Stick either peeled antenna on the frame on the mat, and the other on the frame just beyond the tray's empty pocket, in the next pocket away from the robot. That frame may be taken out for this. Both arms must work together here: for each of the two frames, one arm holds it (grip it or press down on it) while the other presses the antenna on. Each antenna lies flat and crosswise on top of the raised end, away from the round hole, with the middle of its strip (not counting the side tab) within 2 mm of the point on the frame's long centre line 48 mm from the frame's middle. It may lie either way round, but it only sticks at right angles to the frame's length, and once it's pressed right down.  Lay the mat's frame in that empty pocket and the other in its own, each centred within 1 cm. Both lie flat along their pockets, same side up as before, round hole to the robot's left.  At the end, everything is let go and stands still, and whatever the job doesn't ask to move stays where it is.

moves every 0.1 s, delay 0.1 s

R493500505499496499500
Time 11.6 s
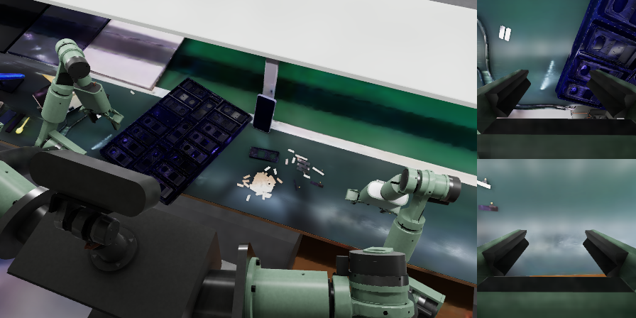C560 R600748356508597525595500467076e597730293 L385747429500600498594500467077e355723394

R486500510498492499500 L501502499
R473501521497484498500 L501502499
R462501529495477496500
R455500534494473496500e497486540
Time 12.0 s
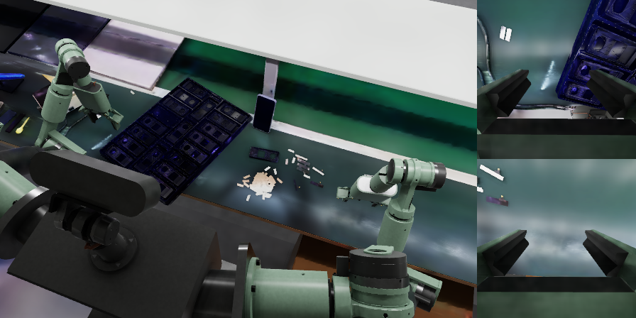C560 R592749361508597522599495485076e596728300 L385747429500600498594500467077e355723394

R452500537494471496500e495484543
R452500537495471496500
R451500537495471497500
R451500536494471498500
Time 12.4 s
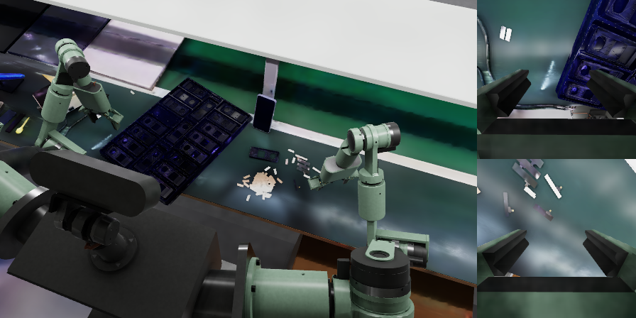C560 R571750376507599515595489529076e591722317 L385747429500600498594500467077e355723394

R451500537495471499500
R451500537495471499500
R451499536495471499500
R450499536496471500500
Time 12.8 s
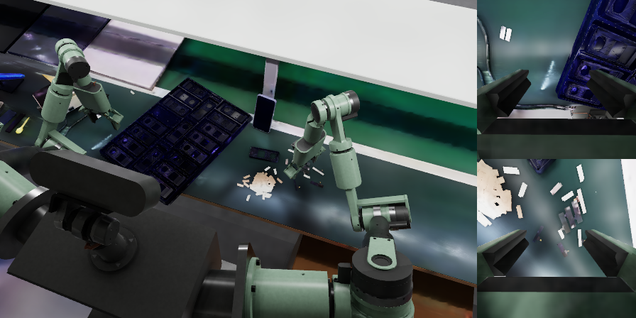C560 R551752391504600508573491568076e581714334 L385747429500600498594500467077e355723394

R450500536496471500500
R452499534496473501500
R455499532496475501500
R467498523497482501500e466480518
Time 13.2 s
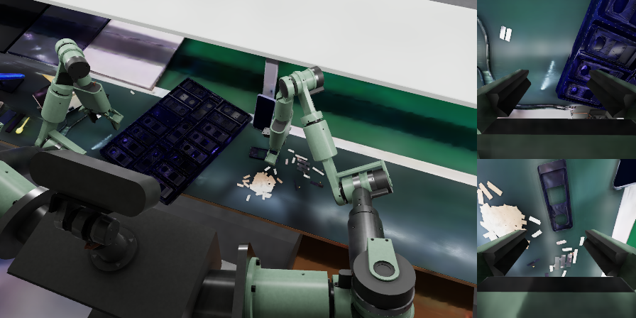C560 R531753406502600502537497593076e569703347 L385747429500600498594500467077e355723394

R478497515498489501500e473489509
R488499506499495501500
R496499501
hold
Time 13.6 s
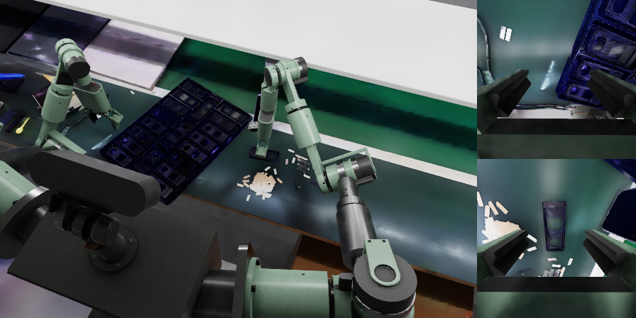C560 R522753411501600500523500597076e560698351 L385747429500600498594500467077e355723394

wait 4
R500504500500500500482
R500509499500500500482
R501515498500499500487
R502520497
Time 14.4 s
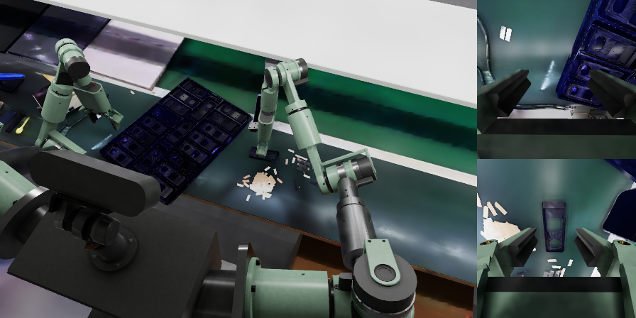C560 R522754411500600500523500597055e559699351 L385747429500600498594500467077e355723394

R501517498e493513491
R501513499e491511492
R500509499
R499505499
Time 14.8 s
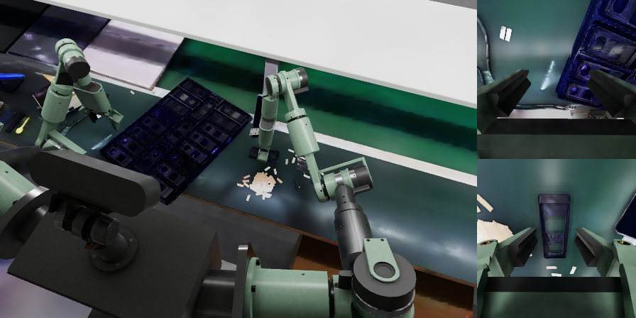C560 R524761410501600500522500598056e558703348 L385747429500600498594500467077e355723394

R500502500
R500501500
R500501500500500500480
R500501500500500500480
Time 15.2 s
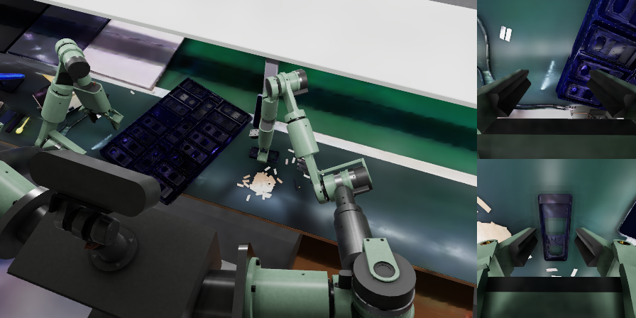C560 R523762410500600500522500598053e558704347 L385747429500600498594500467077e355723394

R500500500500500500486
R500500500500500500494
R500500500500500500494
R500500500500500500494
R500500500500500500504
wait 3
R500496500
R500493500500501500500
R498490500500513500500
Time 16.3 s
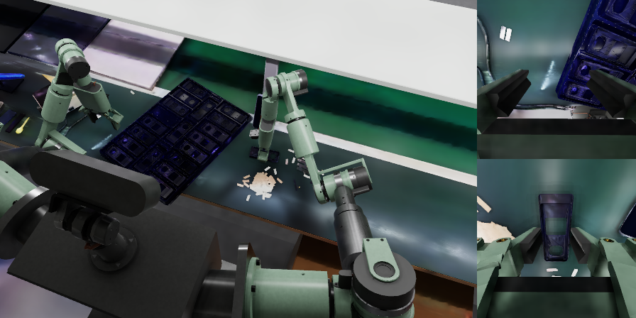C560 R523762410500600499522500597042e558704347 L385747429500600498594500467077e355722394

R495489500500524500500 Le487495504
R492493499500536500500 Le483494505
R491498498500547500500e476506493
R490499498500549500500e474506492
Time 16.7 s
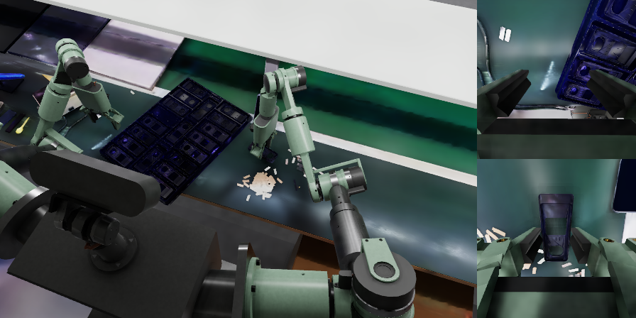C560 R521758410500600500564500577042e553703347 L385747429500600498594500466077e352721395

R490501497500549500500
R490500497500550500500 Le481492506
R489500497500550500500 Le479491507
R489500498500550500500
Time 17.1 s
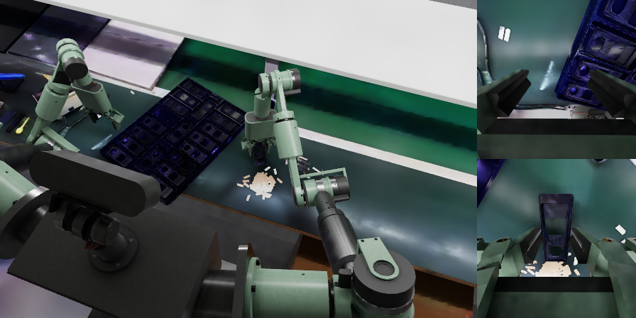C560 R517757409501600500600499507042e543705344 L386747429500600498594500467077e350720396

R490500498500550500500
R490502498500545500500 L511500497500501499500
R491504498500540500500e492501497 L520501495501502499500e496493507
R494507499500525500500e501503498 L538502491502505498500e508495507
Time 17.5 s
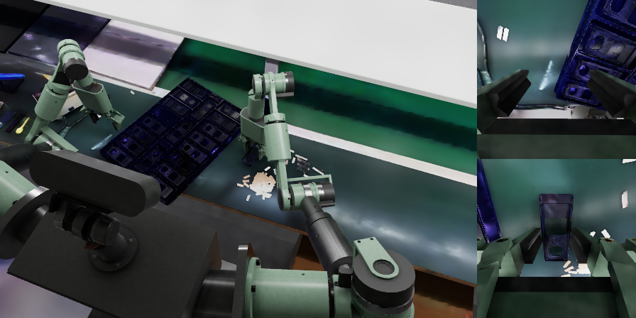C560 R513758408501600500578499437042e534705342 L388748428500600498594500466077e350720397

R497510499500510500500 L553501488502507498500
R499509499500505500500 L562501485502508497500
R500507500 L564502484503508497500
R500503500500500500516e509501502 L565502484503507497500
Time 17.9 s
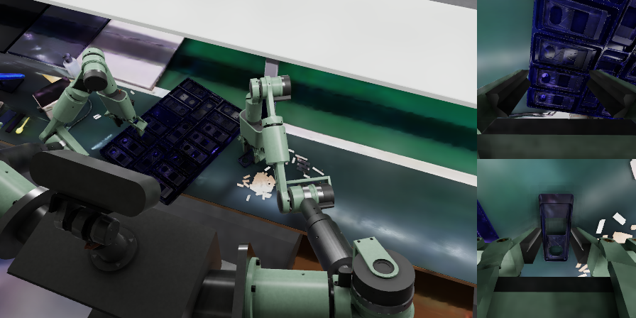C560 R512761408501600500566500425042e534706341 L411748423503600502590498456077e361719398

R500501500500500500516e511501503 L565502484503508497500e535494502
R501495500500500500513 L564502484503508497500e534493501
R501489500 L563503484503508497500
R510484497500508500520 L564502484503508497500
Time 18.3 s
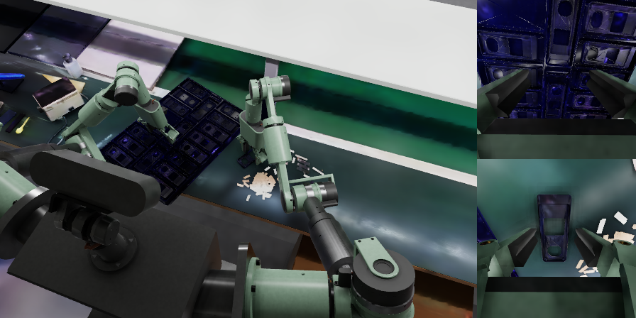C560 R512761408501600500566499425056e537707342 L439748418508599507584497445077e379717398

R519480493500515500520 L564502484503507498500
R533485488500525500514e520509497 L564503484504507498500
R545491484500535500500e526515492 L564503484504508497500
R552495482500538500500 L563503483503508497500
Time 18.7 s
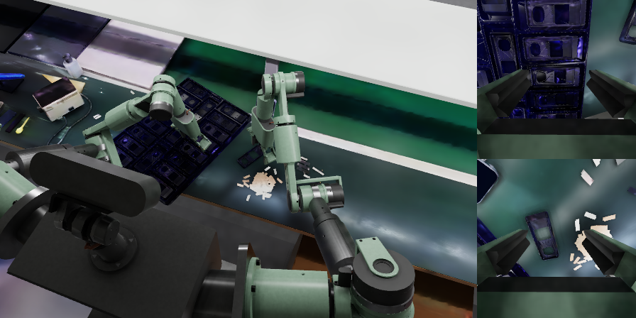C560 R523753404501600500539500408074e542708341 L467749412513598512577498436077e396713395

R553496481500539500500 L563503484503507498500e533476502
R550497481500537500500 L561503485503507498500e532472504
R547497483500534500500 L558503486503507498500
R533498488500524500500 L541503489502504499500
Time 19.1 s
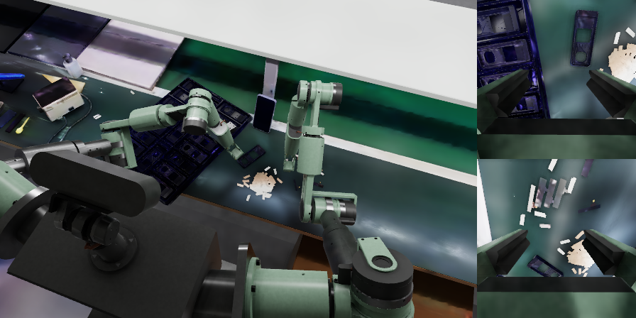C560 R544751397501600500482501402074e550714337 L495749406518597516568499427077e411704394

R520499492500515500500 L526502492501502499500
R509499496500507500500e509502499 L511503496e503487509
R502500499e507500500 L501504499e496491512
L498503502
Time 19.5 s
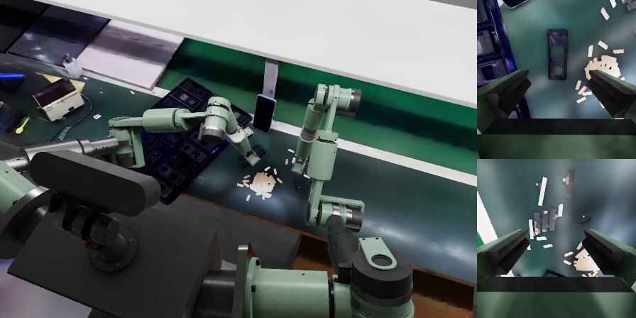C560 R553751394501600501462501407074e553716336 L506750403520596517565500424077e418698393

L498504500
L498504500
L497504500
L498503500
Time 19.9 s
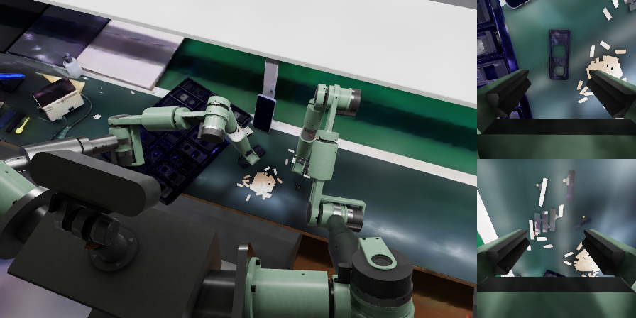C560 R553751394501600501463501407074e554716336 L505750403519597517565500424077e418698394

hold
hold
hold
R501499501e502500501
R502497506502500500500e507499502
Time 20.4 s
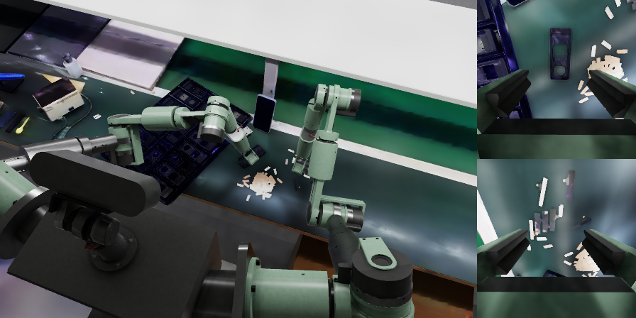C560 R553751394501600501463501407074e555716336 L505750403519597517566500425077e418698394

R503493512505499499500e513498502
R505490516507498498500e519497503
R505489518507498497500e524495504
R505488518508497497500e529493505
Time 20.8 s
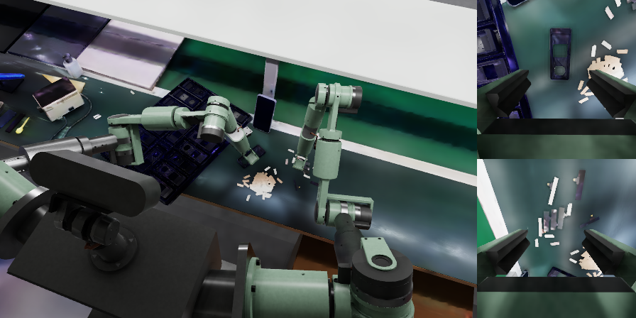C560 R554748399503600507464508407074e561715336 L505750403519597517566500425077e418698394

R504488517508497498500e533492504
R504490513507497498500e537490504
R504493509505496498500e539488503
R504497503503496499500e540486501
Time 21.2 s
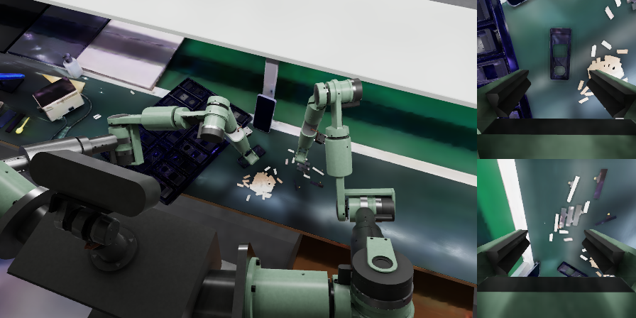C560 R555744405505598518468519407074e575711338 L505750403519597517566500425077e418698394

R504500496501497500500e541485499
R506505489e541484497
R509509482497499500500e541484495
R510511478494500501500e538482494
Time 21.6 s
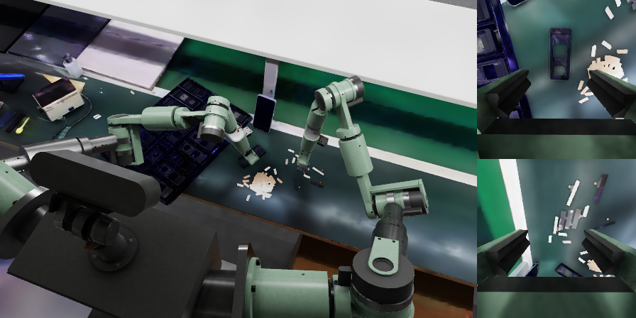C560 R556745402504598519471520406074e593705337 L505750403519597517566500425077e418698394

R511512475493502502500e536482493
R511512472493503502500e533483491
R512511472493503501500e529485491
R511510473493503501500e524487492
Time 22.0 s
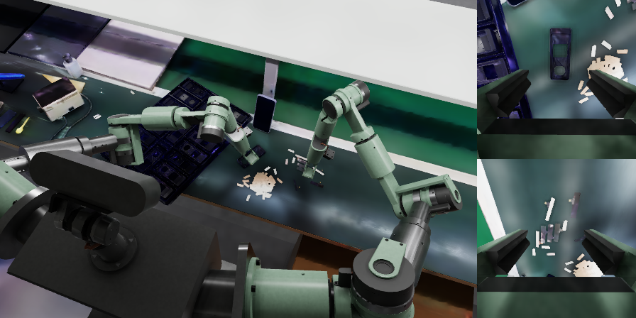C560 R561751391502600509467509406074e607698334 L505750403519597517566500425077e418698394

R509508477493503502500e519489493
R507505483495503501500e514492495
R504502490497502500500e508495497
R502500497e503498499
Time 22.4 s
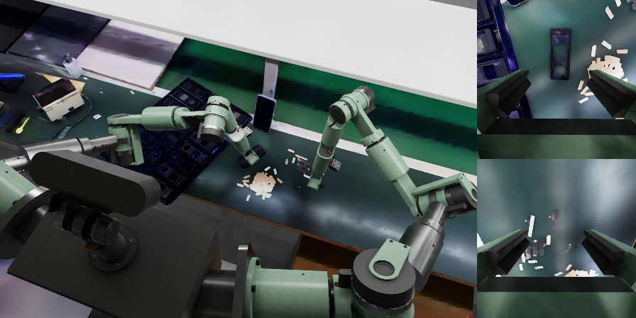C560 R564754382501600500463500407074e615694331 L505750403519597517566500425077e418698394

hold
hold
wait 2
R500504501501501500460 L500503500500500500481
R500508502501501500460 L501507500500500500481
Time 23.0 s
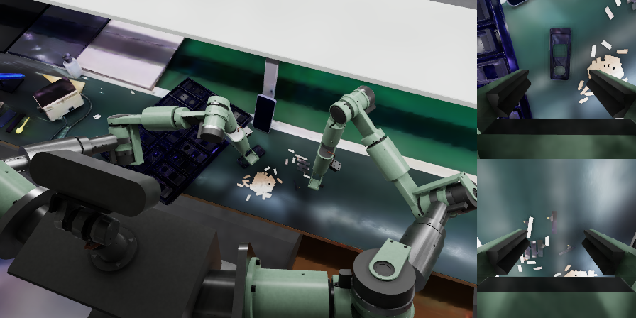C560 R564754382501600500462500407069e615694331 L505750403519597517566500425075e417698394

R500512502500502501460e491517494 L501514499500500500486
R500515502500503500477e488522493 L501520499e495497507
R500514500 L501520499e494494510
R500510500 L500517501
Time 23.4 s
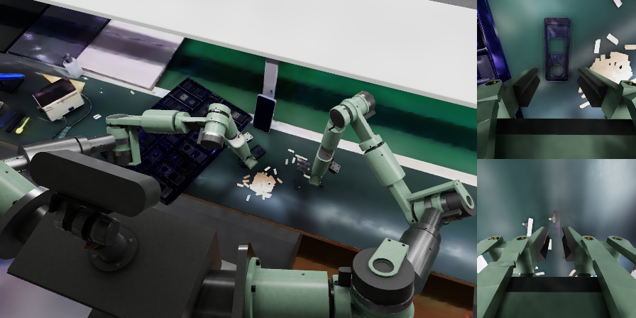C560 R565758383501600500459501409020e613699329 L506757402520597517566500425055e416699395

R500506500 L501512500
R499504500e492511496 L500508499
R500502500e490513496 L500505500e498493508
L500503500e498489510
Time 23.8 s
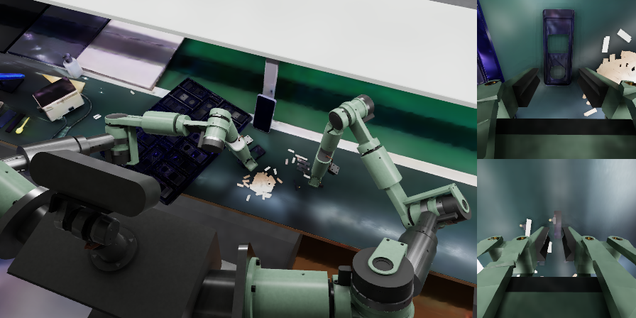C560 R565761383501600501459501409020e611702328 L506762402520597517566500425056e415698396

L500501502
hold
L500500500500501500480
Re496505499 L500500500500501500480e500496504
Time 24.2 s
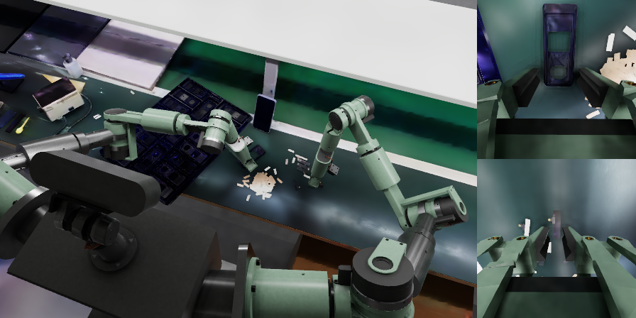C560 R565761383501600501459501409020e610703328 L506763403519597517566500425053e414696398

Re496505498 L500500500500500500486e500496503
L500500500500500500494
L500501500500500500494
L500500500500500500494
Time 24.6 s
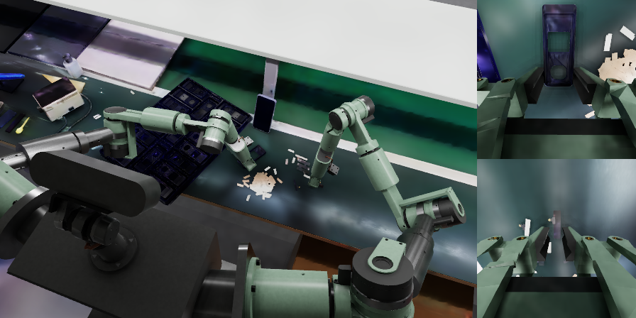C560 R565761383501600501459501409020e609704327 L506762402520597517565500424042e414696399

L500500500500500500504
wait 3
R500501500
R499502499
R499502499
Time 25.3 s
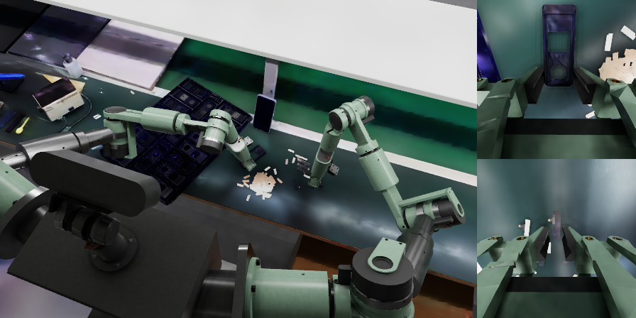C560 R565761383501600500459501409020e609704327 L506762402520597517565500424042e414696399

R500502500
R500502500
Re495506498
R500502500e495506498
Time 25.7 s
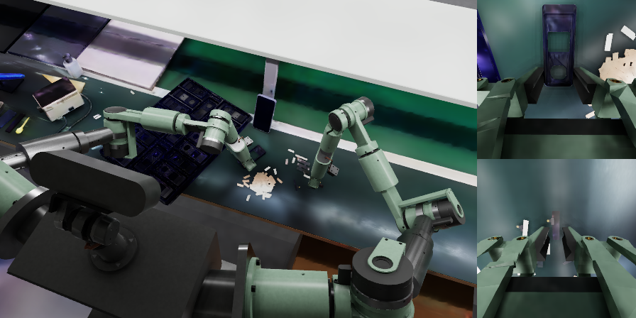C560 R565762383501600500459501409020e609705327 L506762402520597517565500424042e414696399

R500503500
hold
R500501500
R500502500
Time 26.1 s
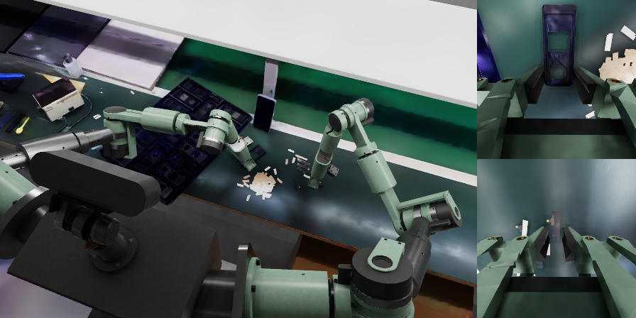C560 R565762382501600500459501409020e608706326 L506762402520597517565500424042e414696399

hold
R500502500
R500502500
R500500500
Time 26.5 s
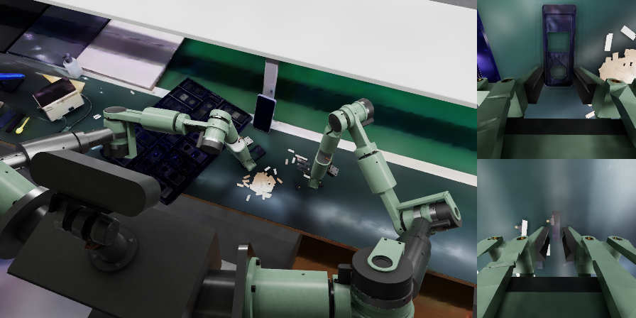C560 R565763383501600500460501409020e608706326 L506762402520597517565500424042e414696399

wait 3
R500502500
R500503500
R500501500500500500495
R500501500500500500495
R500501500500500500495
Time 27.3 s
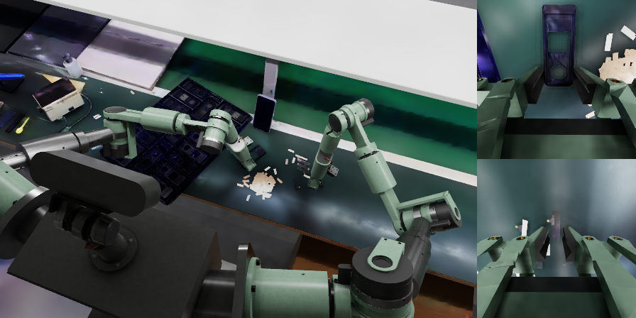C560 R565763382501600500460501408019e608706326 L506762402520597517565500424042e414696399

R500501501500501500495
R500501501500500500495
R501500500500500500495
R499500499500500500495
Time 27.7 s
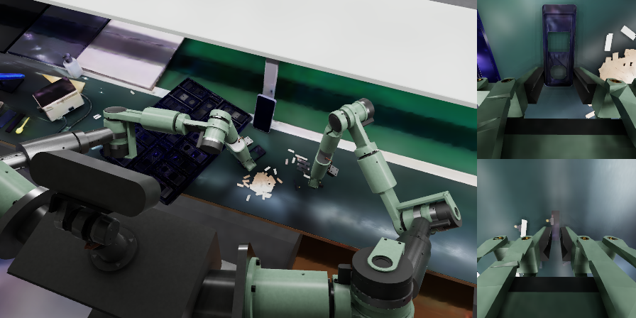C560 R564763382500600500460500408013e608706326 L506762402520597517565500424042e414696399

hold
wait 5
R500498500
R500495500
R500491500
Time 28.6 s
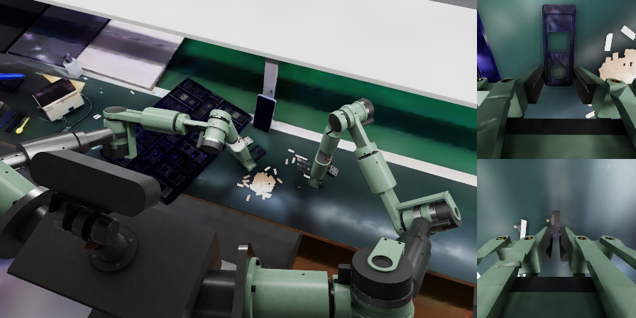C560 R565763382501600500459500409010e608706326 L506762402520597517565500424042e414696399

R500488500
R500492501
R500498501e496503500
Re496504499
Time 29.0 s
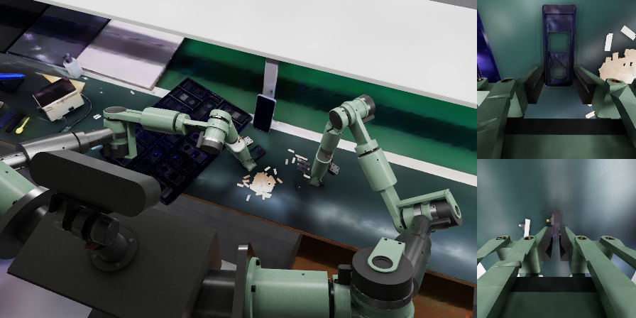C560 R565759382501600500459501409010e607705327 L506762402520597517565500424042e414696399

hold
hold
hold
R494498505500502500495
R487496509500504500495
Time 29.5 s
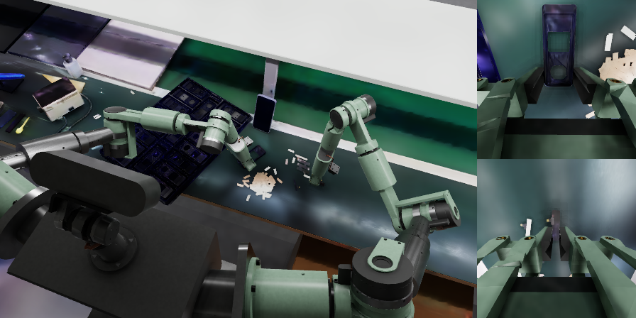C560 R564759383501600500459500409010e605706328 L506762402520597517565500424042e414696399

R474492520500509500495
R464489529500513500509
R456487533501514500500e447498531
R454486535500515500500e440496530
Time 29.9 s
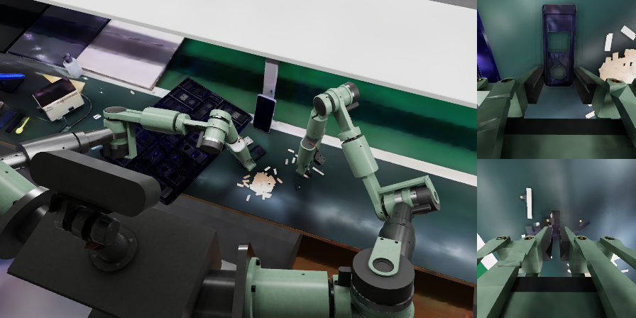C560 R553756392501600500445501417010e594704338 L506762402520597517565500424042e414696399

R453487534500514501500
R455487534500512501500
R460492530500509500500
R464495527500506500500e452487514
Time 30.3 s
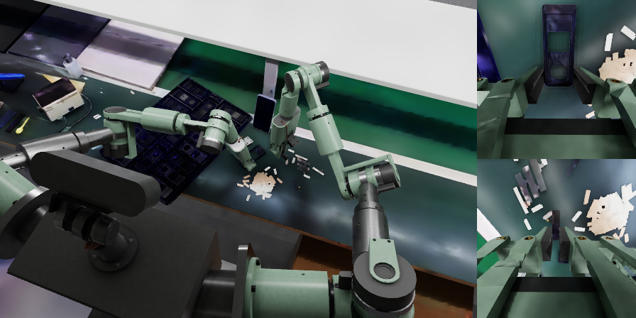C560 R534751406501600499428500430010e572699349 L506762402520597517565500424042e414696399

R469498523500503500500e455490510
R472501519500503500500
R480505513
R489507508
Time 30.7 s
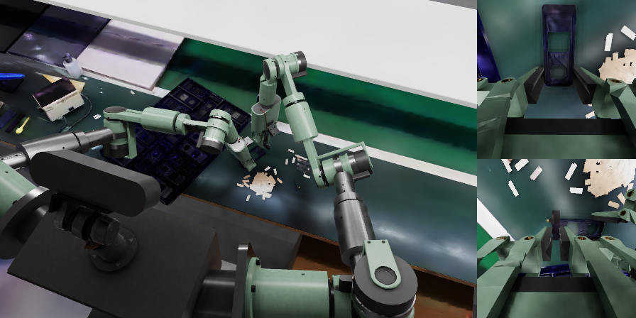C560 R521751416500600500425500434010e556694354 L506762402520597517565500424042e414696399

R496507503e484505496
R499506501e484509493
R498505499
R499502499
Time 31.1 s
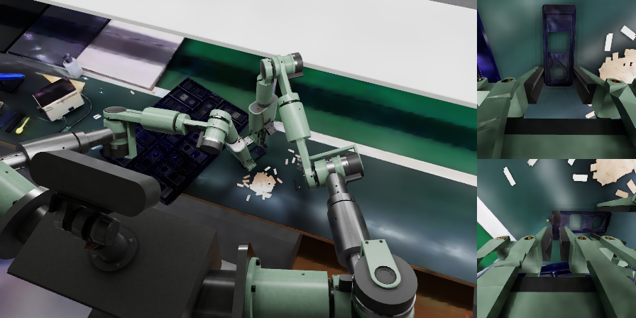C560 R520753418501600500424501435010e551695353 L506762402520597517565500424042e414696399

hold
Re495502498
Re495503498
hold
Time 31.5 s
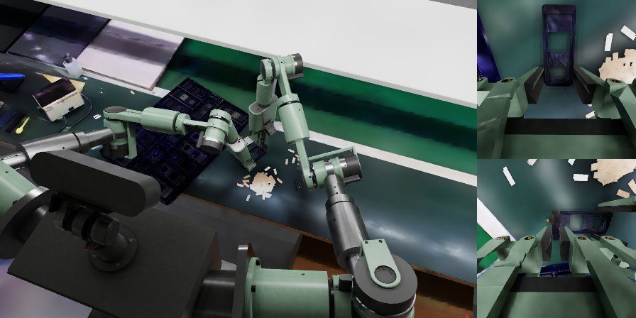C560 R520753418501600500424501435010e550695353 L506762402520597517565500424042e414696399

hold
hold
hold
R499501499
R499501498
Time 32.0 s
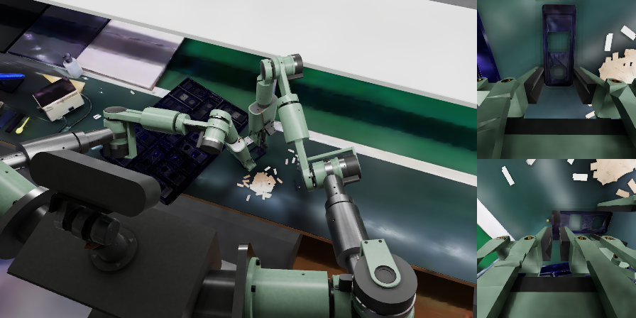C560 R520753418501600500424501435010e549695352 L506762402520597517565500424042e414696399

R499501499
R500502500e490504496
R500502500e489505495
R499502499
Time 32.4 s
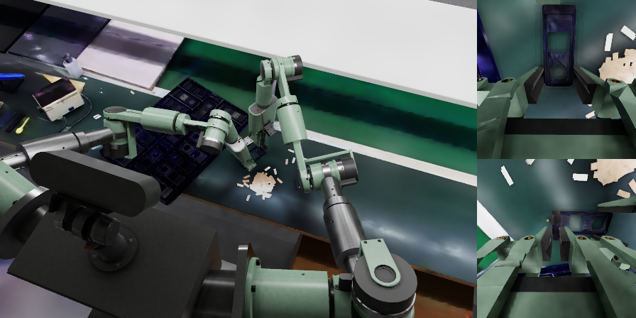C560 R520754418501600500424501435010e547696352 L506762402520597517565500424042e414696399

R499502499
R500503500
R500503500
R500502500e493503496
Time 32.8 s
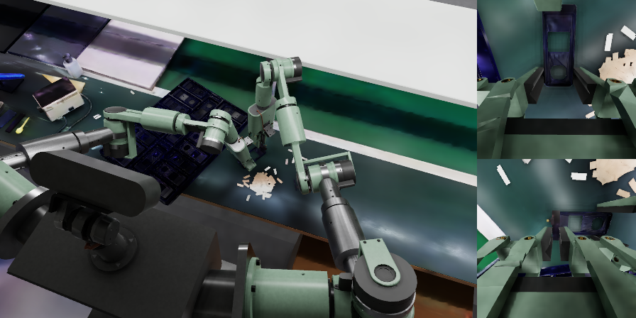C560 R519755417501600500424500435010e546697351 L506762402520597517565500424042e414696399

R500502500e492504496
R499503500
R500502500
R501502500
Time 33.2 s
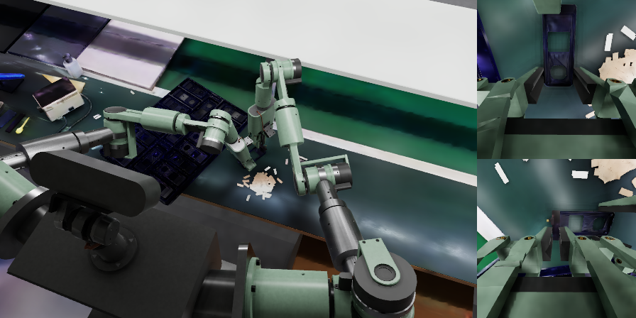C560 R519756417501600500424501435010e544698350 L506762402520597517565500424042e414696399

R500503500
R500503500
R501502500
R500502500e494503497
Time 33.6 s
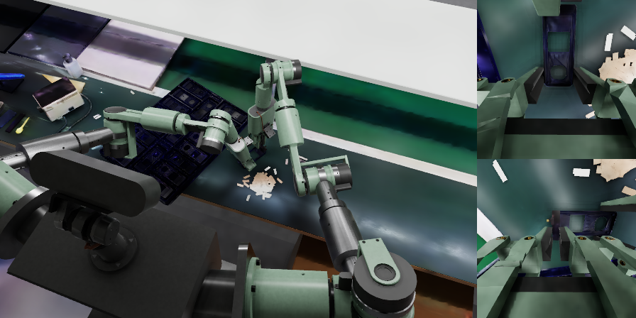C560 R519757418501600500424501435010e544698350 L506762402520597517565500424042e414696399

R500502500e493503497
R500503499
R500503499
R500502500
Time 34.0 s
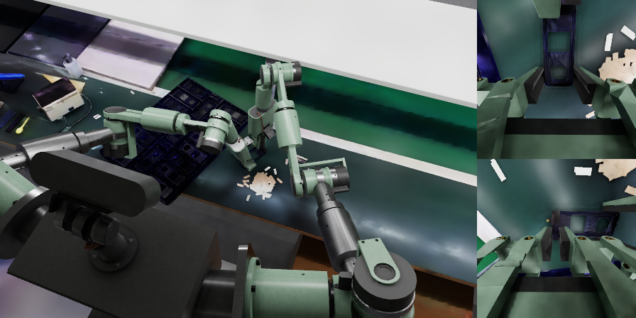C560 R519758418501600500424501435010e543699349 L506762402520597517565500424042e414696399

R500502500
R500502500
R500502500
R500503500
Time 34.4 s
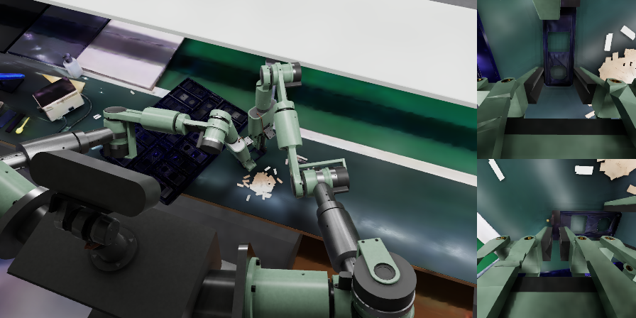C560 R519758418501600500424501435010e543699349 L506762402520597517565500424042e414696399

R500503500
R500502499
R500502499
R500502500
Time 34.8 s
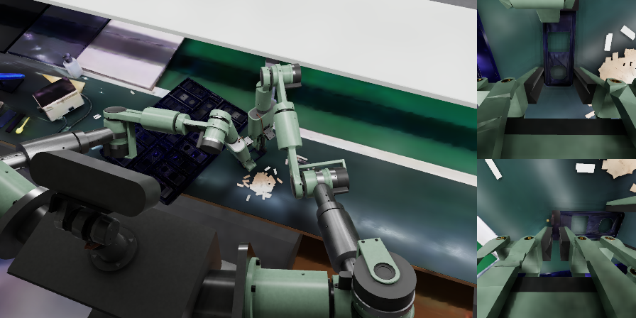C560 R519760418501600500424501435010e542699349 L506762402520597517565500424042e414696399

R500503500
R500503500
R500502500
R500500500
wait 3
R500500500500500500514
R500500500500500500510
R500500499500500500507
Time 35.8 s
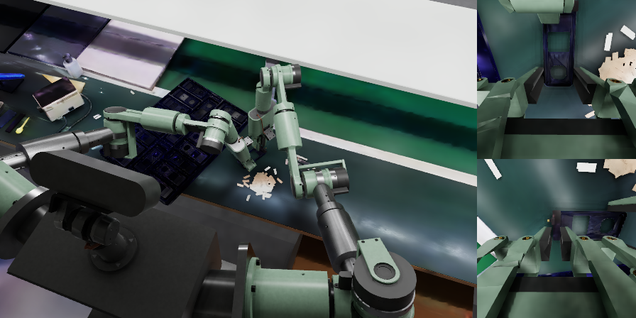C560 R520760418501600501424501435015e542700348 L506762402520597517565500424042e414696399

hold
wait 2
R499498500
R500496500
R500491500500500500516
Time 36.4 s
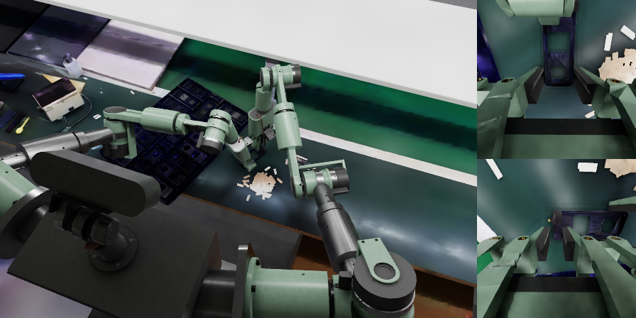C560 R520760418501600501424501435018e542699349 L506762402520597517565500424042e414696399

R500486500500500500516
R500486500500500500511
R500489500
R500494500
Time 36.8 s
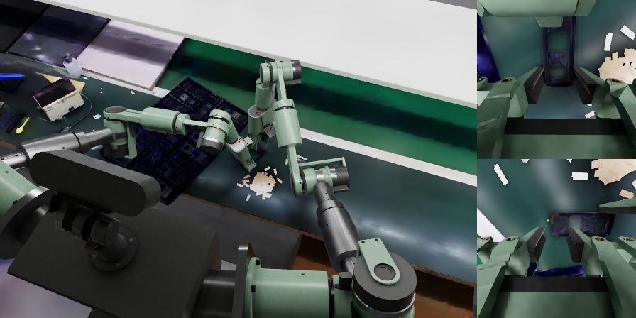C560 R519756417501600500424501435032e542698349 L506762402520597517565500424042e414696399

hold
hold
hold
R506498494
R511497488500498500500
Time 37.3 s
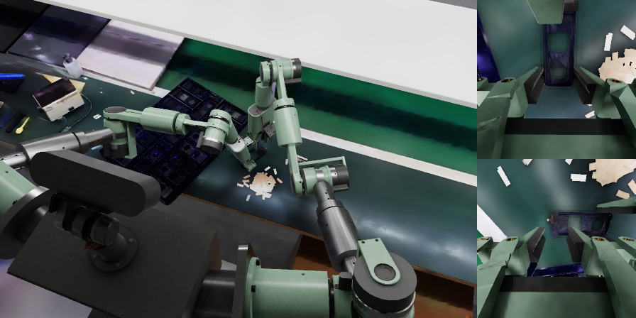C560 R519754417501600500424501435032e543698349 L506762402520597517565500424042e414696399

R515497483500488500540 L499497500
R518496480500480500540 L498495501e499490509
R514497485500470500532 L493486505500501500500e495485515
R500500500500500500513 L500500500
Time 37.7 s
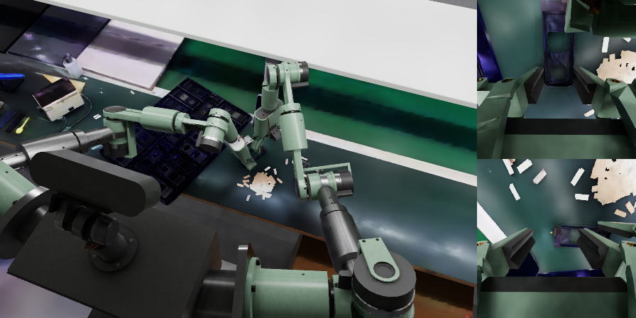C560 R524753412501600501437502422066e546702348 L506760402521597516564499424042e414695400

R500500500500500500506 L500500500500500500500
R501496493501477501500 L499495495
R504499497500496500500 L500497500
hold
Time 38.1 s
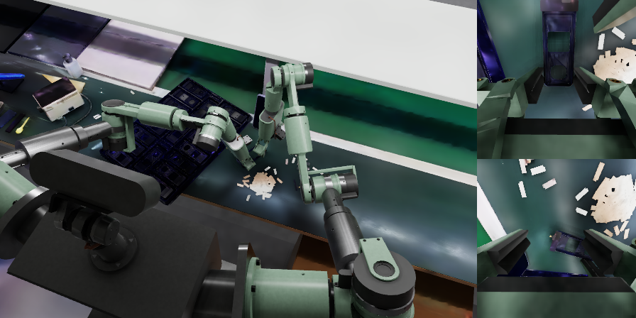C560 R526752411501600501447501415073e549703347 L505759402521597516564499423042e413692402

hold
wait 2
R509499496
R518499492
R531499486500496500500 L499498500
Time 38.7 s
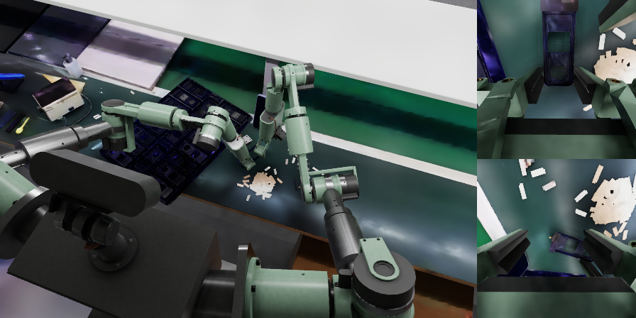C560 R527752410501600501447501415073e551704346 L505759402521597516564499423042e413692402

R542498482500493500500 L498495501
R533499484500481500500 L492487504500501500500e495487513
R521500488500469499500 L488479507500502500500e491483518
R511501491500462499500 L476480516500508502500
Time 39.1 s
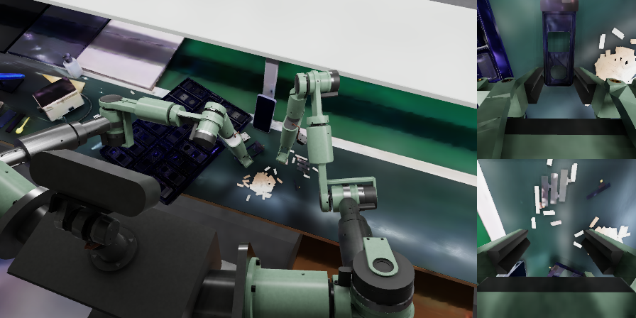C560 R542751404501600501468501405073e563708343 L503756403520597515564499423042e410689406

R505501493499457500500 L465485522500514503500
R503500494499457500500 L455492528500519503500
R503501494500457499500 L448497532500523503500
R503501494500456500500 L445499533499524503500
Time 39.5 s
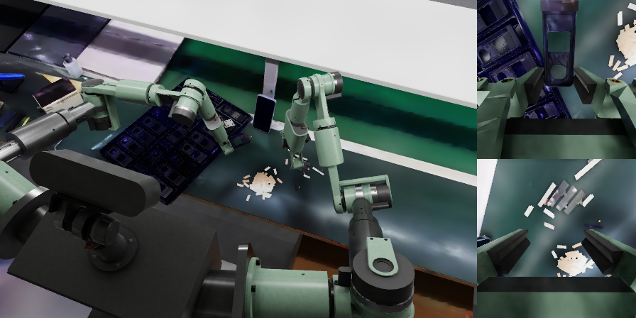C560 R543752400501600500534499406073e572708342 L486750413519597511541502409042e396685416

R503500494500456500500 L445499532499524503500e447499516
R503500494500456500500 L447499533500523502500e449500511
R503500494500456500500 L447501533499523502500
R503500494500456499500 L448502535499523502500
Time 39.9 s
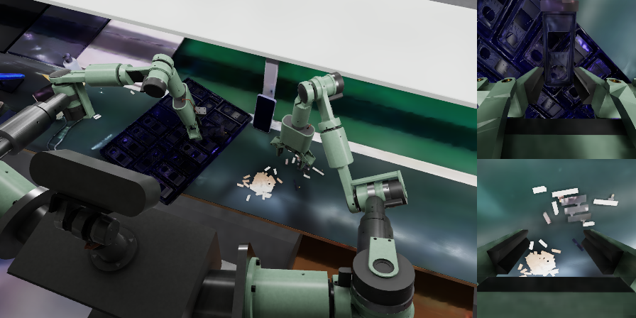C560 R544752397501600500587499451073e580706342 L463749427518598503502502400042e373684423

R502501494500456499500 L450501537499523501500
R502500495500456500500 L450502539499522500500
R503500494500456500500 L451503539499522500500
R503500494500456500500 L454503536499521500500e474496499
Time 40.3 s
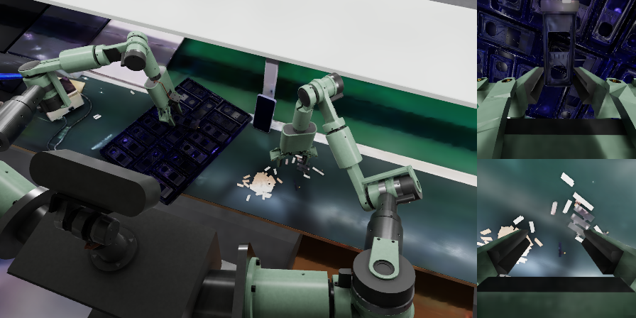C560 R545753394501600500598499519073e588703342 L441750442516599495464501407042e355679425

R503500494500457500500 L457502535499519499500e480498498
R503501494500457500500 L469502525499514499500
R502501494500456500500e508497499 L481501515499508500500
R503500494500456499500e506498499 L492500506499504500500
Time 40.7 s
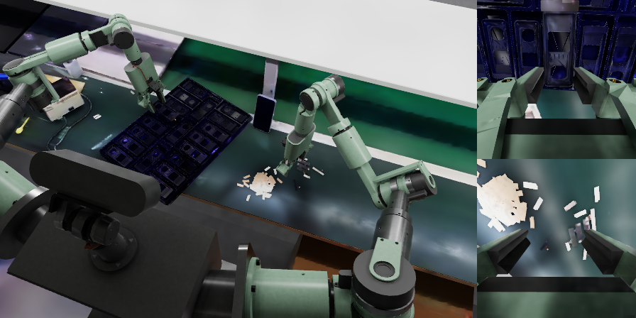C560 R546753392500600500562500578073e595699342 L425751455515598490441500419042e347677425

R502499495500457500500
R502500495499456500500
R503500494500456500500
R503500494500456500500e507498497
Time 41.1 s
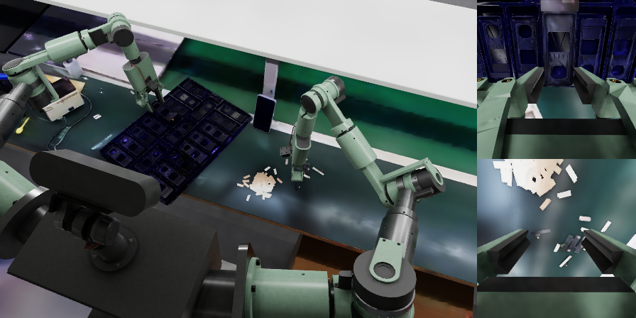C560 R547753389501600499496501600073e599697341 L424752456515598489440500420042e347677425

R503501494500456500500e504501497
R502501494500457500500
R501501494500457500500
R502500495500456500500
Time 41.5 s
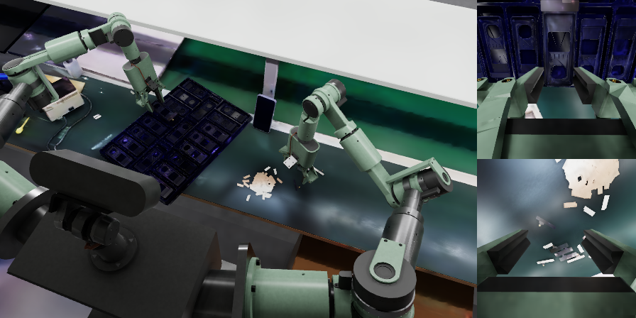C560 R548754386501600499433501574073e602695340 L424752456515598489440500420042e347677425

R503499495500456500500e504500497
R503500494500458500500e501504496
R501501494500461500500
R502501496500472500500
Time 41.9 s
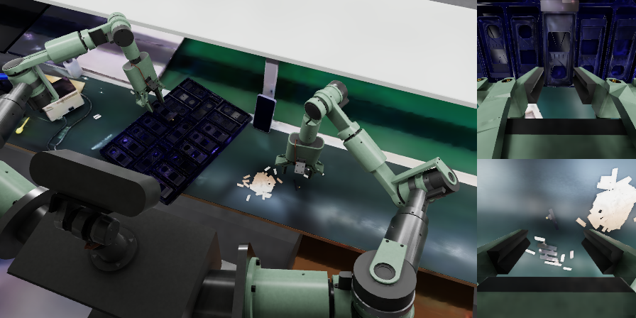C560 R549753384501600500401501515073e605694340 L424752456515598489440500420042e347677425

R502500497500483500500
R501500499500492500500e495508498
Re493510498
hold
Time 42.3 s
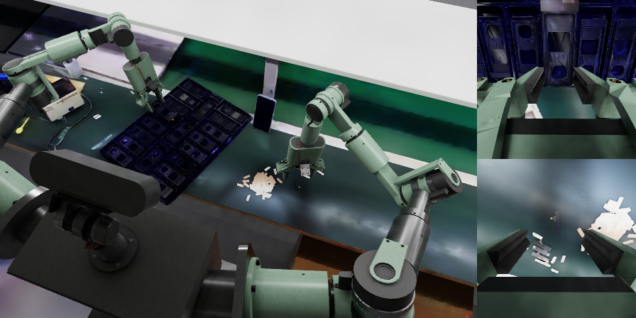C560 R549753383500600500400500491073e606693339 L424752456515598489440500420042e347677425

hold
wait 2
L500502500501500501500
L500504500
L501507500502500502500
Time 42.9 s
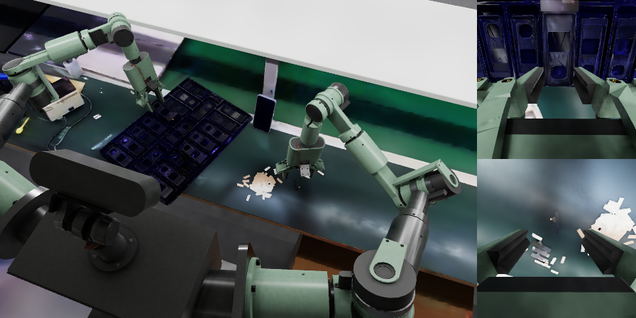C560 R549753383501600500400500492073e606694339 L424752456514598489440500420042e347677425

L500509500503499503500
L501509499
L500508500
L500506500
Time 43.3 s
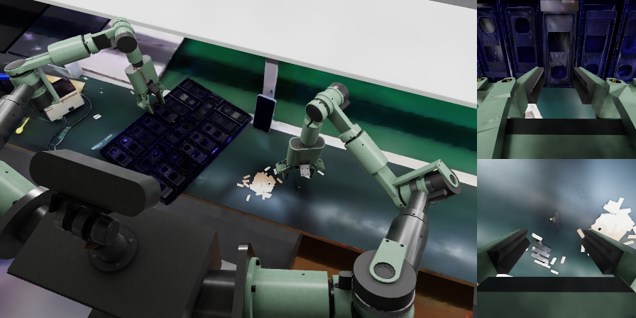C560 R549753383501600500400500491073e606694339 L424755456512599492440501420042e348678425

L500505500
L500503499
hold
L500501500500500501514
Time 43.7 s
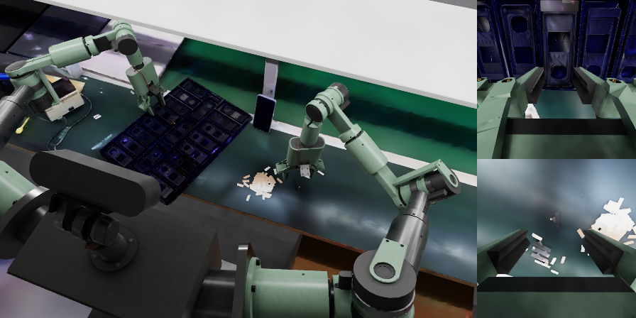C560 R549753383501600500400501491073e606694339 L424756456512599492440501420042e348679425

L500501500500500501514
L500500500500500500511
hold
hold
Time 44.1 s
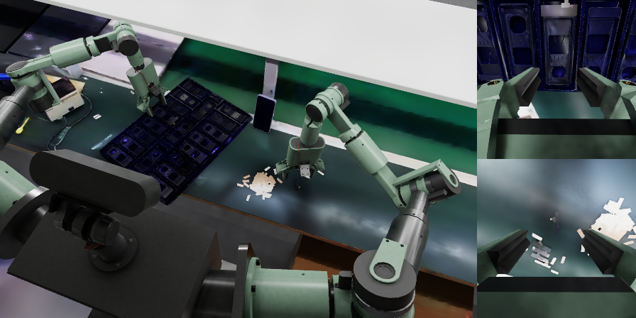C560 R549753383501600500400501491073e606694339 L424757456511599492440500420054e348679425

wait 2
L500496500
L500492500
L504489502501491500522
L508487503503482499522
L513491504505471497516
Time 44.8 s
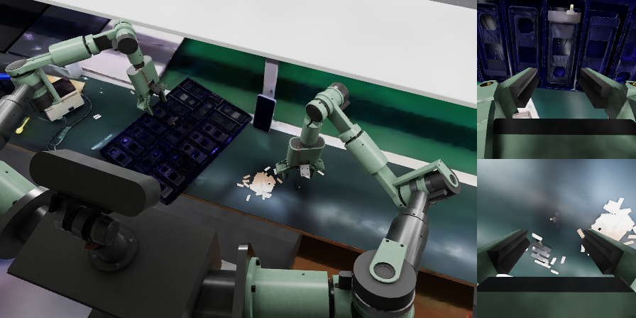C560 R549753383501600500400501491073e606694339 L425754456512599494449501414065e348679425

L516495505505462496505
L517498504504460494500
L518498505505459493500e503524490
L519499505504459491500e506528488
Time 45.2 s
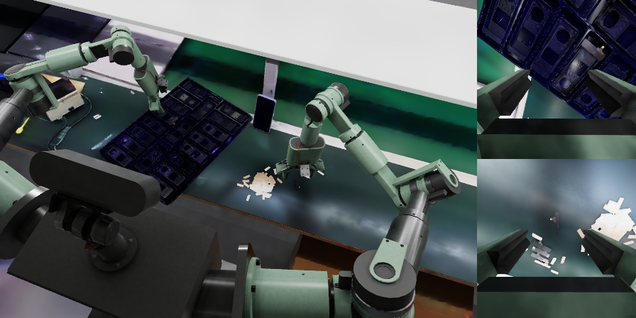C560 R549753383501600500400501491073e606694339 L432751459518598511507510401075e346682423

L520499503503460488500
L518499503502462487500
L517499504502464486500
L512500502501475490500
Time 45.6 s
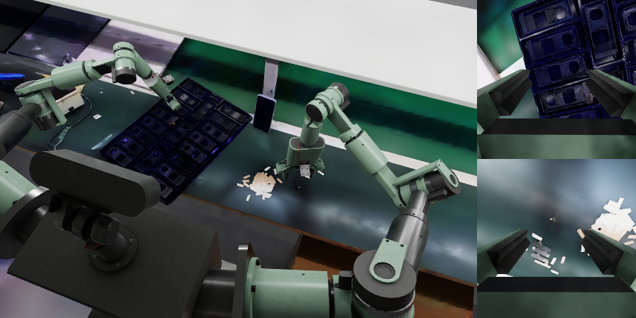C560 R549753383501600500400501491073e606694339 L440750461523593528566506425075e349693418

L508501501500486494500
L504500501500493497500
Le502506496
Le501505497
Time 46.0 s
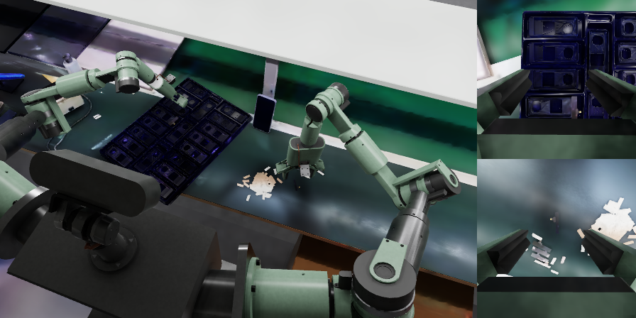C560 R549753383501600500400501491073e606694339 L443750462525591534580500440075e351698416

hold
hold
hold
L500504499500500500460
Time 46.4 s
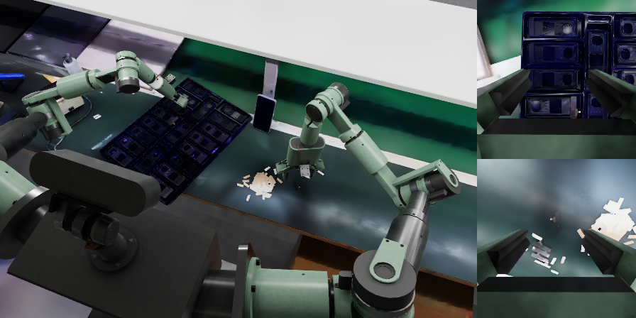C560 R549753383501600500400501491073e606694339 L444749462525591534580500440075e352699415

L500508499500499500460
L499514499500499500462
L499517499500500500481
L499514499
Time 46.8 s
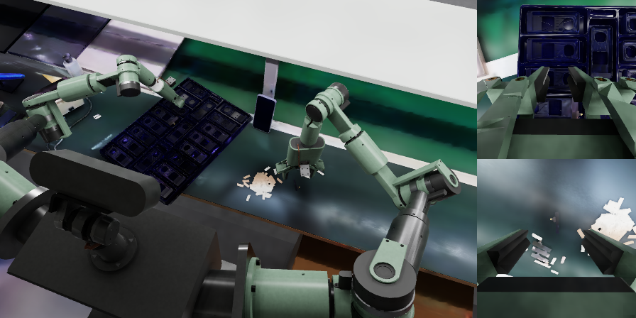C560 R549753383501600500400501491073e606694339 L443753461525591534580500440025e351701414

L500510500
L500507500
L500504499
L500502499
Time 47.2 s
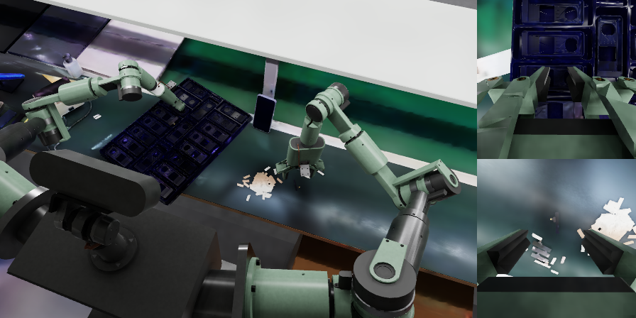C560 R549753383501600500400501491073e606694339 L443757461525591534580500440025e351702412

L500502500
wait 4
L500501500
L500502500
L500502500
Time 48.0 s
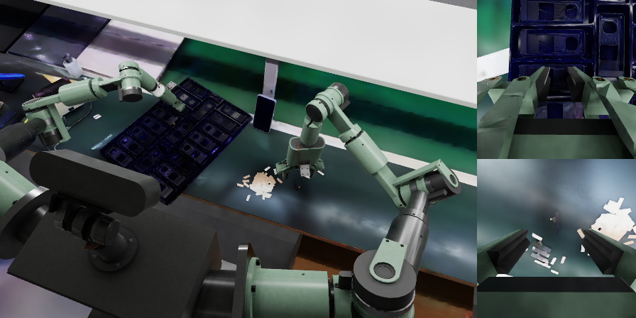C560 R549753383501600500400501491073e606694339 L443758461525591534580500440025e351703412

L500502500
L500503500
L500503500
L500502500
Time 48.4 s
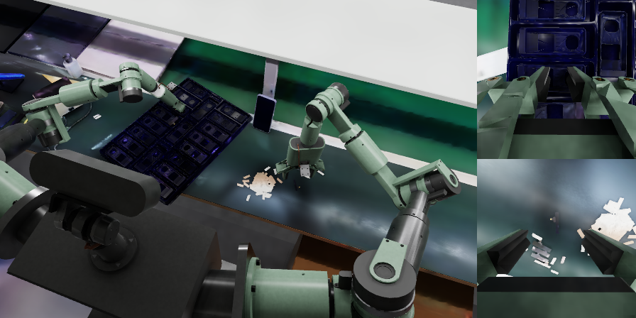C560 R549753383501600500400501491073e606694339 L443759461525591534580500440025e350703412

L500502500
L500503500
L500502500
L500500500
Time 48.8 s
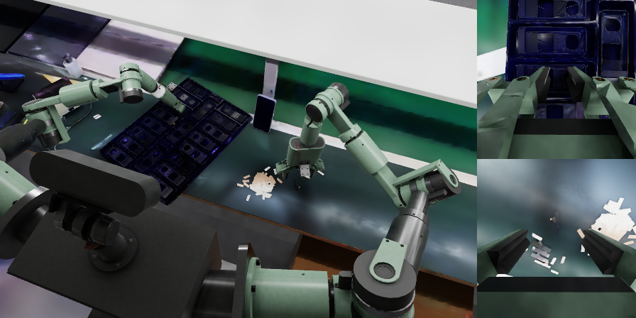C560 R549753383501600500400501491073e606694339 L443759461525591534580500440026e350703412

hold
L500500499
L499499499
hold
L500500500500500500484
L500500500500500500484
L500500500500500500490
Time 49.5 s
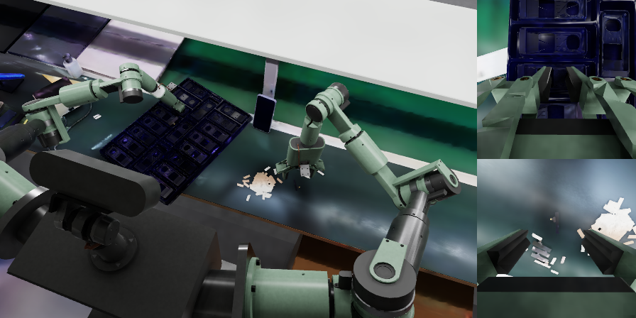C560 R549753383501600500400501491073e606694339 L443759462525590534580501440019e350703412

L500500499500500500494
L500500499500500500494
L500500500500500500494
L500497500500500500504
L500494500
L507488495500504500500
L513483490500508500500
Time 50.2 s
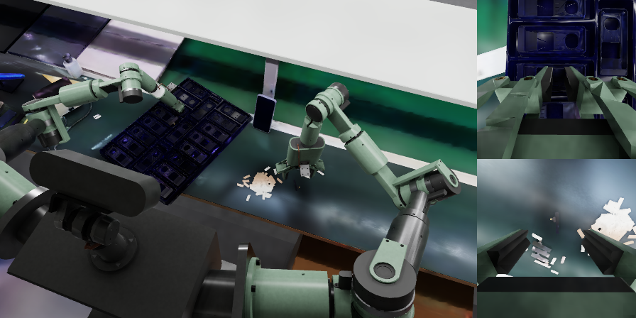C560 R549753383501600500400501491073e606694339 L443759460525591533579501439017e351703412

L527486479499519500500
L538490468499528501500
L545493463499531500500
L548497460499534499500
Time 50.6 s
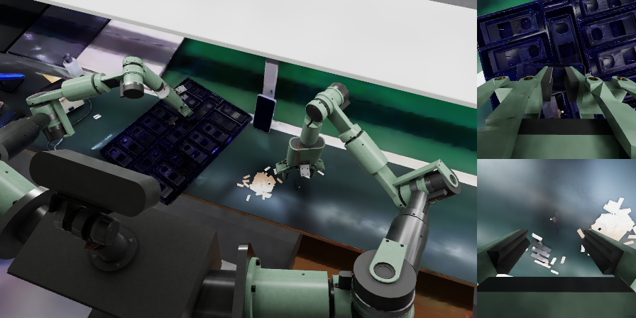C560 R549753383501600500400501491073e606694339 L456753450534591523555500417017e356699415

L548498460500535499500
L548498460500535500500e538495502
L549498460500536500500e545493500
L550498458499536499500
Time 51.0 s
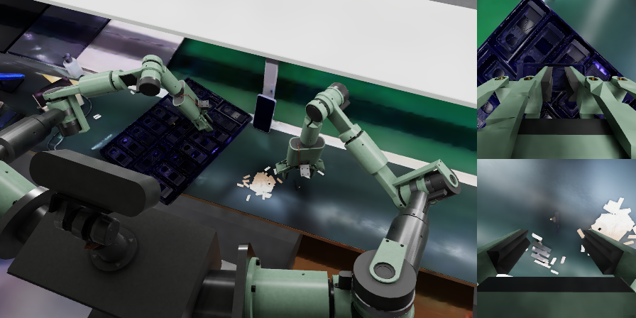C560 R549753383501600500400501491073e606694339 L477753432540591501502501400017e370695417

L549500460499536499500
L550501460500536499500
L547503463500533499500
L543506465499531500500
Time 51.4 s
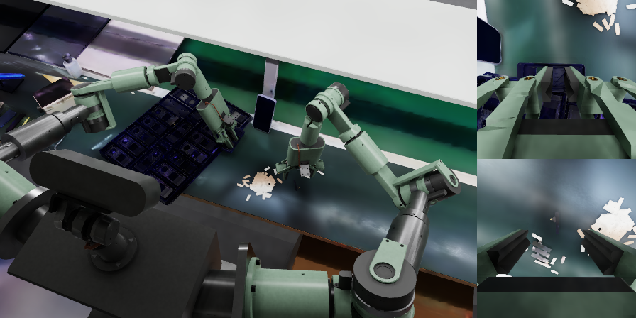C560 R549753383501600500400501491073e606694339 L498754416536591479448501414017e393689415

L531509475499522500500
L521510483499513499500
L511510491500507499500
L504509497
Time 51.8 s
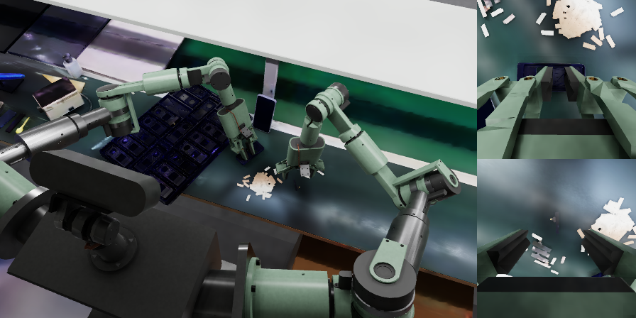C560 R549753383501600500400501491073e606694339 L510759407529590469426500433017e412684408

L501506499
L500504500
L500502500
L500501500
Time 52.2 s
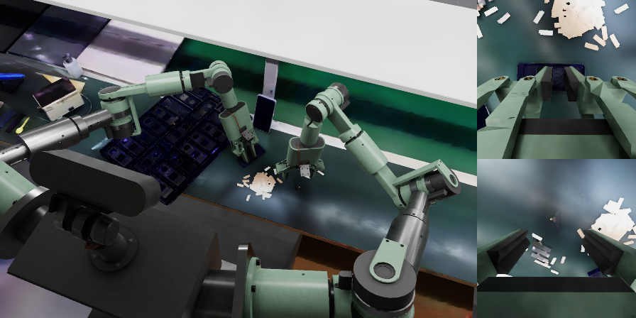C560 R549753383501600500400501491073e606694339 L510761406529590468425500434017e414684407

L500501500500500500514
L500500500500500500510
L500500500500501500507
hold
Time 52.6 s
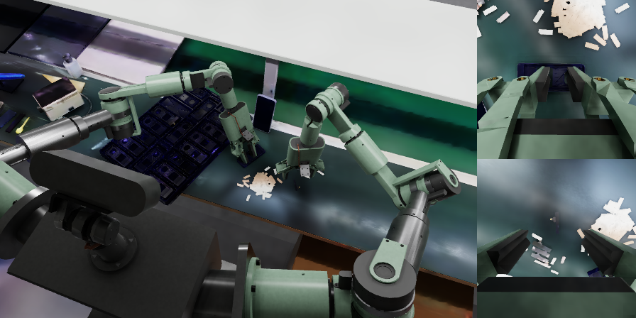C560 R549753383501600500400501491073e606694339 L510761406528590468425500434026e414684407

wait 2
L500496500
L500491500
L499488500500492503540
L498485500501484506540e494490509
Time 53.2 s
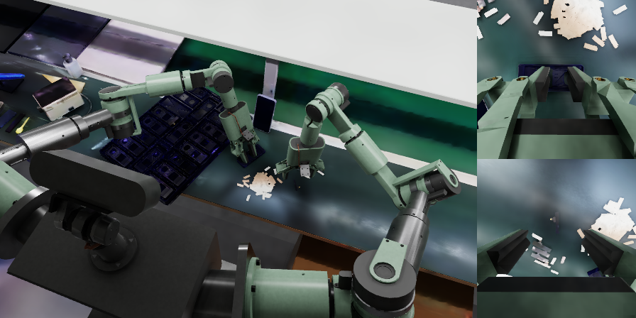C560 R549753383501600500400501491073e606694339 L511759406528591469427499432031e414683407

L497489500502473509539e492493509
L495494499502464511520
L495496498503461510508
L495496499504459509500
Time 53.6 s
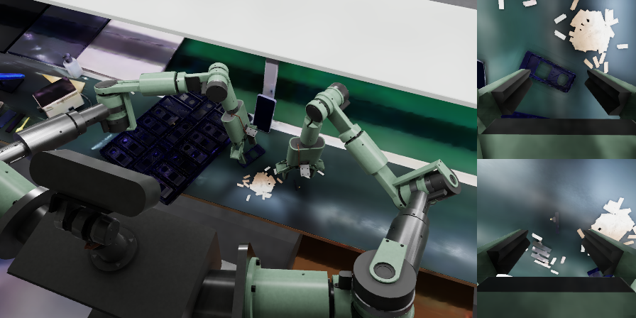C560 R549753383501600500400501491073e606694339 L509754405527595483468493406074e411682410

L495496498504459506500
L495496498504459503500
L495497498504461501500
L495497498505462500500
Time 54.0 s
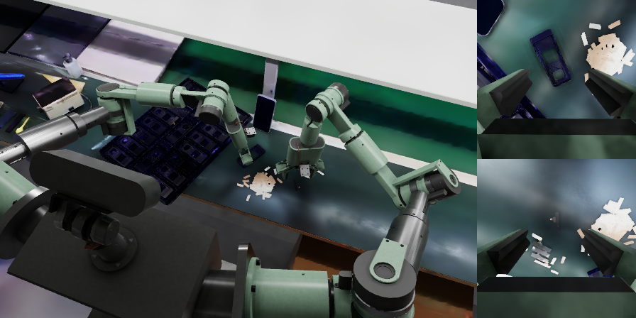C560 R549753383501600500400501491073e606694339 L507753405523597505534496406074e412683408

L497497498504473499500
L498499497502484499500
L498500499501492500500
hold
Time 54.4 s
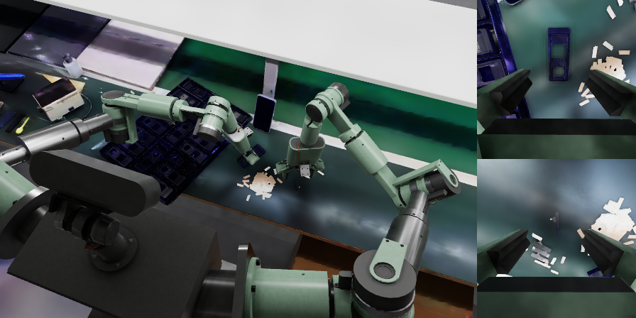C560 R549753383501600500400501491073e606694339 L505752404520597517566499425074e415686405

hold
hold
R499503500500499500460 L500505500500500500483
R499507501500498500460 L501509500500500500483
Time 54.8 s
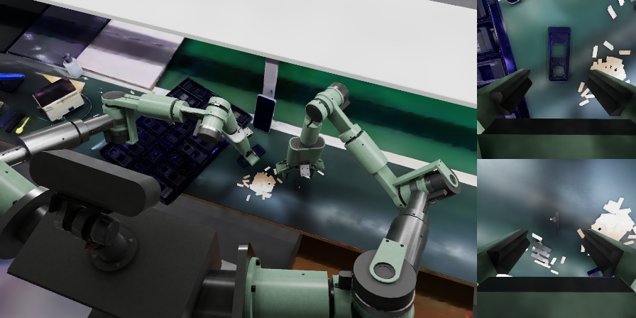C560 R549753383501600500400501491069e605695339 L505752404519597517566500425073e415687404

R499512501500497500460 L500515500500501500488
R499515501500497500472e491517493 L500520500
R499512501500499500491e490518493 L500518500e497501501
R499510499 L500513500e499497503
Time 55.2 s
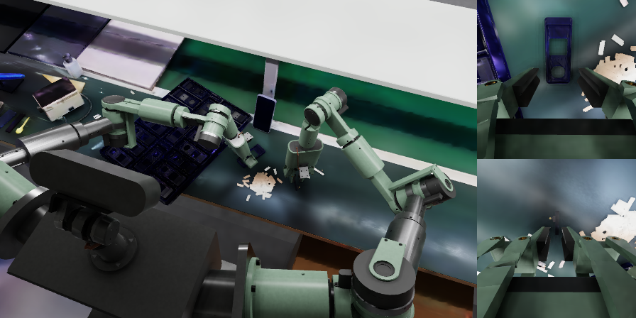C560 R549758383501600500401501487017e604698337 L505759403520597517565500424056e414689403

R500507499 L500507501
R500504500 L500504500
L500503500
R500501500e494507498
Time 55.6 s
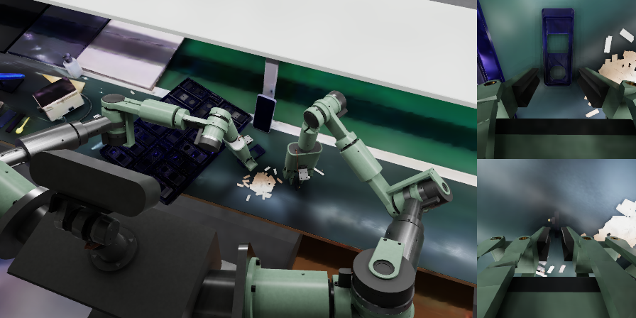C560 R549761383501600500401501488017e603701336 L506762403520597517565500424056e414689404

Re495506498 L500501500500500500479
L500500500500500500479e500495503
L500500500500500500486e500495503
L500500500500500500494
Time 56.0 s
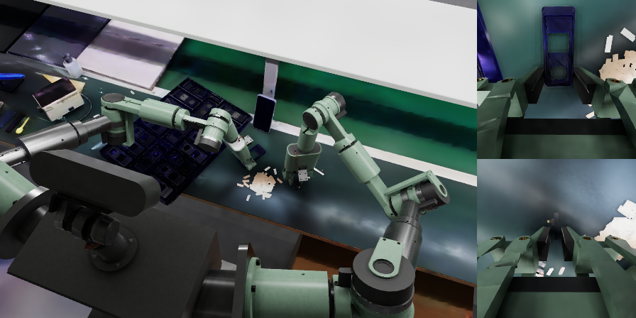C560 R549762383501600499401501487017e602702335 L506762403520597517565500424042e414688404

L500500500500500500494
L500500500500500500494
L500500500500500500504
hold
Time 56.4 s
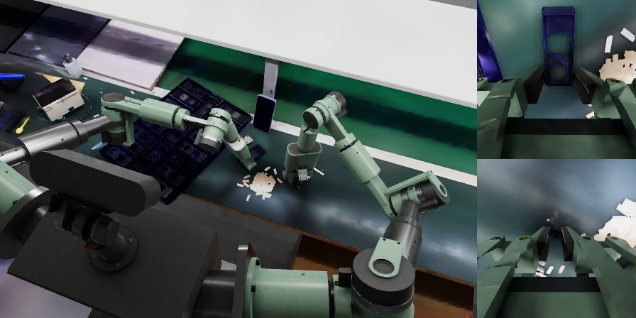C560 R549761383501600500401501487017e602702335 L506762403520597517565500424042e414688404

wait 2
R500501500
R500502500
hold
R500502500
R500502500
hold
R499502500e496505498
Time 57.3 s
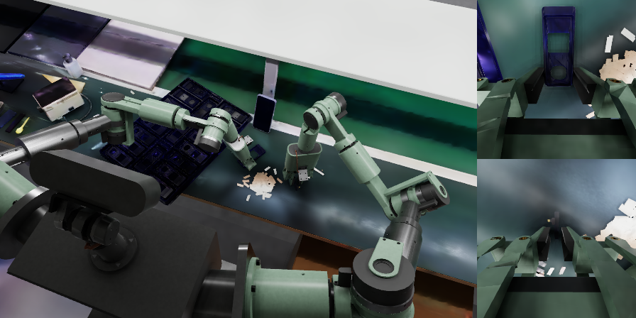C560 R549762383501600500401501488017e602703335 L506762403520597517565500424042e414688404

R499503500e495506498
hold
R500501500
R500502500
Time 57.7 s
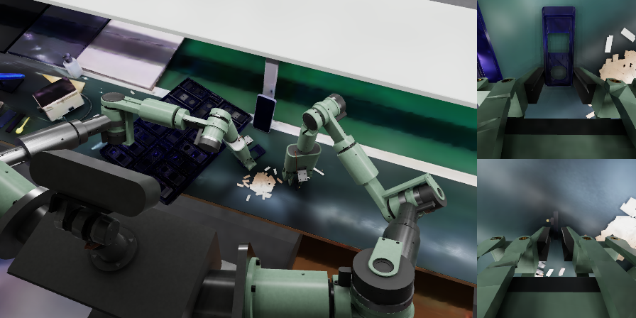C560 R548763383500600500401500487017e601704334 L506762403520597517565500424042e414688404

R500500500
R500500500
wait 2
R500501500
R500502500
R500502500500500500495
R500501500500500500495
R500501500500500500495
R501501500500500500495
R501501500500500500495
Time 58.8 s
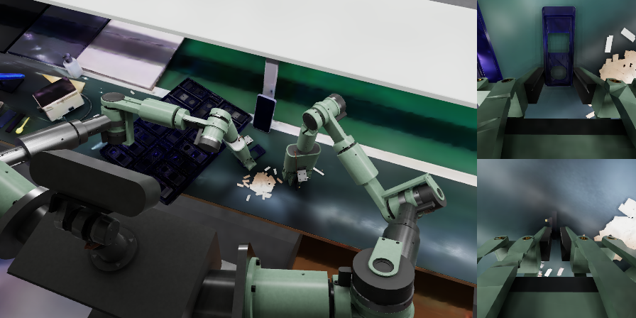C560 R548763383500600500401500487011e601704334 L506762403520597517565500424042e414688404

R501500500
R501499499
R500499500
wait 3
R500497500
R500495500
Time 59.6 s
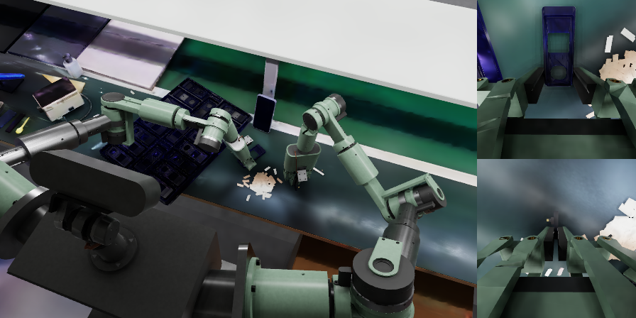C560 R548763383500600500401500487005e601704334 L506762403520597517565500424042e414688404

R500491500
R500488500
R500493501
R500498501
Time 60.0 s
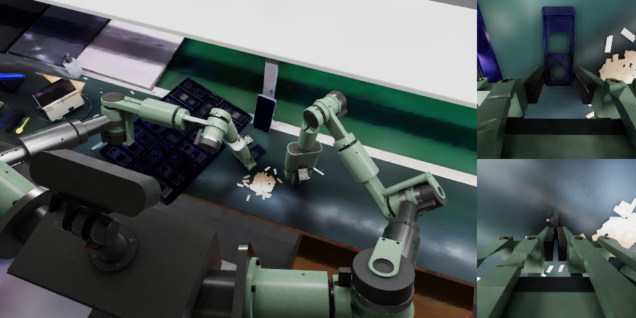C560 R548760383501600499401500487005e600703335 L506762403520597517565500424042e414688404

R499500500
hold
R498499502500507500495
R497498504500513500495
R493497508500524500500
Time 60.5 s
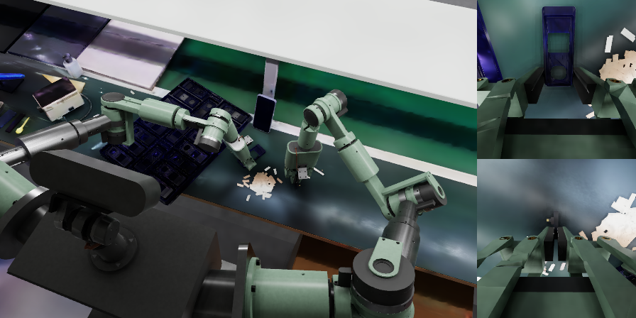C560 R548759383500600499400500494005e599703336 L506762403520597517565500424042e414688404

R490495511500534500509
R488494512500537500500
R488495513500539500500
R487495513500539500500e471507507
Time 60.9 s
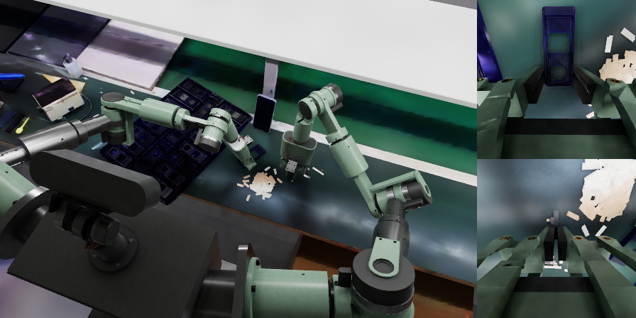C560 R544757388500600500411501546005e591705339 L506762403520597517565500424042e414688404

R488494513500539500500e471506507
R487494513500539500500
R487494513500539500500
R487494513500539500500
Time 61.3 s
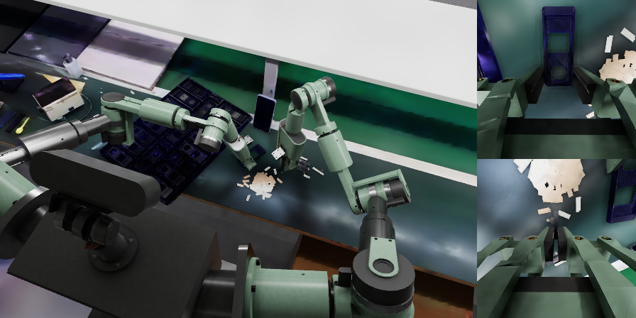C560 R539754394500600500456500590005e580707342 L506762403520597517565500424042e414688404

R488494513500539500500
R488494513500539500500
R487494513500539500500
R486495515500538500500
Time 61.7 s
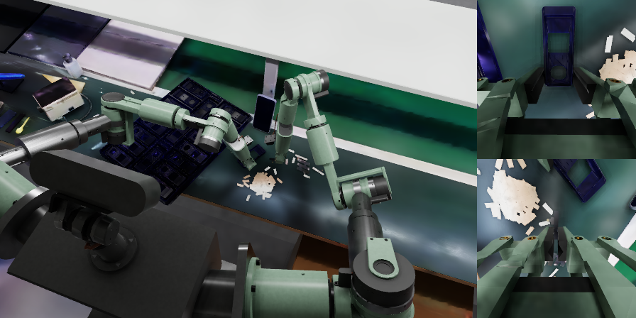C560 R534752400501600500517500599005e569706345 L506762403520597517565500424042e414688404

R485495516500537500500
R481497520500532500500
R477499524500526500500
R481503520501518500500
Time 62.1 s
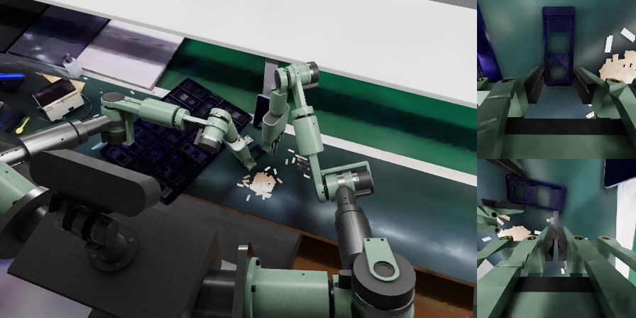C560 R527751408501600499565500576005e558703348 L506762403520597517565500424042e414688404

R487506514501511500500
R493508507500505500500
R498508501
R500504500
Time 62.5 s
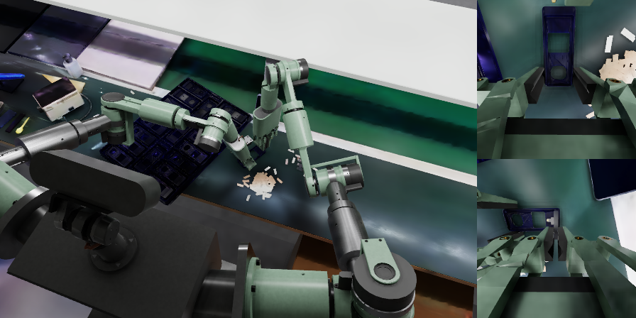C560 R523753413500600500576500565005e552700350 L506762403520597517565500424042e414688404

R500502500
hold
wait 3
R500501501
R500501502
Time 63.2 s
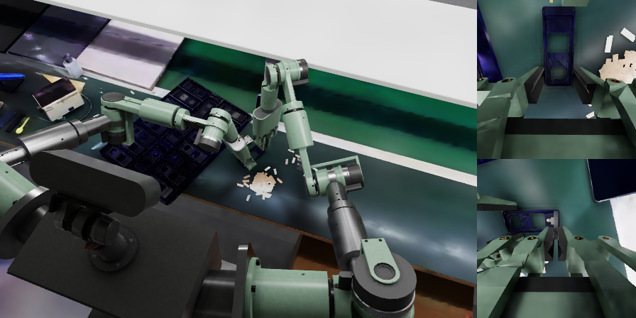C560 R522753413500600500576500565005e552700350 L506762403520597517565500424042e414688404

R501500502
R501500502
hold
R500502501
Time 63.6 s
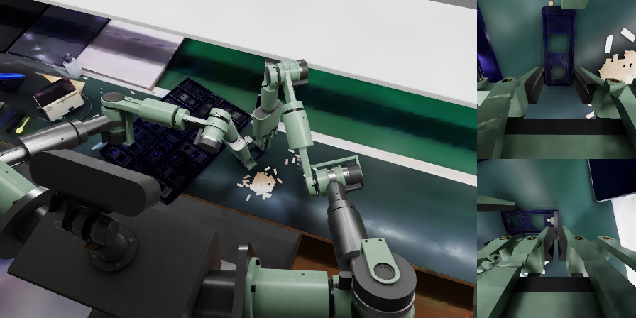C560 R523754414500600500576500565005e552700350 L506762403520597517565500424042e414688404

R500502501
R500502500
R500503500
R500503500
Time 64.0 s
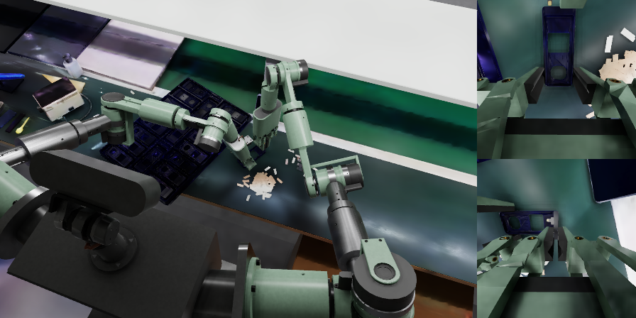C560 R523754414500600500576500565005e551700350 L506762403520597517565500424042e414688404

R500502500e494501499
R500502500e494501499
R499503500
R500503500
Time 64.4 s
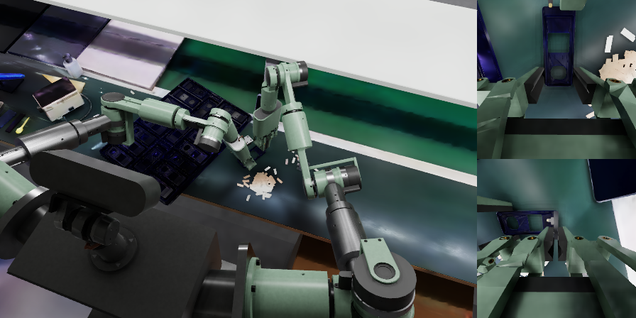C560 R523755414501600500576499565005e550701349 L506762403520597517565500424042e414688404

R500502500
R499502500
R500503500
R500503500
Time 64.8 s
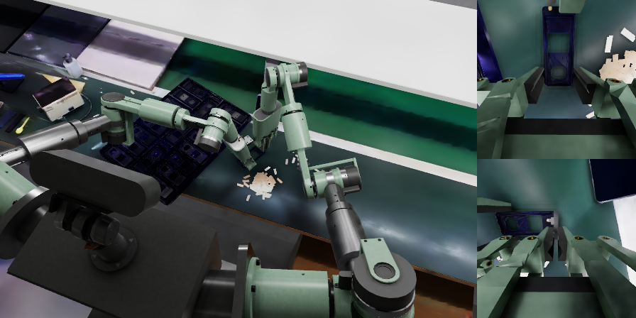C560 R523756414500600500576499565005e550701349 L506762403520597517565500424042e414688404

R500502500
R500502501
R500503501
R500503500
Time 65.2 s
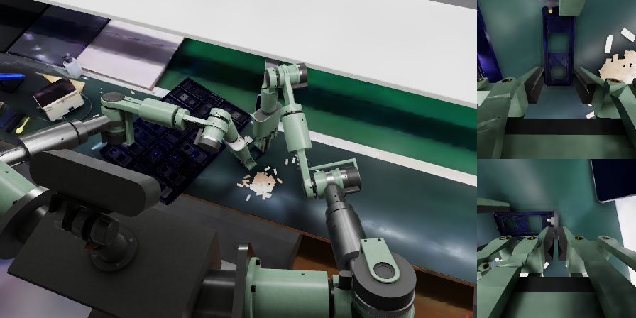C560 R523757414500600500576500565005e550701349 L506762403520597517565500424042e414688404

R500502500
R500502500
R500503500
R500503500
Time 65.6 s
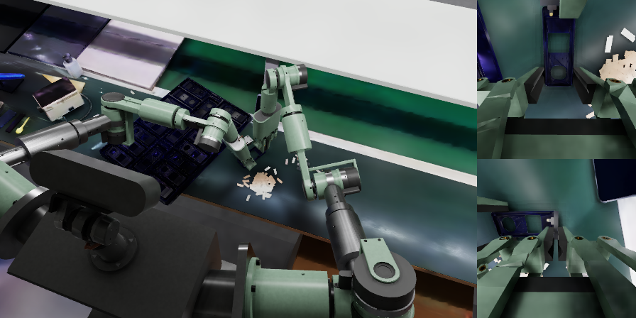C560 R523758414500600500576500565005e550702348 L506762403520597517565500424042e414688404

R500502500
hold
R500502500
R500502501
hold
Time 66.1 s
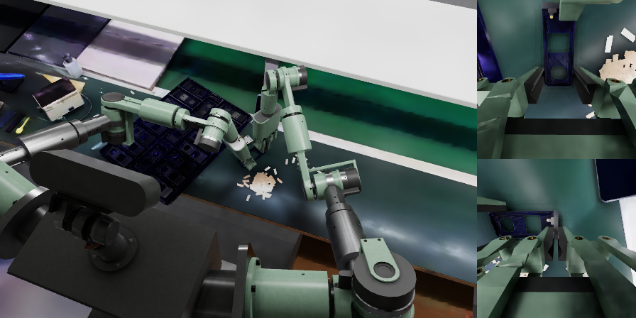C560 R523759414500600500576500565005e550702348 L506762403520597517565500424042e414688404

R500502500
R500503500
hold
hold
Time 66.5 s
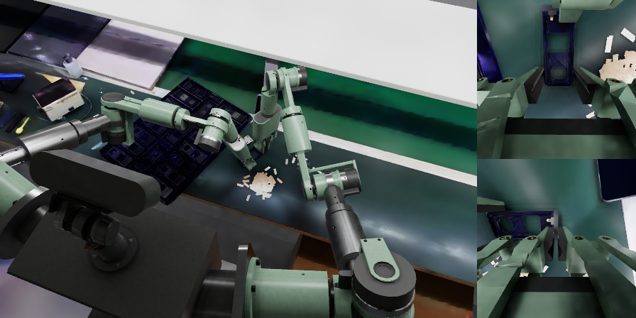C560 R523760414500600500576500565005e550702348 L506762403520597517565500424042e414688404

R500502500
R500502500
R500500500
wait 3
R500501500500500500514
R500501500500500500510
R500500500500500500506
hold
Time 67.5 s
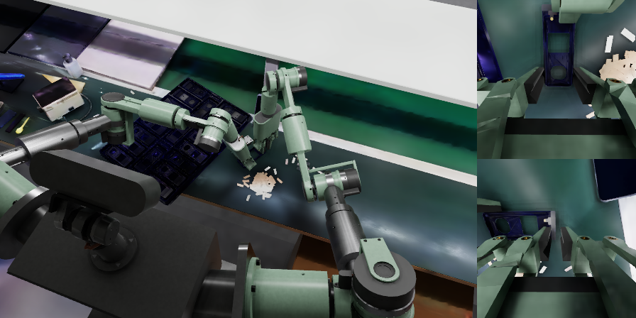C560 R523760415501600501576499565014e550702348 L506762403520597517565500424042e414688404

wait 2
R499498500
R499496500
R500491499500500500520
R500486500500500500520
R500487501500500500515
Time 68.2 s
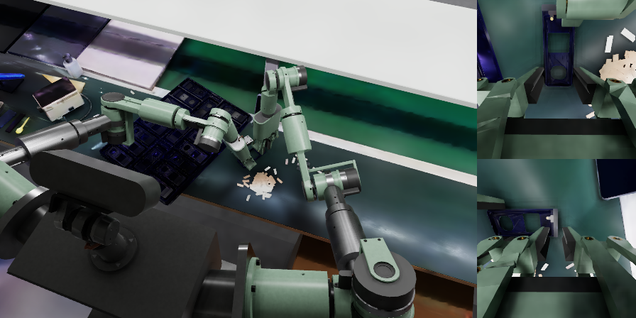C560 R523758414501600500576499565025e550702348 L506762403520597517565500424042e414688404

R500490500
R500495500
hold
hold
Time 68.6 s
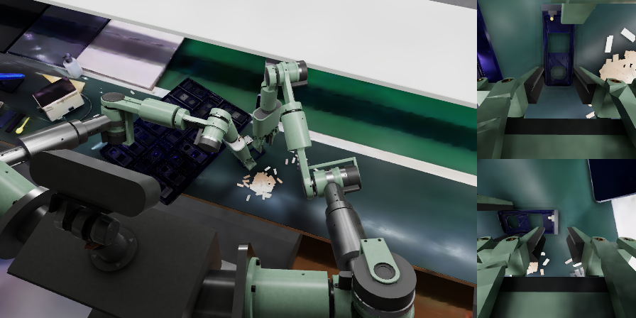C560 R523755414501600500576499565033e550701349 L506762403520597517565500424042e414688404

hold
R506497492
R513494485
R527490471 L499498501
R539486458 L498495501
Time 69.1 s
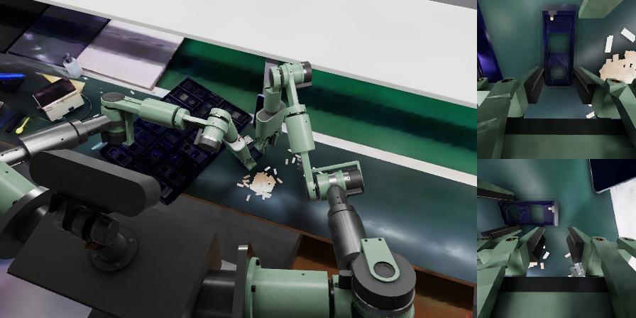C560 R527752409501600501576499566033e554703347 L506762403520597517565500424042e414688405

R543487454499500500540 L494486505
R542488454500500500540 L490479509500502500500e492484515
R531492467500501500532 L479480519501509501500e479484523
R520497479499501500513e523505491 L469483527501514502500
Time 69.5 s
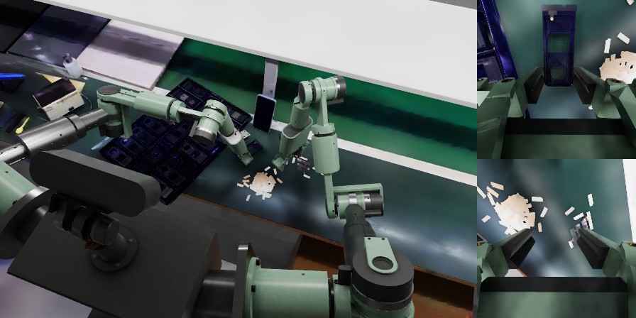C560 R544746391501600500576499565067e567712339 L502756406520597516562500422042e409684409

R510499490e516501496 L459489533501519503500
R503499497 L452494539502524503500
L451495540502524502500
L451495540502524502500e445498517
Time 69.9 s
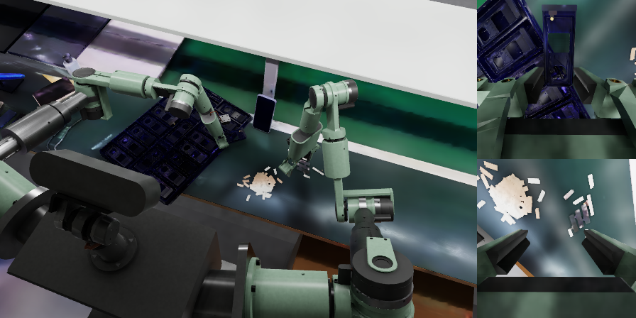C560 R548745387501600500576500565074e572713337 L484751421520597512532505406042e391680420

L451496540502524502500e447498513
L452498539502523501500
L453499542502523501500
L454501545502523501500
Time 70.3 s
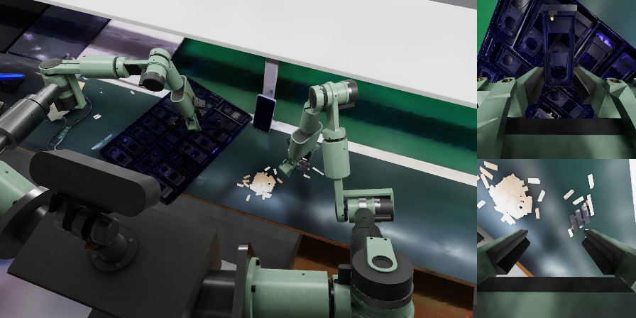C560 R548745387501600500576500565074e572713337 L463750437522597507492509401042e369677426

L456502545502522500500
L457503545502522500500
L459503542502521500500e476499499
L461502541502520500500e481501498
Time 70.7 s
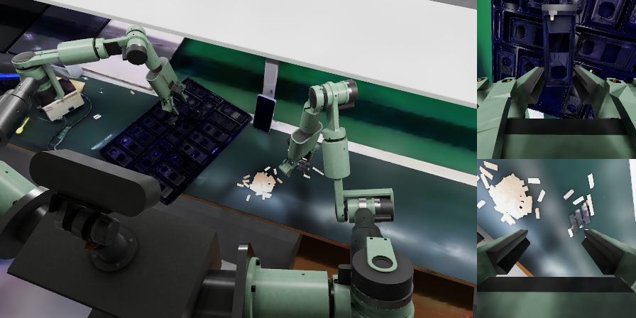C560 R548745387501600500576500565074e573713337 L445750456523597502456513411042e354673427

L473502528501514500500
Re506498500 L484501517500507499500
Re506498500 L493500508500503499500
hold
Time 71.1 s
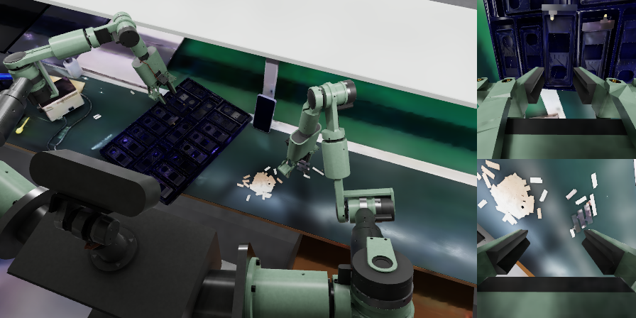C560 R547746386500600499576500565074e573713337 L434751466523597499440514421042e349673427

hold
hold
hold
L500502500501500501500
L500504500502500502500
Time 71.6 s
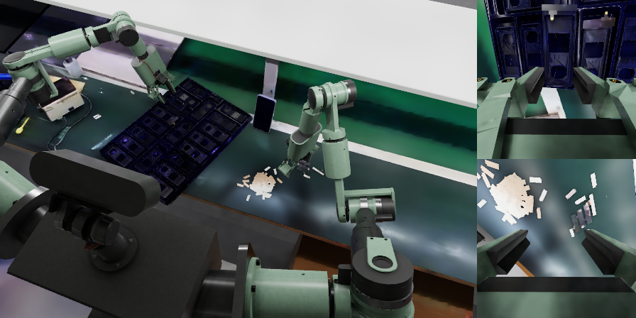C560 R547746386500600499576500565074e573713337 L434751467523597499440514421042e349673427

L500507500502500503500
L500510499502500503500
L500509499
L500508500
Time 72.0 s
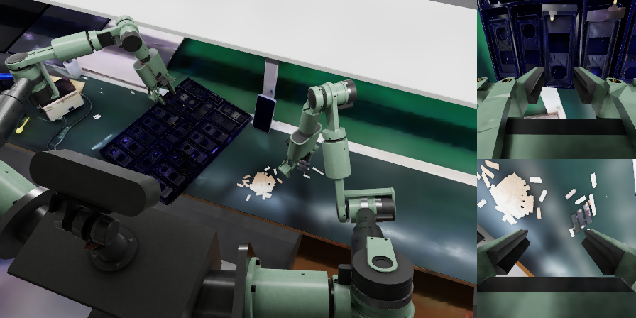C560 R547746386500600499576500565074e574713337 L433754467520598502440514421042e350674427

L500506500
L500504499
L500503500
hold
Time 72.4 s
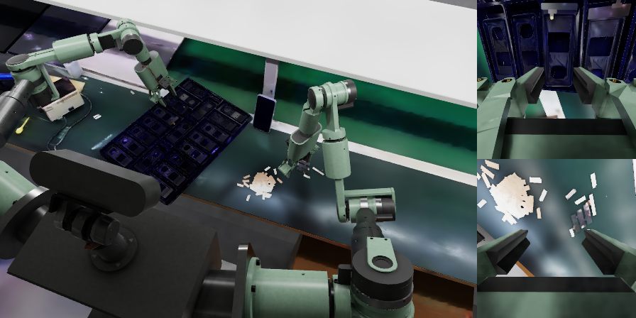C560 R547746386500600499576500565074e574713337 L434756467520598503440514421042e350675426

L500501499500500501514
L500501499500500501514
L500501500500500500511
hold
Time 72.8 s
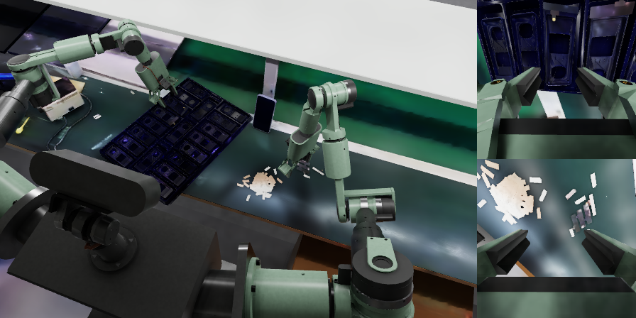C560 R547746386500600499576500565074e574713337 L434757467520598503440514422053e351675426

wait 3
L500496500
L500492500
L501485494501500502522
L502478488501499504522
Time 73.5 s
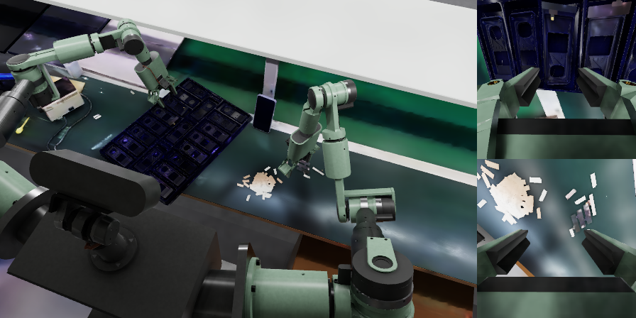C560 R547746386500600500576500565074e574713337 L434755466519598503440514421056e351674427

L505477479502499506516
L505478473503499508505
L504485478503499507500
L504490486502499504500
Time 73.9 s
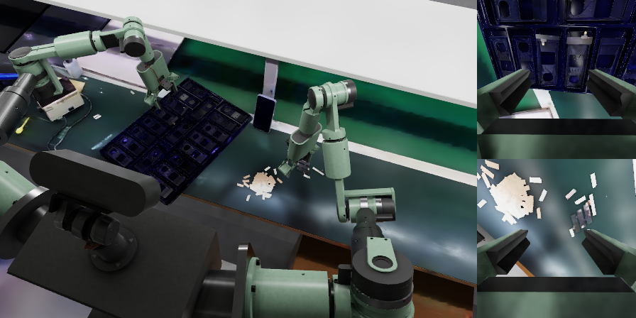C560 R547746386500600500576500565074e574713337 L435746457509599506441510420075e354670428

L502495494
Le502504499
Le502505499
hold
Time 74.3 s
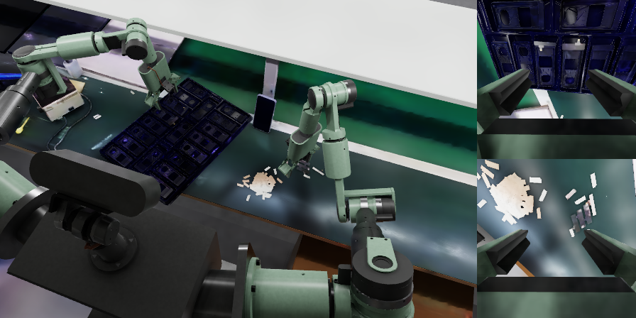C560 R547746386500600500576500565074e574713337 L436744455507600507441510420075e357669429

hold
hold
L502502502500500501460
L503504504500500502460
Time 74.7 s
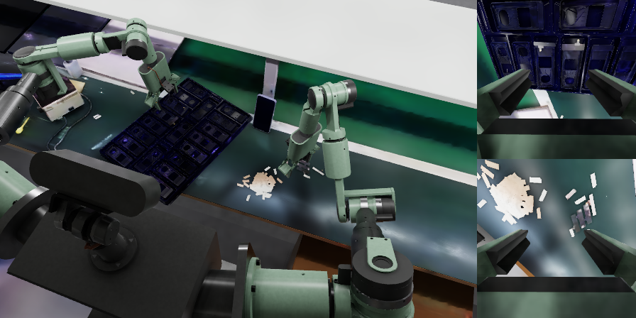C560 R547746386500600500576500565074e574713337 L436744455507600507441510420070e358670428

L506508507499500503460
L509510511498500505472
L510512512498500505492
L511513511498500505500
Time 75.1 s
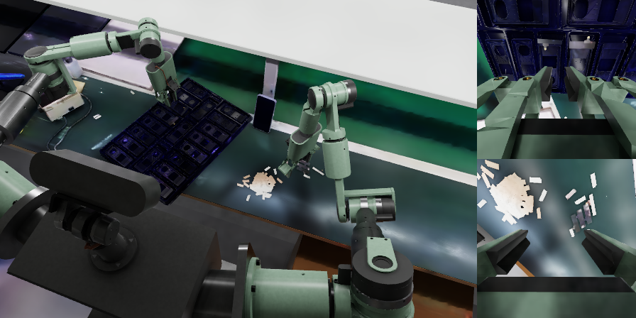C560 R547746386500600500576500565074e574713337 L439748459501600505440505420018e365670428

L508512507498500503500
L506511503499500502500
L502508502
L501505500
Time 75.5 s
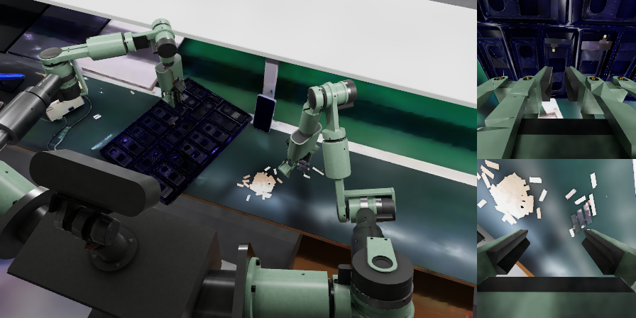C560 R547746386500600500576500565074e574713337 L441753461496600503440500420018e374670428

L500502500
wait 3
L500501500
L500502500
L500502500
L500502500
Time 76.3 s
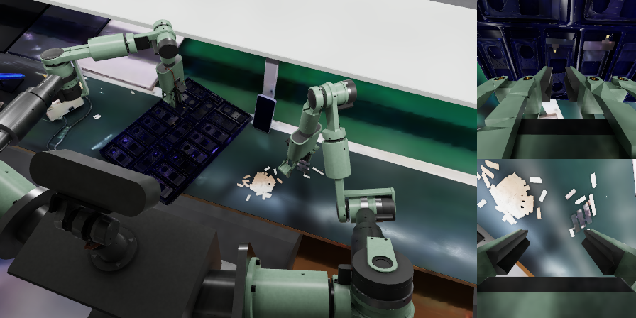C560 R547746386500600500576500565074e574713337 L441754462496600503440500420018e375670428

L500502500
L500503499
L500503499
L500502500
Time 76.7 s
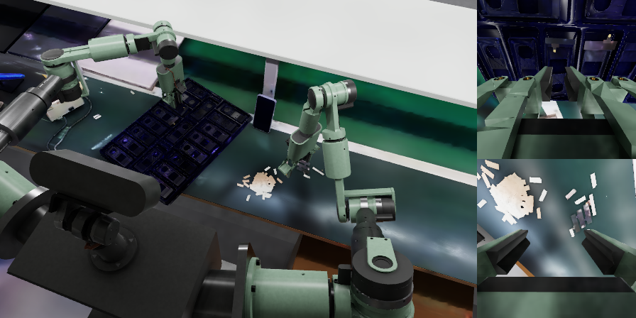C560 R547746386500600500576500565074e574713337 L441755462496600503440500420018e375671427

hold
L500502500
L500503500
L500500500
hold
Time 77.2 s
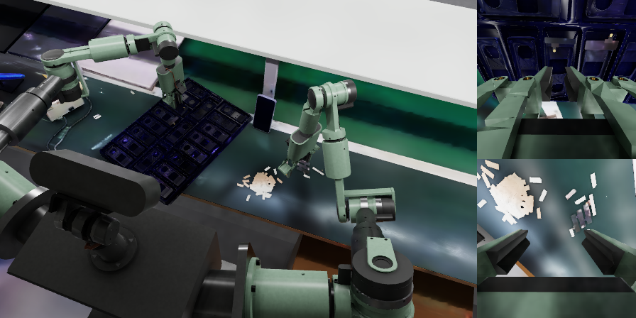C560 R547746386500600500576500565074e574713337 L441755462496600503440500420018e375671427

hold
hold
L500498500
L499495499
L496488495501500498540
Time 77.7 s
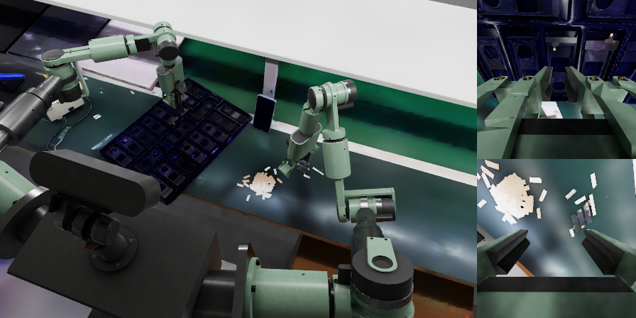C560 R547746386500600500576500565074e574713337 L441755462496600503440500420018e374671427

L493482491502500496540
L489481488502500495540
L487481486502500494528
L490486490502500495515
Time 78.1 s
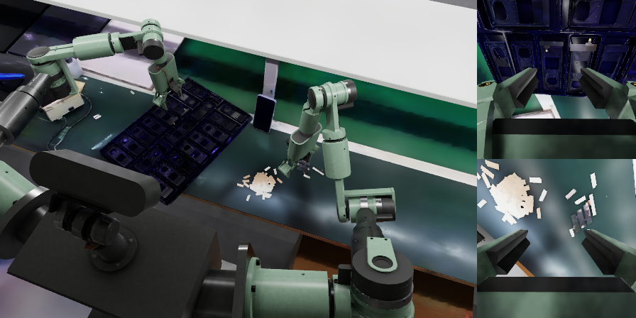C560 R547746386500600500576500565074e574713337 L439747457502600506440506420064e365670428

L493492494502500497507
L496496497
hold
hold
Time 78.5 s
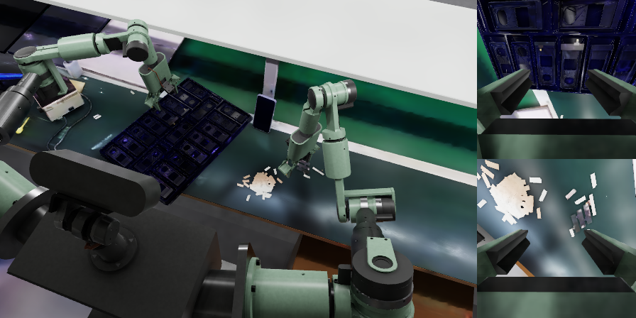C560 R547746386500600500576500565074e574713337 L436744454506600508440510420074e357670428

hold
hold
hold
hold
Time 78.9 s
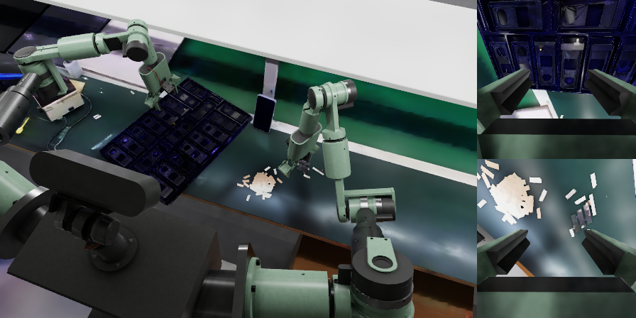C560 R547746386500600500576500565074e574713337 L436744454506600508440510420074e357670428

hold
hold
hold
hold
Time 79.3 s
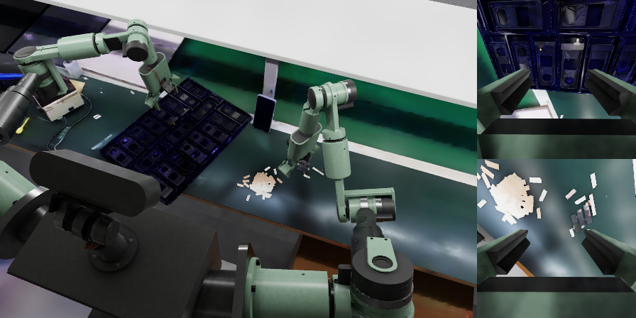C560 R547746386500600500576500565074e574713337 L436744454506600508440510420074e357670428

hold
hold
hold
hold
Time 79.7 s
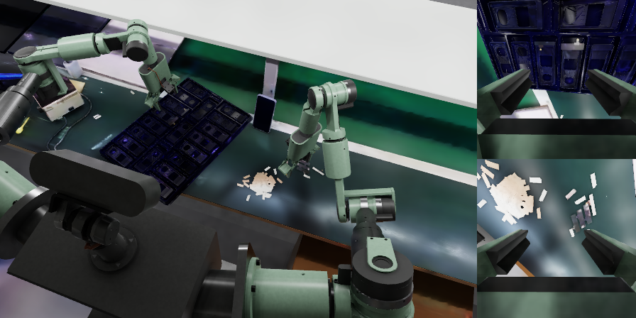C560 R547746386500600500576500565074e574713337 L436744454506600508441510420074e357670428

done
